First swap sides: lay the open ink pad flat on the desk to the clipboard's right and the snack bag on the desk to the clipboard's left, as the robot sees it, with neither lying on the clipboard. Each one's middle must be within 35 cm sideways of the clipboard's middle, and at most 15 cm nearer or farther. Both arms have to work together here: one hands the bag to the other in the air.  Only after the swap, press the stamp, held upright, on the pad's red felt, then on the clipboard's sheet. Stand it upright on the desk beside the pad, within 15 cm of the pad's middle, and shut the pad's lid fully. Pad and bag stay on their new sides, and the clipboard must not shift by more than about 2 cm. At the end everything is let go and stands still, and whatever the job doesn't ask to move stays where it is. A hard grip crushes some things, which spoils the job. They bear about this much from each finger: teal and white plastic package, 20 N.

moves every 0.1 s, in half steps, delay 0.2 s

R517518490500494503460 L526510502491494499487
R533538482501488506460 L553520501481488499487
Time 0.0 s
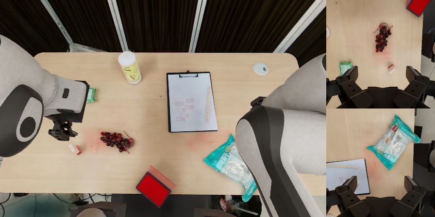C569 R562642288499600500493500400085e553557170 L437639297500600503494503400085e428558177

R563572464505476511460 L599538503465478497490
R586600449505468514460 L637554505449472495500
R600618437507462515460 L662564508439466495500
R602624433508460516460 L670570514434464496500
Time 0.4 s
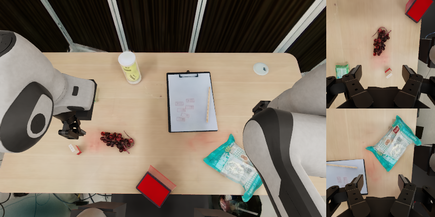C569 R569649285495600500501500400053e554557170 L446642296502600495502495400072e429555184

R598624433508458516460 L670570517431464497500
R596622436508456516466 L669570519429462496500
R597624437508456516475 L668568520430462494500
R601626439505456516485 L670566521430462494500
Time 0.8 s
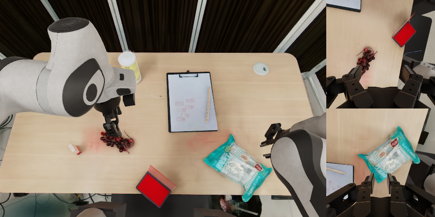C569 R584665276485599502520505402015e558557170 L470651296508594468518467407072e433550208

R598626443504458515494 L671564520430462494500
R596628446502458514500 L672562518430464494500
R574624459500468507500 L672562518432464495500
R555620475496478502500 L672562518431464497500
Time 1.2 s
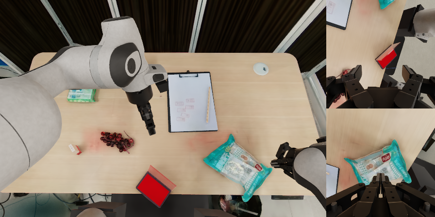C569 R597682267475597505538514409001e564555179 L494661298520581444533441426072e439554235

R534598490493488500499 L672560518431464497500
R521580498492492497499 L672560518432466495500
R516554499492494497499 L672560521432466495500
R514532498494496495499 L672560521433466494500
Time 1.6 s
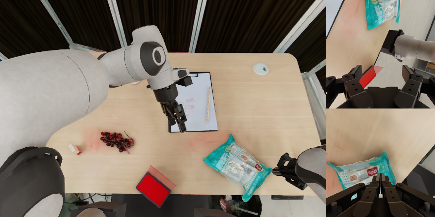C569 R602696264472596503545516412001e570552194 L518670299534561428542422454072e446565257

R513518499 L654552520439470493500
R510510500 L633546517446474493500
R506506502 L599532517456482496500
R504506501 L573518516466486495500
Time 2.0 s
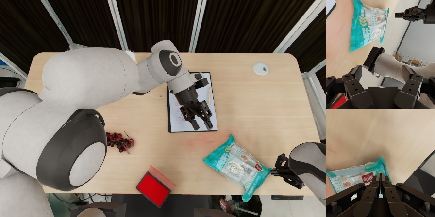C569 R604699264473596500546513412001e571551202 L540679300548539421545412485072e452580272

R503506500 L545504513477492498500
R503506500 L527494510484496498500
R501504498 L515490506490498497500
L512488504491500499500
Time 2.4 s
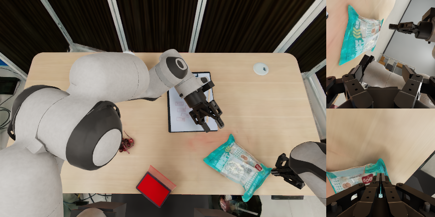C569 R604699264474596501546513412001e571551203 L548683301553530421545411497072e455588278

L509490501491500499500
L508492499491500499500
L508496499492500497500
L506500499
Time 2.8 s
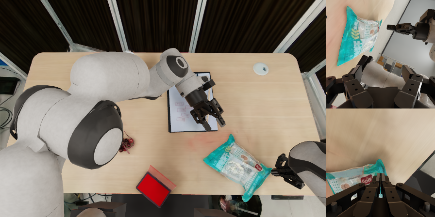C569 R604700264474597500547513412001e571551205 L549681302553528420545411498072e455589279

L504502501
hold
hold
hold
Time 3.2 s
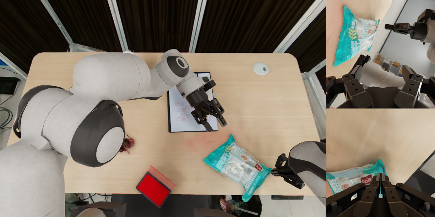C569 R604700264474597500547513412001e571551205 L550682302553526419544410501072e455591280

L497496500
hold
hold
L497498498
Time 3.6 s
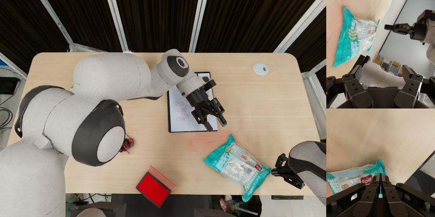C569 R604700264474597500547513413001e571551204 L550681302554525419544410501072e455591280

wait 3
L497500498
L497500498
L497500498
L497500498
L497500498
L498500496
R500506500 L498500496
R500512500
R500516500
R503522500
R504526501
R506528499
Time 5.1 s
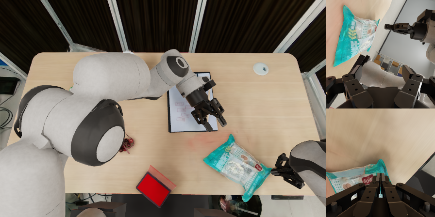C569 R604700264472596502546515412001e571551205 L550681302553525419544410501072e455591280

R508528499
R510530500495496496499
R513526499495496496499
R514528501495496496499
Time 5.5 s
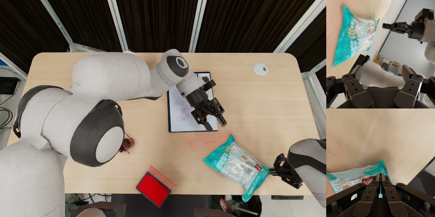C569 R603702264472596503545516412001e571551210 L549681301553525419544410501072e455591280

R517528500496498495499
R516524502496498495499
R516526499495496494499
R514526501495496494499
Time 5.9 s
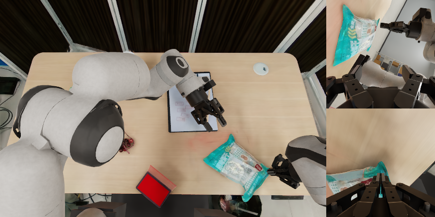C569 R603705264471596503545517412001e570551216 L549681301553525419544410501072e455591280

R514524501495496494499
R513526502495496494499
R513526502495496494499
R513526502495496494499
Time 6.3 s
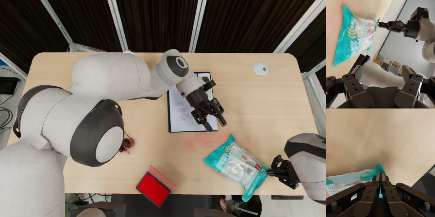C569 R604707264471596503545517412001e569552221 L549681301553525419544410501072e455591280

R512528501494496495499
R510530500494496495499
R510528497494496495499
R511528495494496495499
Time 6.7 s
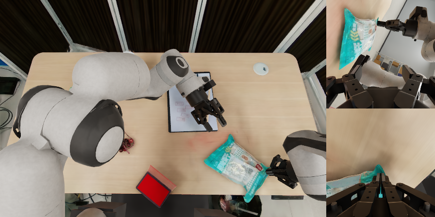C569 R604710265472596504545517412001e567553227 L549681302553526419544410501072e455591280

R511530495494496495499
R510528497495496496499
R510530497495496496499
R510530497494496498499
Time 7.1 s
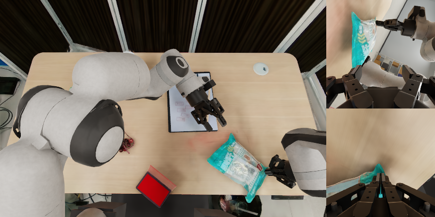C569 R604712265472596503545516412001e566555232 L549681302553526420544410501072e455591280

R510528497494498498499
R507524497494498498499
R505520496494498498499
R502518497494496498499
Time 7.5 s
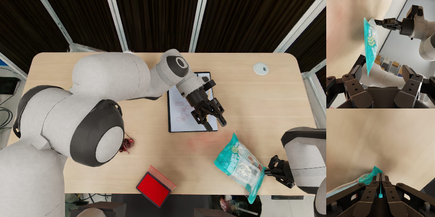C569 R605714265473596503545516412001e566556235 L549681302553526420544410501072e455591280

R501516498494496498499
R501516498496496499499
R502514497
R502514497
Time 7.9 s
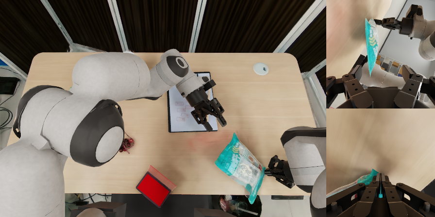C569 R605714265473596502546515412001e566556237 L549681302553526420544410501072e455591280

R500512497
R500510497
R500510497
R500500500500500500499
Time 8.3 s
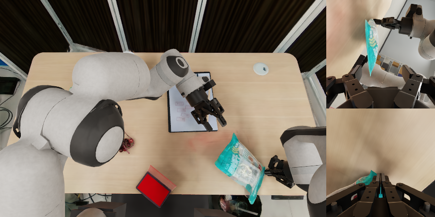C569 R605715265473596502546515413001e566557238 L549681302553526420544410501072e455591280

hold
R500498500
R498496499
R498494499
R498492499
R500490497
R500490497
R498490499
R497490498
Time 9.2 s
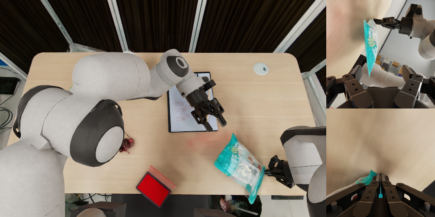C569 R605715265473596502546515413001e566557238 L549681302553526420544410501072e455591280

R496490499
R496492499
R493494500
R493496500
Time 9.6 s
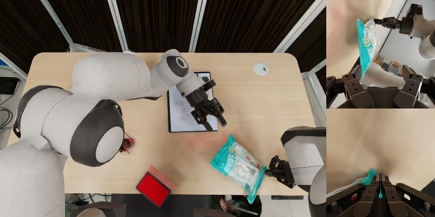C569 R606714264473596502547514413001e566556237 L549681302553526419544410501072e455591280

R496498499
hold
hold
hold
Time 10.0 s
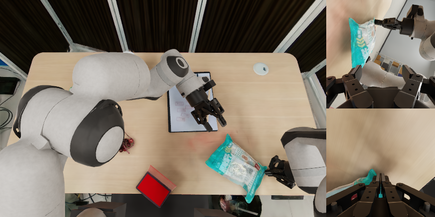C569 R605713265473596502546515413001e566556235 L549681302553526419544410501072e455591280

R503502500
R503502500
R503492500
R502482501
R499472502
R495464506
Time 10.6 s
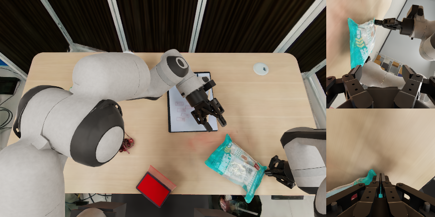C569 R605713264473596501547514413001e566555233 L549681302553526419544410501072e455591280

R487460511506502502499
R482458514509502501499
R477456518512502501499
R473454520512502501499
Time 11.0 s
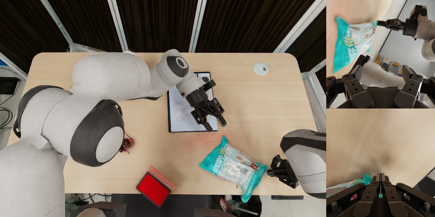C569 R605709264474597499547512413001e568553225 L549681302553526419544410501072e455591280

R475464517512504501499
R485474511510504503499
R494486505508504503499
R502492501
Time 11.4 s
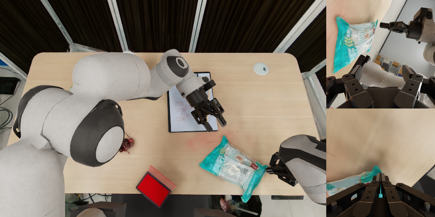C569 R601704267474597503547515413001e570551214 L549681302553526419544410501072e455591280

R507496497
R508498496
R507498497
R506498499
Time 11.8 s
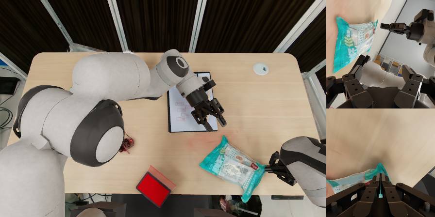C569 R601703267473596504546517413001e571551210 L549681302553526419544410501072e455591280

hold
hold
hold
hold
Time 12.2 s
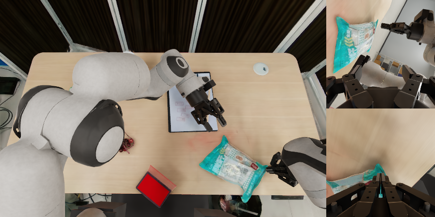C569 R602703267473596505545517413001e571551210 L549681302553526419544410501072e455591280

hold
hold
hold
R500506500
R499512502
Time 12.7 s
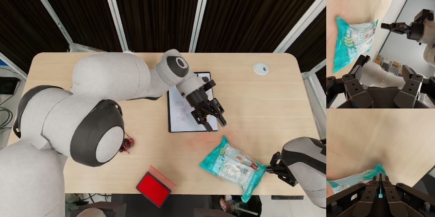C569 R601703267473596505546517413001e571551210 L549681302553526419544410501072e455591280

R499514502
R499520502
R500524500
R503524500
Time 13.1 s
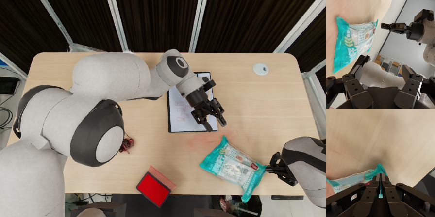C569 R601703267472596506547519413001e570551211 L549681302553526419544410501072e455591280

R507526500495502496499
R510526500496502495499
R512522501496502495499
R513524499496500495499
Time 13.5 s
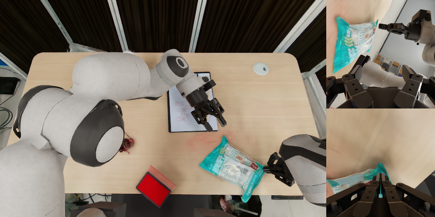C569 R600706267472596506546519413001e570551216 L549681302553526419544410500072e455591280

R512526501495500496499
R510522503496500495499
R510524503494500495499
R509526501494500495499
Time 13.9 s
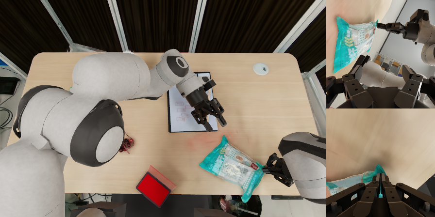C569 R600708267472596507546520414001e568552221 L549681302553526419544410500072e455591280

R509524501495502496499
R507526500495500496499
R506528499
R506524499
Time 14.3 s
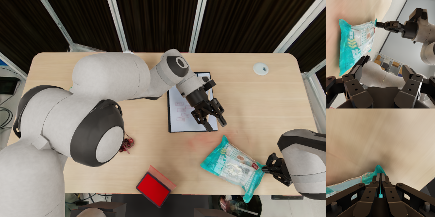C569 R600710267473596506546519413001e567553226 L549681302553526419544410500072e455591280

R505520496
R505516496
R505512496
R504512498
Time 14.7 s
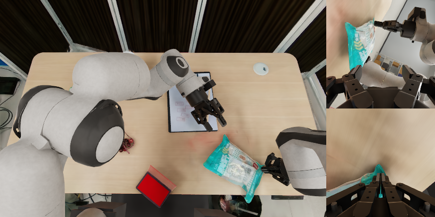C569 R601711267473596505547518414001e565554230 L549681302553526419544410500072e455591280

R506510499
R504510498
R503508500
R500504500
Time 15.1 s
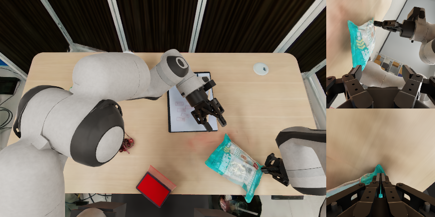C569 R601712267474596505547517413001e565554232 L549681302553526419544410501072e455591280

hold
hold
R496498502
R496498502
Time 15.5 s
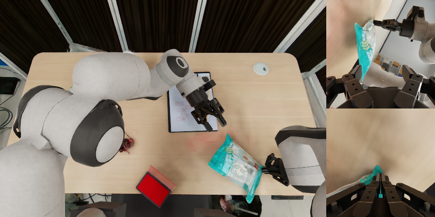C569 R602713267474597504547516413001e564555234 L550681302553526419544410501072e455591280

R496498502
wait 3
L502522484501490498500
L503546468504480495500
L510582438506464492500
L514604409505450486500
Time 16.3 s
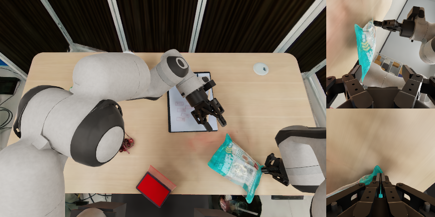C569 R601713267474596504547516413001e564555234 L550684302555527421544410500072e455591280

L527586398503460490500
L533556400502474494500
L544524418501486498500
L556508437503490500500
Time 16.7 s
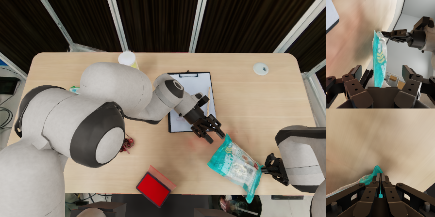C569 R601713267474596504547516413001e564555234 L554700290569525432538408505072e456591279

L554504450502492501500
L547506455500492500500
L536506464498492499500
L528508471498490499500
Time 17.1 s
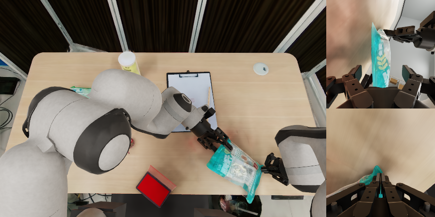C569 R601713267474596504547517413001e564555233 L562702281569526433539408504072e460591277

L516506482498490499500
L508502489498492499500
L502498494498492499500
L501496496498492499500
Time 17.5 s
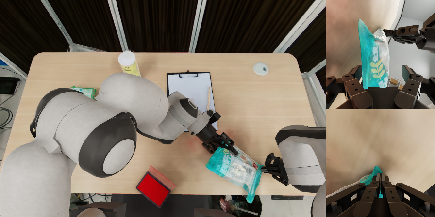C569 R601713267474596504547517413001e564555233 L565703278570526433539408504072e462591277

L501496496498492499500
L501496496498492499500
L499496494498494499500
L496494495
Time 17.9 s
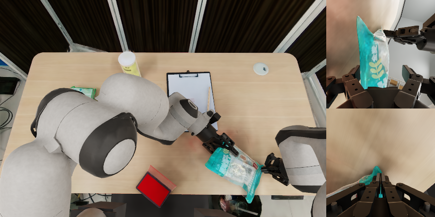C569 R601713267474596504547517413001e564555233 L566703278571526434538408505072e462591277

L497494498
L497494498
L498494499
L497496500
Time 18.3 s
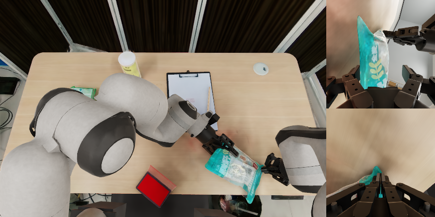C569 R601713267474596504547517413001e565555233 L566703277572525435538408507072e461591277

L499496502
hold
hold
hold
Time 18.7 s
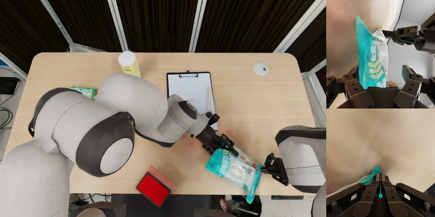C569 R601713267474596504547517413001e564555233 L566702277572525435537407506072e461591277

hold
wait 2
L500502500499500502460
L500502500499500502460
L500502500499500502462
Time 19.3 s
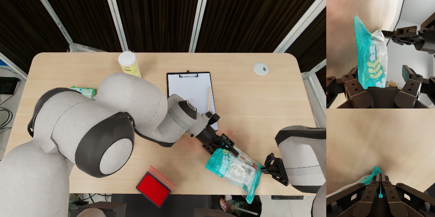C569 R601713267473596504547517413001e564555233 L566702277572525436538408506069e461591277

L500500500499500502471
L501498498499500502480
L504494498498502499489
L504494498
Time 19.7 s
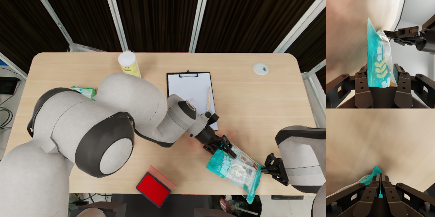C569 R601713267474596504547517413001e564555233 L565703278572526436538408506033e461591277

L504494498
L504496498
L503496500
L503498500
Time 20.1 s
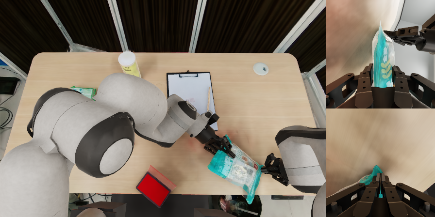C569 R601713267474596504547517413001e564555233 L565703277572526436538408506031e461590277

hold
hold
hold
R515474496
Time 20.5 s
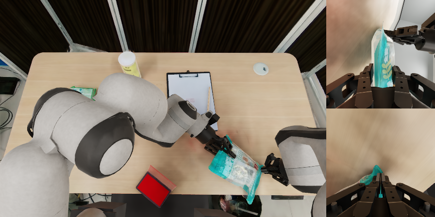C569 R601713267474596504547517413001e565555233 L565702277572525435538408506031e461590277

R529448491
R543420489504500505540 L499504502
R544400490512500514540 L499504502
R550378489527490534540 L499484502505502484500
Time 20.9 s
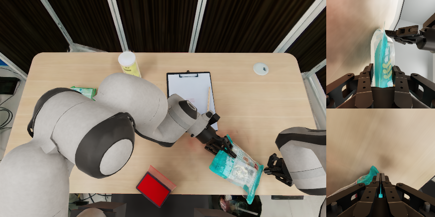C569 R606709265476597499549511414003e567553225 L566702277572525435538408506031e461590277

R562360486537482551540 L499464502509504467500
R565350502543474560540 L498446503512506452500
R562350517543468563540 L495436506514504443500
R533374539538466557538 L493426517510494448500
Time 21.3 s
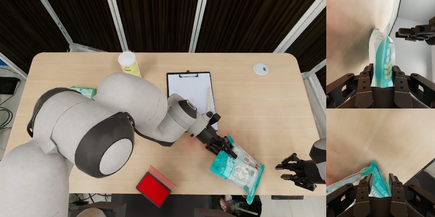C569 R612692263457590509549532419040e573551208 L566698277572520434529404503031e460590277

R517412555528468540529 L495446516507490463500
R505432575523462534520 L492438521505482469500
R480442599523456539511 L482424529503472475500
R464440617530454551500 L467406538502462477500
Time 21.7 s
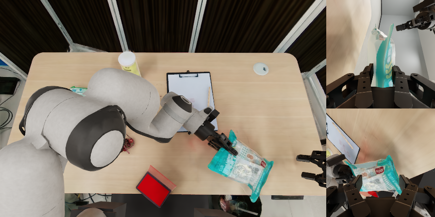C569 R614673270431569521544563436076e574553218 L565690280575508435510400499031e455590279

R459438628534456559500 L452398549500454480500
R460434634539456563500 L439398554500450483500
R462430638542458565500 L429406560502448484500
R462426641544458566500 L425414559502448487500
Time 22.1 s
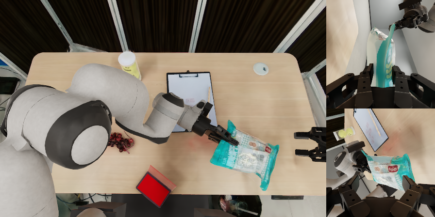C569 R603661289411545513535583456078e574561242 L562678289587497451498400502031e448584277

R464426642542458568500 L423420563502448487500
R464426642542458568500 L423422565502448487500
R473438626540462561500 L423422565501446488500
R481448608536468553500 L424422568501446488500
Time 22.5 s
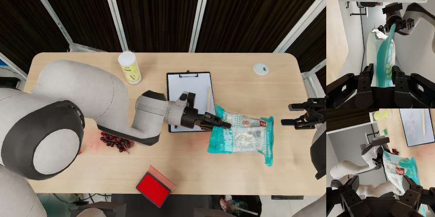C569 R593648310401512500511597479078e581573256 L553666302596489474489401503031e440575272

R495466578530476541500 L423424565501446488500
R507474555522482531500 L423424565501446488500
R519484531515488521500 L430436556501452491500
R525490516509494514500 L438446544500458493500
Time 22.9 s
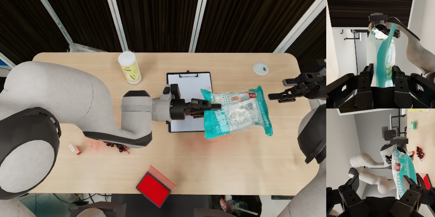C569 R586641324401491487492599493078e586584264 L544654315598480499480402501031e435568265

R527494507506498509500 L451462526502468497500
R525496503504498508500 L461474513501474498500
R523496502504500508500 L473488500502482501500
R520496502503500507500 L480496490503488502500
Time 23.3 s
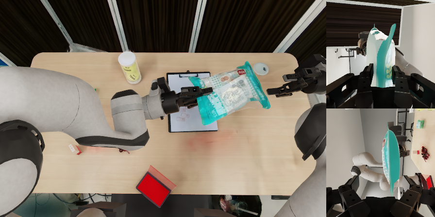C569 R587640326402488484489599495078e588588266 L538646324596476515476403499031e434564260

R518500503 L485502487503492502500
R510502503 L487504488503492502500
R503502502 L487504488503492502500
L487504488503492502500
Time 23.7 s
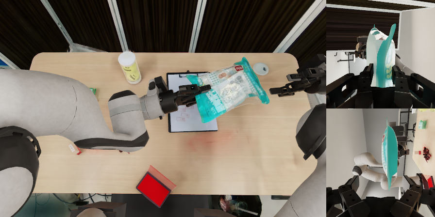C569 R589640326402486484486599496078e590590267 L537645324595476517476403499031e434563258

R496498502 L488504489503494502500
R497496500 L491502491
L496498495
hold
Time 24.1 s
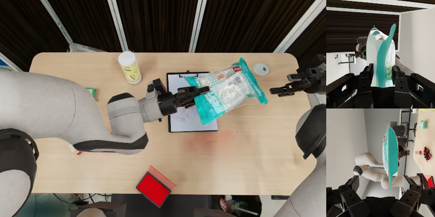C569 R589640326403485483486599496078e590591267 L535646323595476520476403497031e433562257

hold
hold
hold
hold
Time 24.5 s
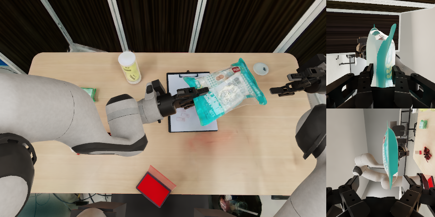C569 R589640326403485483486599496078e590591267 L535645322595477520477403496031e433561256

hold
hold
hold
hold
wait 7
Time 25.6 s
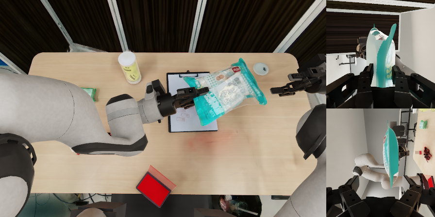C569 R590640326402485484486599496078e590591267 L535645322595477520477403496031e433561256

hold
hold
hold
hold
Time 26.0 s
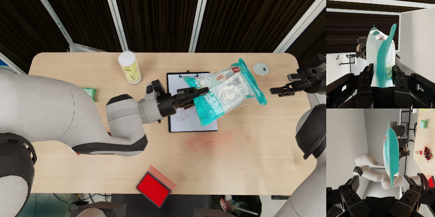C569 R589640326402485484486599496078e590590267 L535646322595476520477403496031e433561256

hold
hold
hold
hold
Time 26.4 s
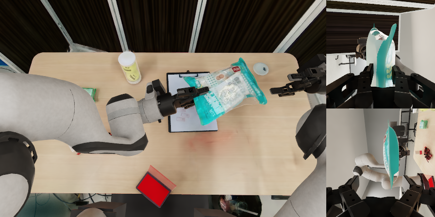C569 R589640326402485483486599496078e589591267 L535646323595476520476403496031e433562256

R479508515502492497500
R457514528505484494500
R426520541507476490500
R403526549507468487500
R400522529505472489500
R409518506501480491500
R426514486501488496500
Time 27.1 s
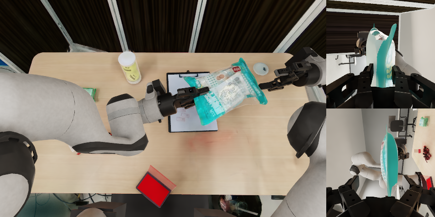C569 R576641332404489474489599498078e585590269 L535646322595476520476403496031e433562256

R440506474
R449498468
R452496468
R457496471
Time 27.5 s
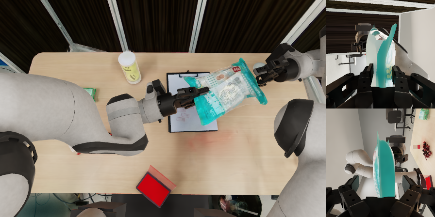C569 R565642332406490469491599496078e579588270 L535646322595476520476403496031e433562256

R462496475
R474500478
R485502484
R495504486
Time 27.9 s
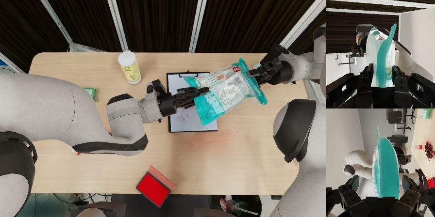C569 R559641329405490469490599496078e576584268 L535646322595476520476403496031e433562256

R498506489
R500506490
R500508490
R500504493
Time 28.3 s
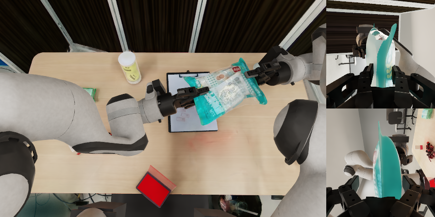C569 R558641328405490470491599496078e575582268 L535646323595476520476403496031e433562256

R501502496
hold
hold
hold
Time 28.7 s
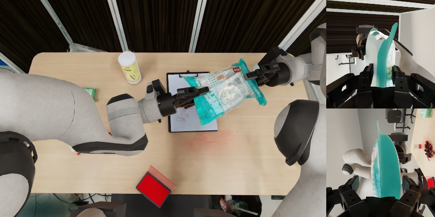C569 R558642327406491468491600497078e575582267 L535646323595476520477403496031e433562256

hold
hold
hold
hold
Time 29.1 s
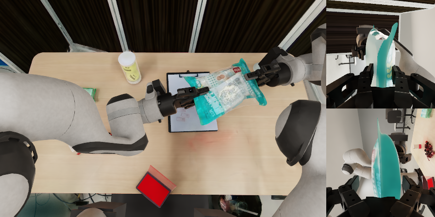C569 R558642327405491469491600498078e576582267 L535646322595476520477403496031e433562256

R499500502498500499461
R499500502498500499461
R499500502498500499463
R499500502498500499473
R499500502498500499483
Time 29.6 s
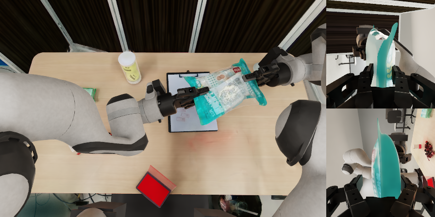C569 R558642327405491469491600498056e576582267 L535646323595476520477403496031e433562256

R500498500500500500492
hold
hold
hold
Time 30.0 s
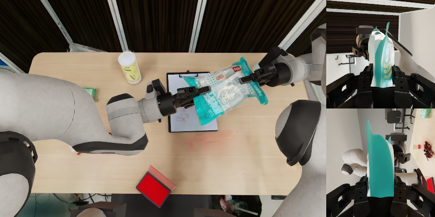C569 R559642328405491469492600498039e576582267 L535645323595476520476403496031e433562256

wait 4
L498502499500500500540
L498502499500500500540
L498502499500500500540
L498502499500500500538
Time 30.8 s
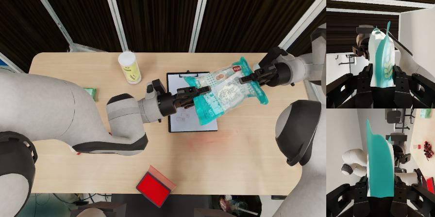C569 R559642328405492469492600498039e575582267 L535645323595476520477403496042e433562256

L498502499500500500529
L497502500500500500521
L497502500500500500513
hold
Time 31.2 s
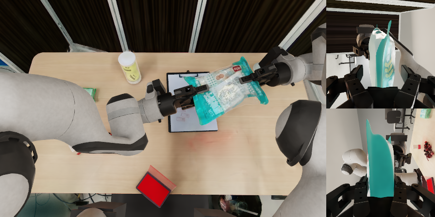C569 R558642328405492469492600498039e575582267 L535646322595476520477403496076e433562256

hold
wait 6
L472506494
L447514489
L398524478
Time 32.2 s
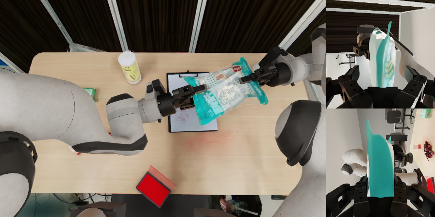C569 R558642328405492469492600498039e575582267 L535646322595477519477403496080e433562256

L361528471
R472504502500504497500 L337518459492494514466
R442510505499510494500 L329506450485490531466
R391520508500520490500 L330488441479488549469
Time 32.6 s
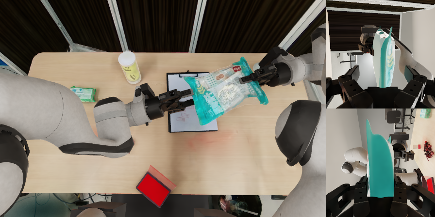C569 R558642327405492469492600498039e574581266 L518652320596478520478402498077e430560252

R351522511499528487500 L333474431475488561477
R324522508501532486500 L332470425473486572486
R313520506499534484500 L329470426473484574495
R314518501499536484500 L326472426473482574500
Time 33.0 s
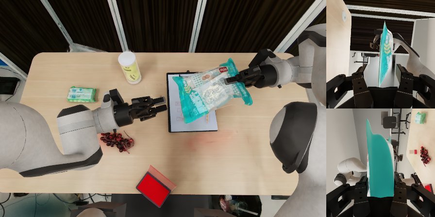C569 R542647330403497477497600498039e568575263 L494653313597504524501401511046e432553231

R320518500499538484500 L325474428473480574500
R327520501499540484500 L327482432473478572500
R332524500499540484500 L331490437473478572500
R343538502497538483500 L339504443474478570500
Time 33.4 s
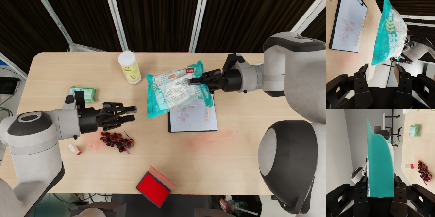C569 R513651331400505492505600498039e557565254 L468651303588542525535410527046e446553199

R350550503497536483500 L344516449474480570500
R363570505498536482500 L350538455472480569500
R374588507501536481500 L350554461472482569500
R387610510503534482500 L359578470472484569500
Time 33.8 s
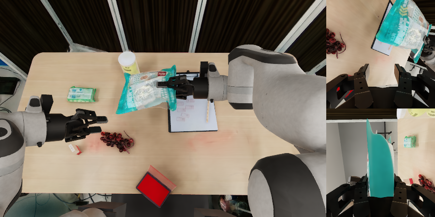C569 R489658332401513509512599494039e550561246 L444653294565573522560433543046e458559185

R396626511504534481500 L366596474471484568500
R413626514505528484500 L373614477471486568500
R426620518503524485500 L378624481469486567500e516478601
R446594520504518488500 L395616488472488556500e503472608
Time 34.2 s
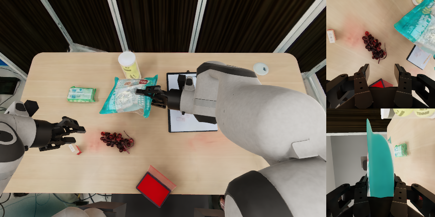C569 R472673331405521525519598491039e542562247 L423665289534593514574464557046e464561189

R460570528504514491500 L411604493475490548500
R475542531506510495500 L436578500481494536500
R484522533505506496500 L454558506487496525500
R489512529507504497500 L475534511494498515500
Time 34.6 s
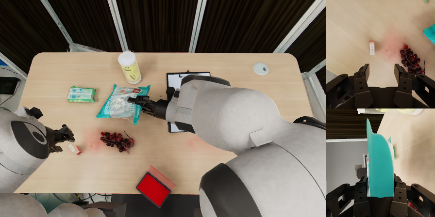C569 R465685330408525531523597488039e537566251 L408681285506600501576494564046e466559200

R491508526505504496500 L488518513497498508500
R491508523505504496500 L494508515
R492508521505502496500 L498502516
R490508517 L497500518
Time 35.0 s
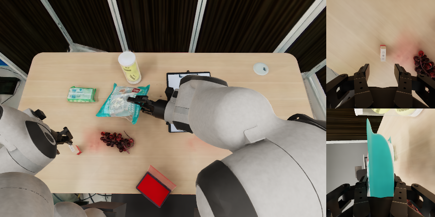C569 R465685331409525533523597489039e536567252 L405685284501600498576501565046e464557207

R493508513 L497500518
R497506508 L498500516
R502504504 L501500513
L501500506
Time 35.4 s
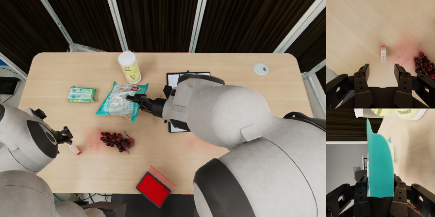C569 R464686333409526533524597491039e535568253 L405685286500600498576501565046e464557207

R504498501
R501496498
R500496497
R498496496
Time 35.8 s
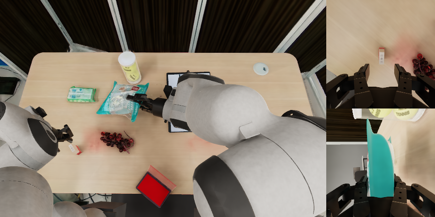C569 R464687334409526534524597490039e535568254 L405685287500600498576501565046e463557208

R500496497
R500496497
R501496498
R501496498
R501496498
R501496498
R501496498
R501496498
R501496498
R501496498
R502498497
R502500497
R502500497
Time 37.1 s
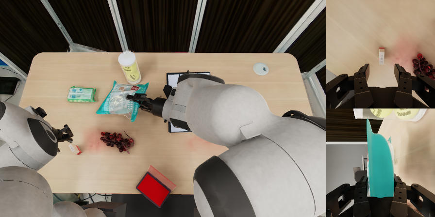C569 R464686334409526533524597491039e535568254 L405685287500600498576501565046e463557208

R501502496
R501516496498500496500
R501532496496500492500
R500546497495500486500
R496556499493500483500
R490548500494498488500
R488536503496498492500
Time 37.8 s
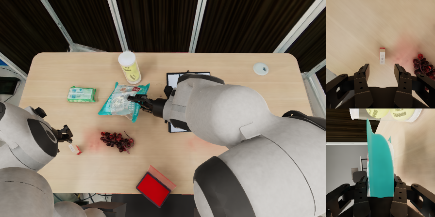C569 R465690333411530534528595489039e535568254 L405685286500600498576501565046e464557208

R480524510489498475536
R475516517481500452536
R478520514476498438534
R483518507475498435524
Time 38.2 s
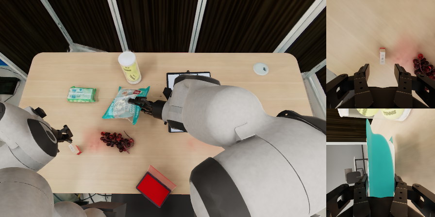C569 R466695333415542532539591484050e533568253 L405685286500600498576501566046e464557208

R499524502481500447515
R516540499485502459506
R530552497488502472500
R535558496491502479500
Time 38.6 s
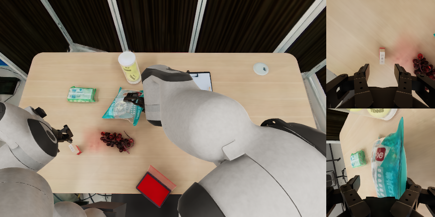C569 R464696332430567526563574477074e529567249 L405685286500600498576501565046e464557208

R536558494492500487500
R536556491494500491500
R536552491495500494500
R536550491
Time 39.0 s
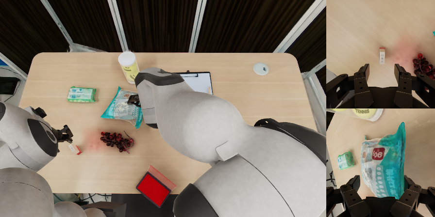C569 R469701331436573524568569474074e528568249 L405685286500600498576501565046e464557208

R540540489
R545534486
R553522481
R557510479
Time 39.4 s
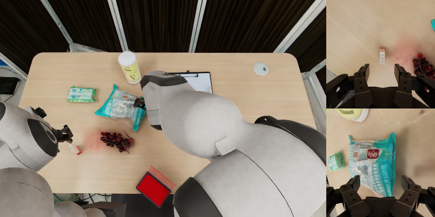C569 R475706329438575523570566472074e529568251 L405685286500600498576501565046e464557208

R559460476
R559414473
R550382472502496504500
R541370470501498506500
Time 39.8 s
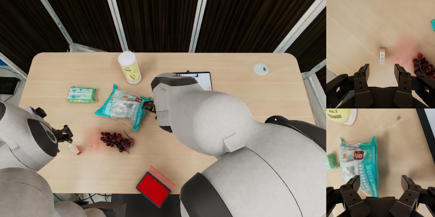C569 R484705327439576523570565472074e532565248 L405685286500600498576501565046e464557208

R529390469498498506500
R522418469496498505500
R513456472495498504500
R506484477495498504500
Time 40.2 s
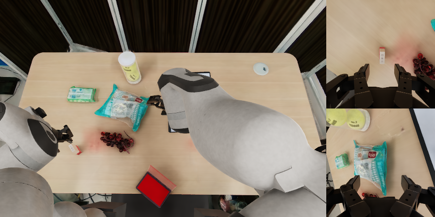C569 R490688326438574525570567474074e539558238 L405685286500600498576501565046e464557208

R502500484496496502500
R500508490494496501500
R497506493
R498506496
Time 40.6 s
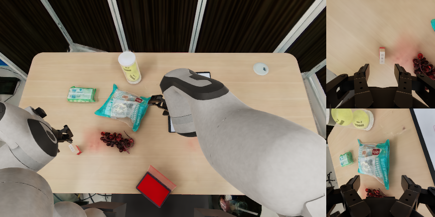C569 R491685324438574525569567474074e542555233 L405685286500600498576501565046e464557208

R500504497
R500504500
R500504500
R500504500
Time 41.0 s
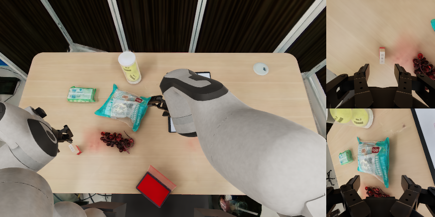C569 R491685323437574523569567474074e542555233 L405685286500600498576501565046e464557208

R499504502
R499504502
hold
hold
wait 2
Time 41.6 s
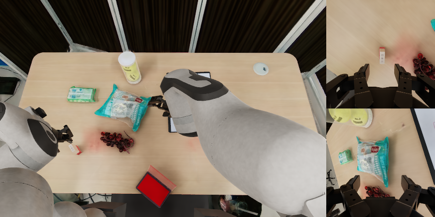C569 R491686323437574523569567473074e542555233 L405685286500600498576501565046e464557208

hold
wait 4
R504492474502486497467
R511486444504470491467
R521474392505446484470
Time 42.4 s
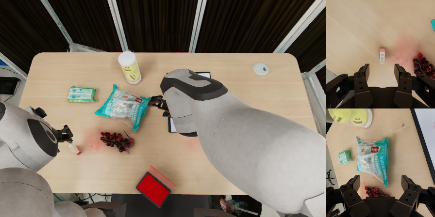C569 R491686323437575522570567474072e542555233 L405685286500600498576501565046e464557208

R534458347506430477480
R542442316508420476489
R547432302510416475500
R549428296512414477500
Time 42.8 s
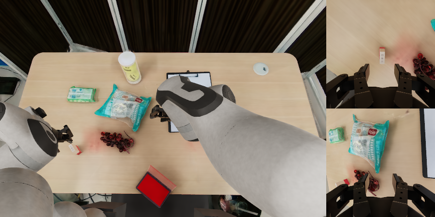C569 R493685308442582503582558501042e546553225 L405685286500600498576501565046e464557208

R550432294513412475500
R545456308513412475500
R539478323514412473500
R524520367515424476500
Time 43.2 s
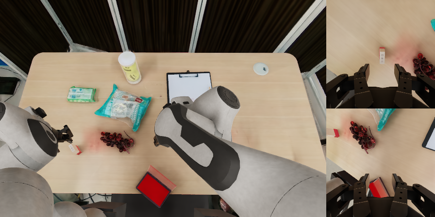C569 R498677282458589481579546541042e555550206 L405685286500600498576501565046e464557208

R511556407512432479500
R501566441509446487500
R497566466507458490500
R498548486506474495500
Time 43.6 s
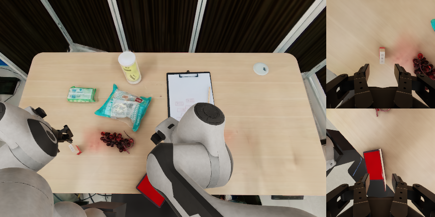C569 R500680264477594474564535568042e558550196 L405685286500600498576501565046e464557208

R498532496506484499500
R499518502504492501500
R498508503506494502500
R496504505506496502500
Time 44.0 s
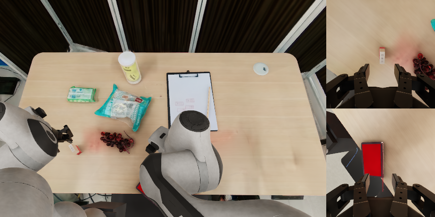C569 R500686262482594472558534574042e555549200 L405685286500600498576501565046e464557208

R496502505506496502500
R498504503504496501500
R498504499
R500504497
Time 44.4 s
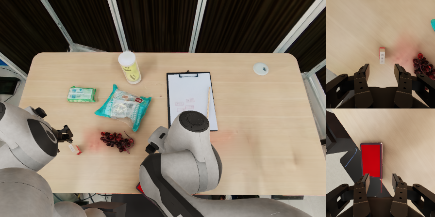C569 R500686263482595473557532575042e555549201 L405685286500600498576501565046e464557208

R502504497
R502502497
R502502497
hold
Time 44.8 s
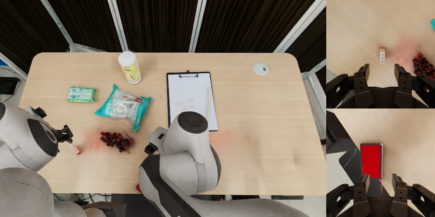C569 R499686263482595474556532576042e555549201 L405685286500600498576501565046e464557208

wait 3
R495518496 L500518503
R491538491502504501500 L500536503
R488550486 L500552503
R485558484 L499566504
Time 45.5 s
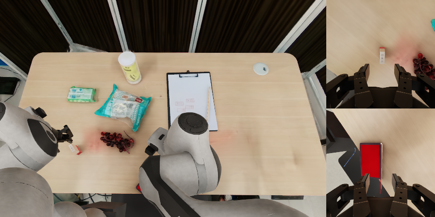C569 R500688263482595475557531577042e554549202 L405685286500600498576501565046e462556209

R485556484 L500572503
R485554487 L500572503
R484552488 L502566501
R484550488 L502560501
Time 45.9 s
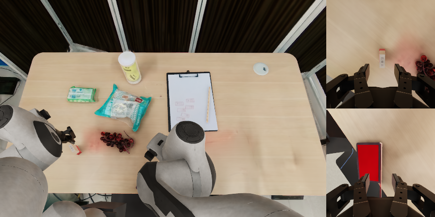C569 R498695260482595475557530576042e550550208 L405693287500600498576501565046e456554216

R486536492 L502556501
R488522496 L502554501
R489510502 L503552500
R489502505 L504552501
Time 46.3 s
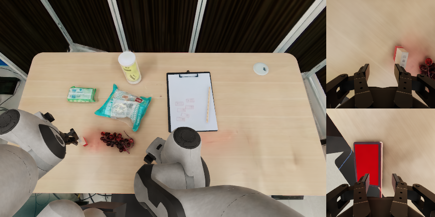C569 R498701258483595475557530576042e546550213 L404699287501600498576501565046e446552224

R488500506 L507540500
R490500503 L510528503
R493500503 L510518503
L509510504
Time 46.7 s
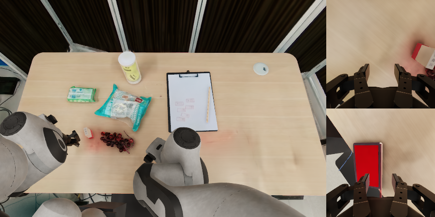C569 R497702259481595475558531576042e545550214 L404705286501600497576501565046e438551229

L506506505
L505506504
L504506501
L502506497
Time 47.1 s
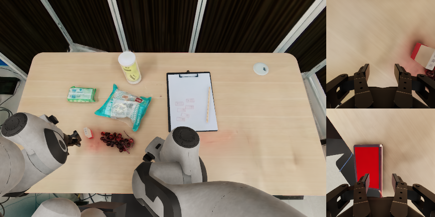C569 R496702259481595475558532575042e545550215 L405705287501600498576501565046e436551230

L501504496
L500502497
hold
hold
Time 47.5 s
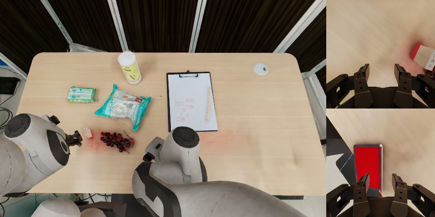C569 R496702259481595475558532575042e545550215 L405706287500600498576501565046e435551230

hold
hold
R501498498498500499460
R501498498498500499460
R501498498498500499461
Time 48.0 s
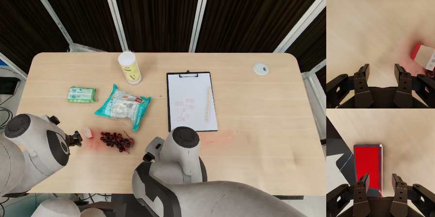C569 R496702259481595475558532575039e545550215 L405706287500600498576501565046e435551230

R501498498498500499470
R501498498498500499480
R501498498498500499490
hold
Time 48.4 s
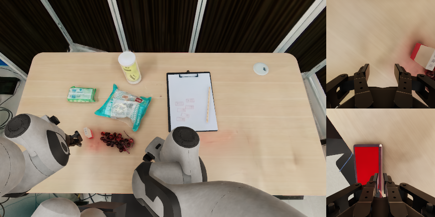C569 R496702259481595474558532575003e545550215 L405706287500600498576501565046e435551230

hold
hold
hold
hold
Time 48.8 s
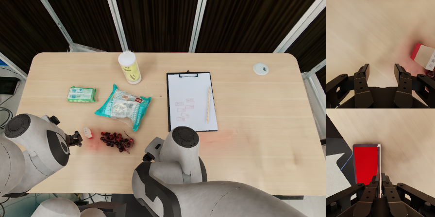C569 R496702259482595474557532575003e545550215 L405706287500600498576501565046e435551230

hold
hold
R503470502 L500470500
R503440502 L500440500
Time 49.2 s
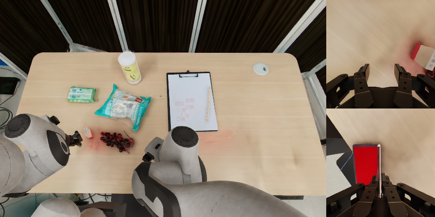C569 R496702259482595474558532575003e546550214 L405706287500600498576501565046e437551229

R527404517502508501497 L500414500
R551378532504516501497 L496392505
R595390556508528499497 L510404524505514504500
R628414573510534497497 L523422539506524502500
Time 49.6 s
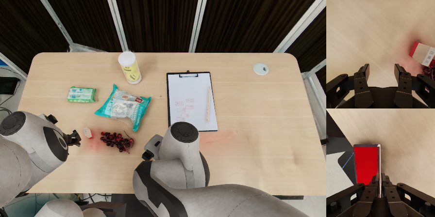C569 R498693261483595472560532574003e550550207 L405699287501600496575502566046e446552224

R647454577508538496497 L545452557504534498500
R654486574506540495497 L558476569502540494500
R652508573505540494497 L563492577500544493500
R650518576503540492497 L566500580499546492500
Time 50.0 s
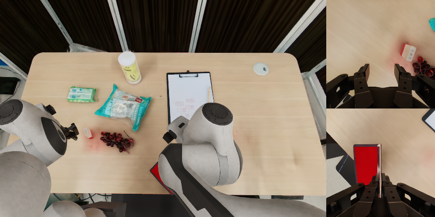C569 R518682274481596480573527563003e558550196 L408689293496600499583504556046e456554216

R647522584505540494497 L555514564497536490500
R646526595506540492497 L538524547498524489500
R647528604506540492497 L521534530500514490500
R649532608504538491497 L509540519500508490500
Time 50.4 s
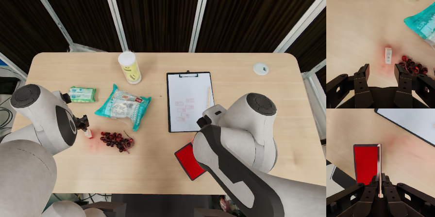C569 R542683284481597486586523546003e558550199 L416689302496600499592505540046e453553219

R648532609504538491497 L508544513501504491500
R648534612503538490497 L509544511500502493500
R644538609503538490497 L510544510500500493500
R640540606503536490497 L511546508500498493500
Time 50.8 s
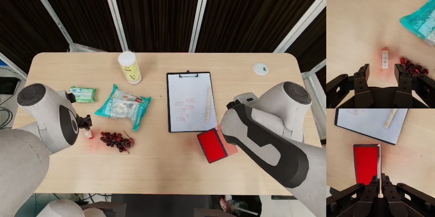C569 R565685298482598492594519528003e559550211 L415694303496600498593504536046e446552225

R632546600503534490497 L511546508501498491500
R623550596504532491497 L513548507501498491500
R589554579505524494497 L514548505503498490500
R559558562505518496497 L516550505504496488500
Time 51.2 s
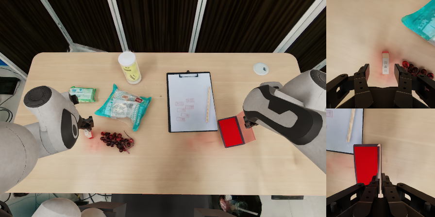C569 R586688309486599496598514511003e561552225 L415700304494600498593506535046e436552231

R527558544504510498497 L521538505503496485500e364516525
R510558534 L522528504502494484500
R501556526 L520516507501496486500
R498554523 L513506509501496491500
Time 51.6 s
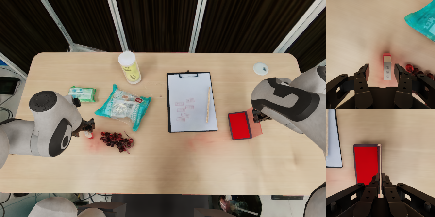C569 R593695315488599496599512503003e563556236 L415705303496600498593504535046e422553234

R498542520506498502497 L506502509
R498530520506498502497 L503502507
R499518519506498502497 L502502504
R499512519507498500497 L502504501
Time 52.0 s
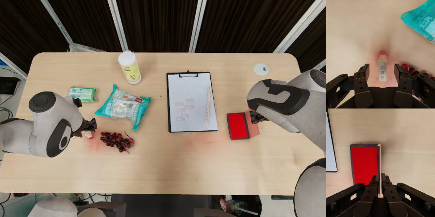C569 R593700315487599496599513502003e563558240 L417705304498600499593502536046e417553235

R497510518507496500535 L502504501
R497510518507496500535
R498510513504498501533
R500510507503498500524
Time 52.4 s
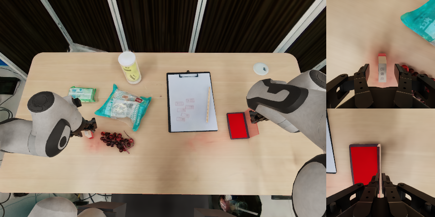C569 R593700316487599497599513503014e563558241 L417706304500600499593500537046e416554235

R502506504501500498515
R502504501500500500506
hold
hold
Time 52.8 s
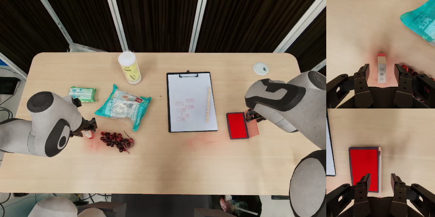C569 R593702317488599498599512504038e563559243 L417706304501600499593500537046e415554236

hold
L496498499
L496498499
L497498498
L497498498
L497498498
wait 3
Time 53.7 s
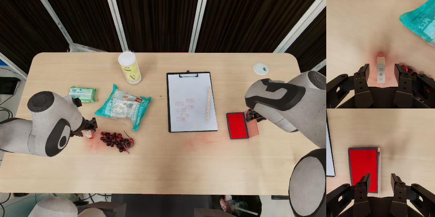C569 R593702318488599499599513504038e563559243 L417706305500600499593500537046e415554236

hold
hold
L502502497
L501502496
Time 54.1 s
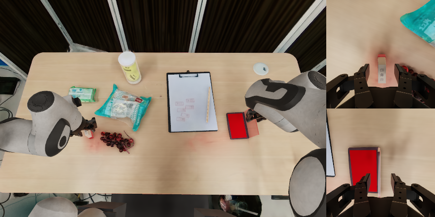C569 R593702318488599499599513504038e563559243 L417706305500600499593501537046e416554235

L501502496
L501502496
hold
hold
hold
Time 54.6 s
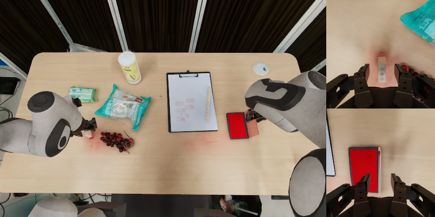C569 R593702317487599498599513504038e563559243 L417706304500600499593501537046e416554235

hold
hold
hold
L500500500500502500460
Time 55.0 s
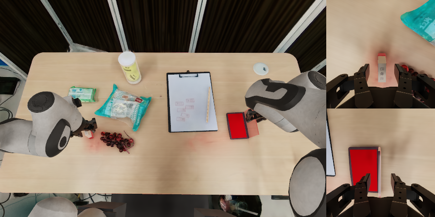C569 R593702317487599498599513504038e563559243 L417706304500600499593501537046e416554235

L499500502500502500460
L499500502500502500460
L499500502500502500466
L499500502500502500475
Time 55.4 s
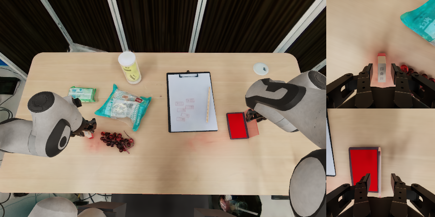C569 R593702317487599498599513504038e563559243 L417706304500600499593501537025e416554235

L499500502500500500484
L500500500500500500486
L500500500500500500486
L500500500500500500486
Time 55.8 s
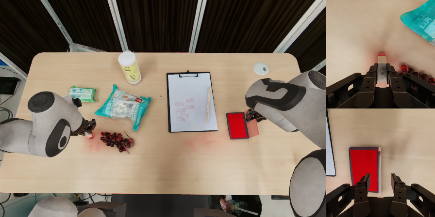C569 R593702317487599498599513504038e563559242 L417706304500600499593501537014e416554235

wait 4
R503478500 L502486518
R506456499 L504472535
R507436500 L509450566
R513422499 L508430587
R517420497 L525420599498506503490
R522424494 L537418603498512503490
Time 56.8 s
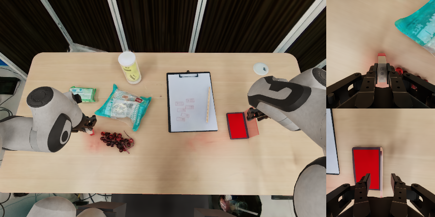C569 R593696318486599499599514504038e563557238 L418701311501600500593499537014e418553235

R551442477499500494462 L579428596498528503490
R580458461500500490462 L615438590497542500490
R607476444498502489464 L650450579497552500490
R621486435498500489474 L669460570497556498490e466522554
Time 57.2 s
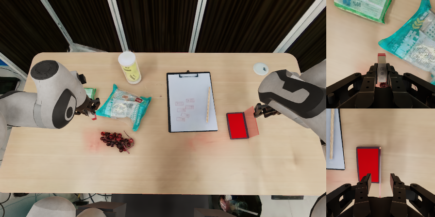C569 R598686317487599500599513504026e564554231 L427690325498600500596502526014e421553236

R623492429498498489484 L669474550495556496490e468526561
R622492427499496487493 L665486535495556496490
R618492430499496487500 L660498514495558496490
R615490433499496487500 L661508503495560496490
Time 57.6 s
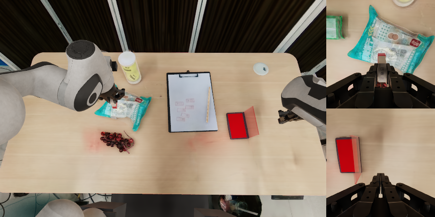C569 R617683308492600499600508501001e567553228 L453684333498600501600502497014e421555241

R603492443501494488500 L665516491494560498490
R592492455501494488499 L668520486494560498490e505542582
R571494470500494490499 L673520482496560499490e518546587
R556496484500494490499 L673520482496560499490
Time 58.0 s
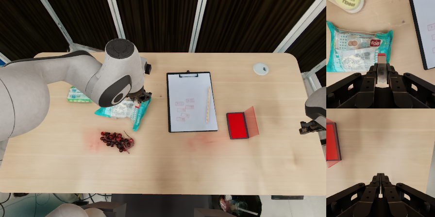C569 R632682298495600499600505501001e569553225 L478684331499600501594502467014e422558249

R536500494501494491499 L672520484497560500490
R524502500500494493499 L673522487497560500490
R518504503500496493499 L673526489497560500490
R516504505500496493499 L675528491494560501490e571576593
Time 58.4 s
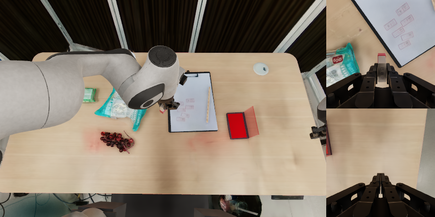C569 R637681295497600499600503502001e570553224 L505685325499600501579502439014e428563258

R516504505500496493499 L679530491494560501490e584582588
R516504505500496493499 L679530491496560502490
R513506502499496494499 L681530492498560503490
R509506501 L682532494499560502490
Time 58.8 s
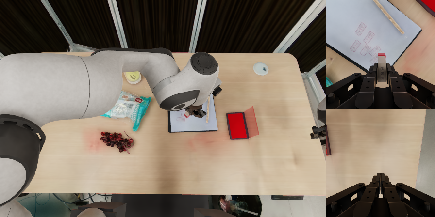C569 R638681295498600499600502502001e570553225 L532687320500600500557501418014e438572268

R504506501 L683534496499560502490
R502506504 L682536498499558502490e631616540
R500504503 L662536501498552503490e627610525
L641536506499544504490
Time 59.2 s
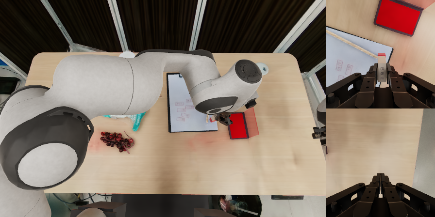C569 R639681295500600499600500504001e570553225 L558688315500600500528500404014e453582274

L606530510500532503490
L579526517502524504490
L545522523502514504490
L521518525502506504490
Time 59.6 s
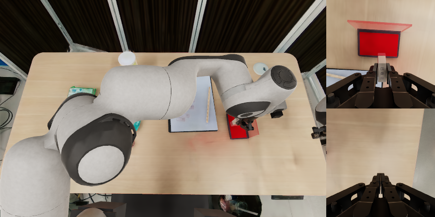C569 R639682295500600499600500504001e570553226 L576690312500600499508499400014e466592275

L510516524
L504514522
L503512517
L502512514
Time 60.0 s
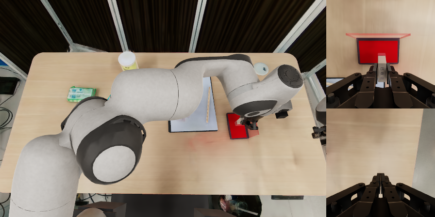C569 R639682295500600499600500504001e570553226 L579691314500600499505499400014e469596275

L505510511
L505508506
L503504502
hold
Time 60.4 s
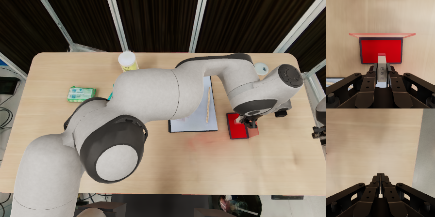C569 R639682295500600499600500504001e570553226 L579693315499600500505500400014e470597276

hold
hold
hold
hold
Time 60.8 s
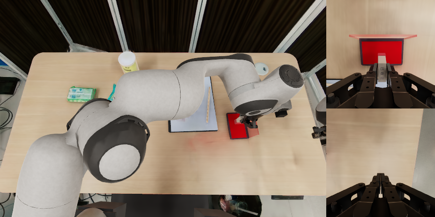C569 R639682295500600499600500504001e570553226 L579693315499600500505500400014e471598276

hold
hold
hold
hold
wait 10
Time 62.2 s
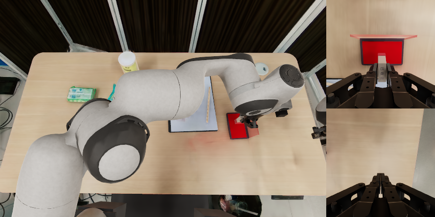C569 R639682295500600499600500504001e570553226 L579693315499600500506500400014e471598276

hold
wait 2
L506518502
L514534501
L516548499
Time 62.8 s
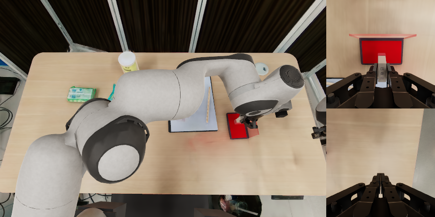C569 R639682295500600499600500504001e570553226 L579693315498600500506500400014e471598276

L521556498
L524558498
L526554502
L525548503499500494490
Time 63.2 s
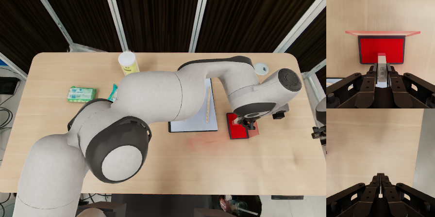C569 R639682295500600499600500504001e570553226 L578698315496600501505501400014e471599276

L526540504500500493490
L528536506500500493490
L528534506500500493490
L526536504499500494490
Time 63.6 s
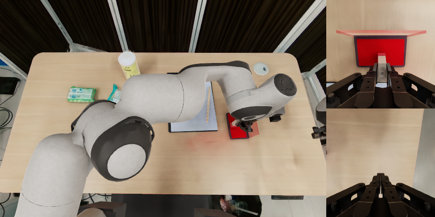C569 R639682295500600499600500504001e570553226 L578703314496600501505501400014e472601276

L526536504499498494490
L526532504499498494490
L528528506499498494490
L526528504499500494490
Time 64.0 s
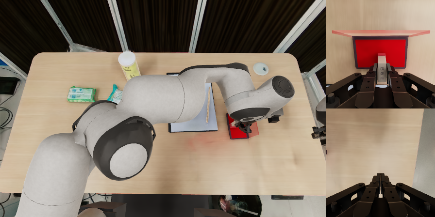C569 R639682295500600499600500504001e570553226 L578704314496600501505501400014e473602277

L526528504499500494490
L526528504499500494490
L526528504499500494490
L524528505499500494490
L522528504499500494490
L521528505499500494490
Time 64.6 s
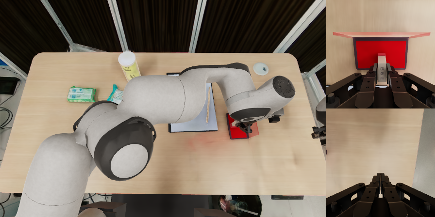C569 R639682295500600499600500504001e570553226 L578704314496600501505501400014e473602276

L519528504
L519528504
L519528504
L519496504
L519466504
L490442507
L459418510
L399428516
L347448518
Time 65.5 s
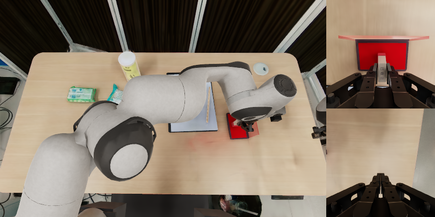C569 R639682295500600499600500504001e570553226 L579700316499600502506502400014e470600277

L312470515
L299486508494504498490e364382476
L305496500494504498490e378390464
L315500492496504499490
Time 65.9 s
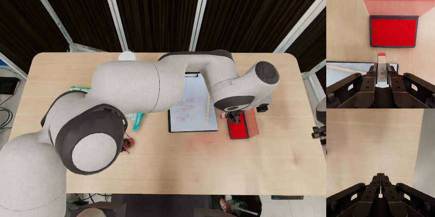C569 R639682295500600499600500504001e570553226 L558695323498600502507502400014e456589278

L369518487
L422536481
L470542476
L498544479498504496490
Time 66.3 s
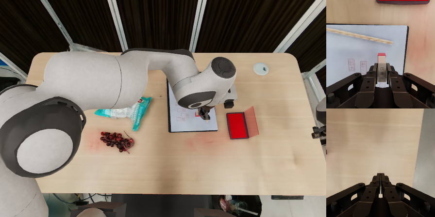C569 R639682295500600499600500504001e570553226 L535698325497600501508501400014e443581276

L508534489
L511528495
L512526501
L512526504
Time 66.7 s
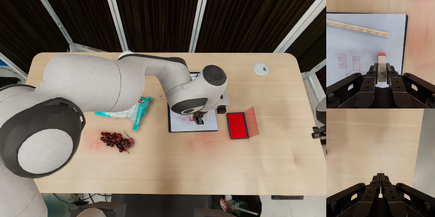C569 R639682295500600499600500504001e570553226 L533704322497600500507500400014e443580276

L512528504
L513530502
L513526502
L513526502e514514508
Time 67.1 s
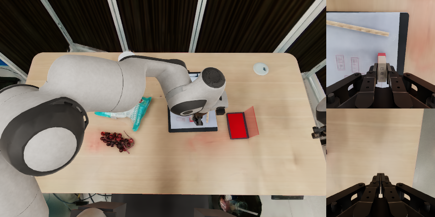C569 R639682295500600499600500504001e570553226 L533705322497600500506501400014e444581276

L512526501
L512526501
L510526500
L508526499
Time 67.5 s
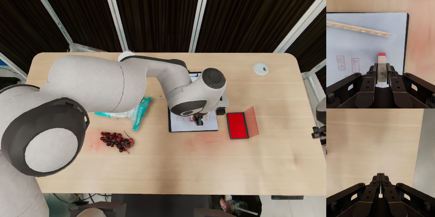C569 R639682295500600499600500504001e570553226 L533706322497600502505502400014e444581276

L508526499
L508526499
L508526499
L508526499
L508498499
L508470499
L526442484
L545414471
L581422443
L606440419
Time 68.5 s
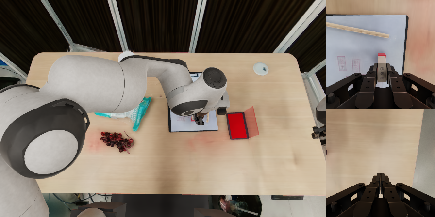C569 R639682295500600499600500504001e570553226 L536702321499600501506501400014e445580275

L626464401
L638482390e591514477
L643490391494498501490e597524479
L644496399494498501490
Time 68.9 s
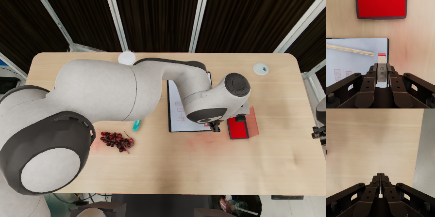C569 R639682295500600499600500504001e570553226 L552695308500600503505503400014e452578271

L639502410493498503490
L635506415492496501490
L603532443492496501490
L572556466492496501490
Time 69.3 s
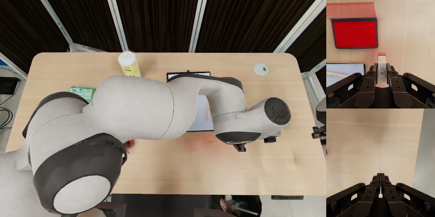C569 R639682295500600499600500504001e570553226 L571693292499600504503504400014e465581267

L539568491492496501490
L521568508493496500490
L517554515
L521540512e520530507
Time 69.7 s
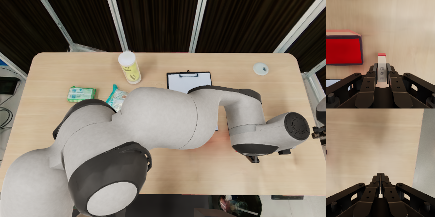C569 R639682295500600499600500504001e570553226 L578701286498600501504502400014e472586267

L523528506e520524502
L525522503
L523512499
L522508501
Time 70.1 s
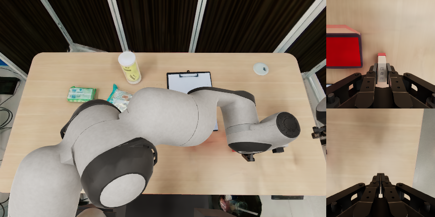C569 R639682295500600499600500504001e570553226 L577706288497600501505501400014e474590268

L522508501
L519508501
L519508501
L517508500
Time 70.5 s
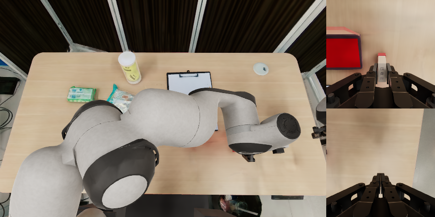C569 R639682295500600499600500504001e570553226 L578706288498600501505501400014e474590268

L513508499
L508508499
L504508498
L500508497
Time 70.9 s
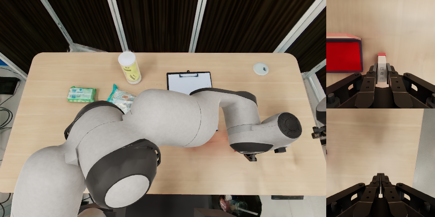C569 R639682295500600499600500504001e570553226 L580706288499600501506501400014e475591268

L498508496
L498508496
L498508496
L498508496499500502528
L496508495499500502528
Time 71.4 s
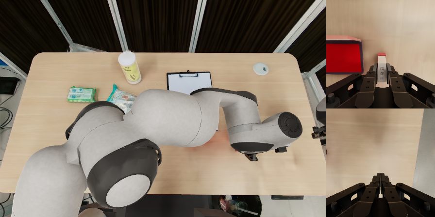C569 R639682295500600499600500504001e570553226 L581706288499600501506501400014e475591268

L496508495499500502528
L497502498499500502520
L499492502500500500511
L500486503
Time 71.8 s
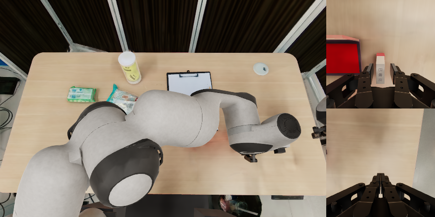C569 R639682295500600499600500504001e570553226 L580709288499600500506500400040e476592268

L499486502
L496490499
L495492496
L494492495
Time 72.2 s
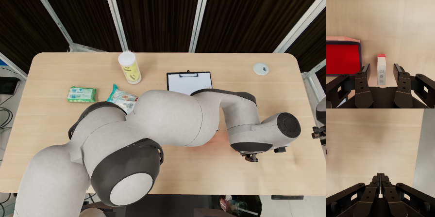C569 R639682295500600499600500504001e570553226 L581708288499600501506501400043e476592268

L494492495
L494494495
L492496497
L491480496
L491462496
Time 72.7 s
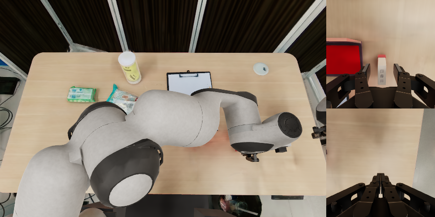C569 R639682295500600499600500504001e570553226 L581707289500600501506501400043e476592268

L492428497
L490402500
L474390506
L457392511
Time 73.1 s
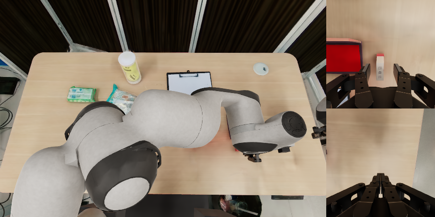C569 R639682295500600499600500504001e570553226 L582700288500600501506501400043e474588267

L405418522
L358444533
R475504514 L320464540e386394452
R451508526 L302472545e384392436
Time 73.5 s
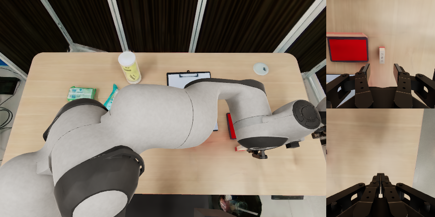C569 R639682295500600499600500504001e570553226 L575685290499600501506501400043e466578263

R409516550 L299472542
R376520569 L301468539
R357524582 L307464535
R352526585 L308464537506502499500
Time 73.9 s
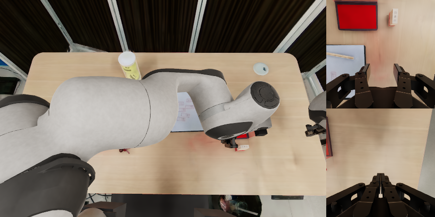C569 R629683300498600498600502505001e568553226 L548682298499600498506498400043e451565256

R373524573504504495499 L332468531507502500500
R395522563504504495499 L353472529510502500500
R430518546504506495499 L393478521512504501500
R455518534504506495499 L424480517510504500500
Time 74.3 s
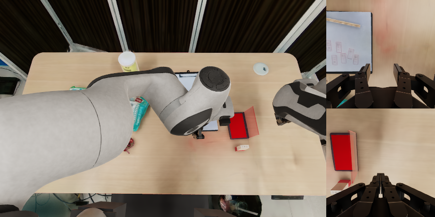C569 R607686311498600498600502506001e565553228 L522677303499600496507496400043e442556242

R481516523502506497499 L460486511510504500500
R495514516502506497499 L484490508508504499500
R504514515502506497499 L498494506507504497500
R505512514502506497499 L505496506505502496500
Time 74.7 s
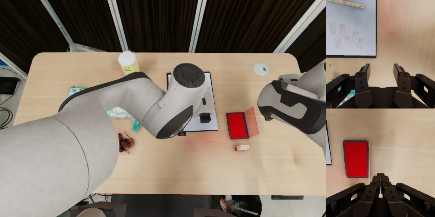C569 R601686314498600498600502506001e563553229 L512676304498600499507499400043e443552231

R505512514502504497499 L507496507
R505512514502504497499 L509496509
R503512512 L507496507
R503510510 L504498505
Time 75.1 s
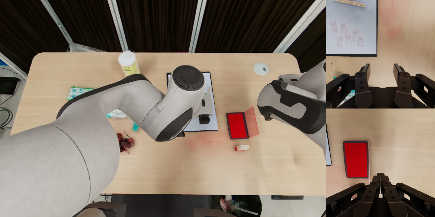C569 R601687315499600499600501505001e563553229 L512675304498600500506500400043e444552229

R500506507
R501500506
R502496504
R503496502
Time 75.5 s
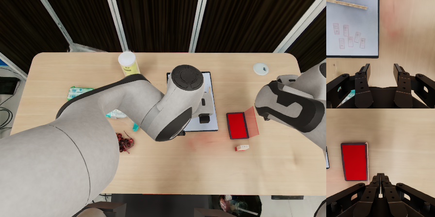C569 R601689315499600499600501504001e563554231 L512675305499600501506501400043e444552229

R503496502
hold
hold
hold
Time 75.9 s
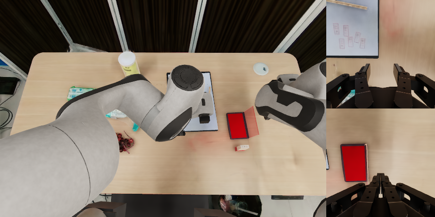C569 R602688316500600500600500503001e563554232 L512675305499600501506501400043e444552229

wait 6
R500516497
R500532497
R498548499500496500499
R500558500
R488550503502494497499
R475540504504496498499
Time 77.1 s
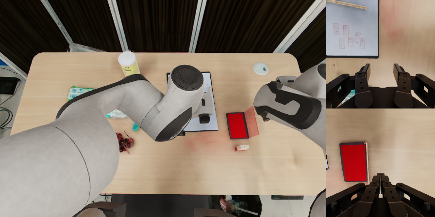C569 R601693315499600498600502503001e563555234 L512675305499600501506501400043e444552229

R458522504504496498499
R444506502
R437500499
R434498496506500499499
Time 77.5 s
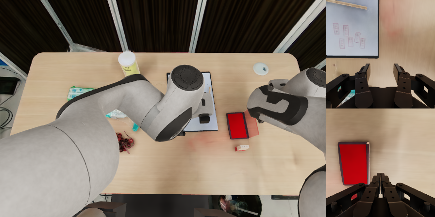C569 R597698315499600497600501506001e563557238 L512675305499600501506501400043e444552229

R434500492507500497499
R435504490507502497499
R439512488507502497499
R442518488507502497499
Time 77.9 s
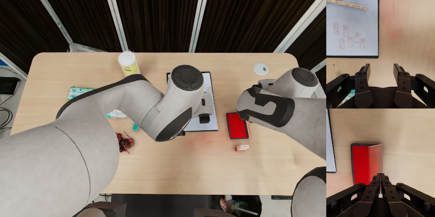C569 R588699316499600496600502506001e561557238 L512675305499600501506501400043e444552229

R447526489507500497499
R451534489507500497499
R459544492
R465552494
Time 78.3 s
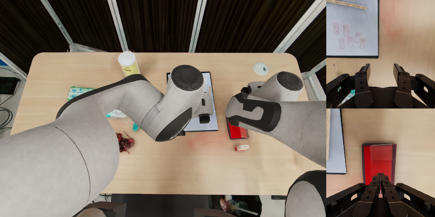C569 R580702315499600497600501507001e559557239 L512675305499600501506501400043e444552229

R475550497
R484546498
R490536500
R494530501
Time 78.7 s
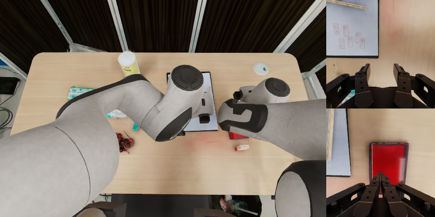C569 R576709314499600497600501507001e558559243 L512675305499600501506501400043e444552229

R495518504
R496510505
R498504506
R498502506
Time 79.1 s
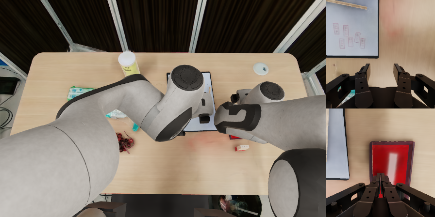C569 R576712313499600497600501506001e558560246 L512675305499600501506501400043e444552229

R498502506
R498502503
hold
R501502496
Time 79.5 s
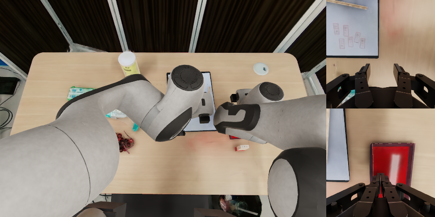C569 R576712315500600499600500506001e558561247 L512675305499600501506501400043e444552229

R501502496
R501500496
R501500496
R501500496
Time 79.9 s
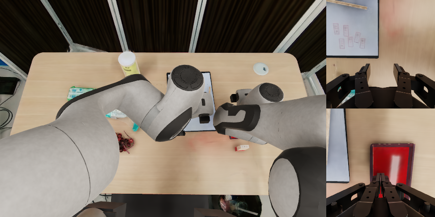C569 R576713315500600500600500506001e558560246 L512675305499600501506501400043e444552229

R501478496
R501456496
R501436496
R500418493
R499388487496500499540
R499364484496500499540
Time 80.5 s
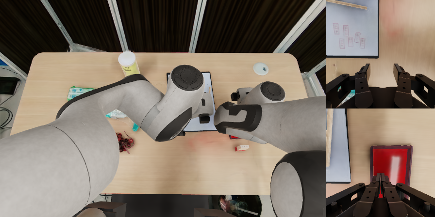C569 R576709316499600501600500505001e558559243 L512675305499600501506501400043e444552229

R498358482496500499540
R498360482496500499540
R498388479496498499538
R500414480496498499529
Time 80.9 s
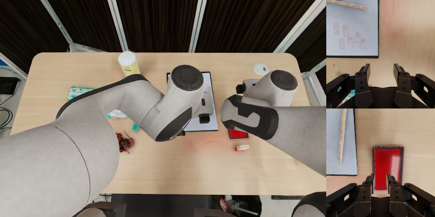C569 R576692317499600501600501505031e559554231 L512675305499600501506501400043e444552229

R501446481495498496520
R503470482495500496511
R503482482495500496500
R504488481494500498500
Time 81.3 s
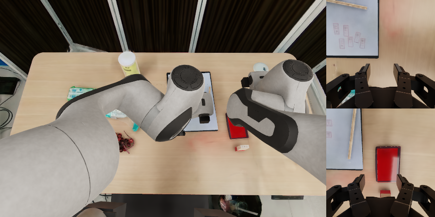C569 R575683316498600502600501505060e559551222 L512675305499600501506501400043e444552229

R504488481494498498500
R503488482494498498500
R502488487
R499488492
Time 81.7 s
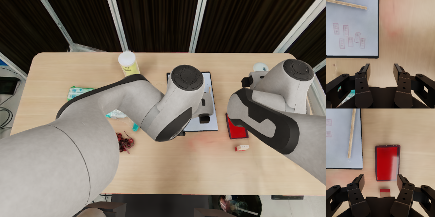C569 R576683315499600500600501505060e559551221 L512675305499600501506501400043e444552229

R499492494
R500496497
hold
hold
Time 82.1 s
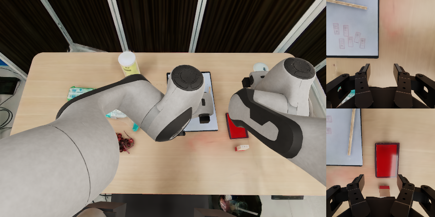C569 R575681314499600499600501506060e559551219 L512675305499600501506501400043e444552229

R500504500
hold
hold
hold
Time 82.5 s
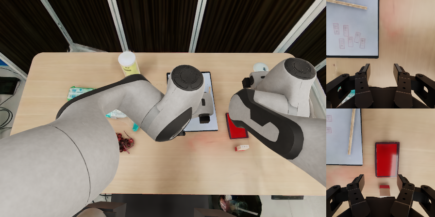C569 R576681314499600499600501506060e559551219 L512675305499600501506501400043e444552229

hold
hold
hold
hold
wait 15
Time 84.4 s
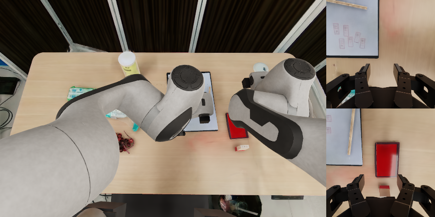C569 R576681314499600499600501506060e559551219 L512675305499600501506501400043e444552229

done
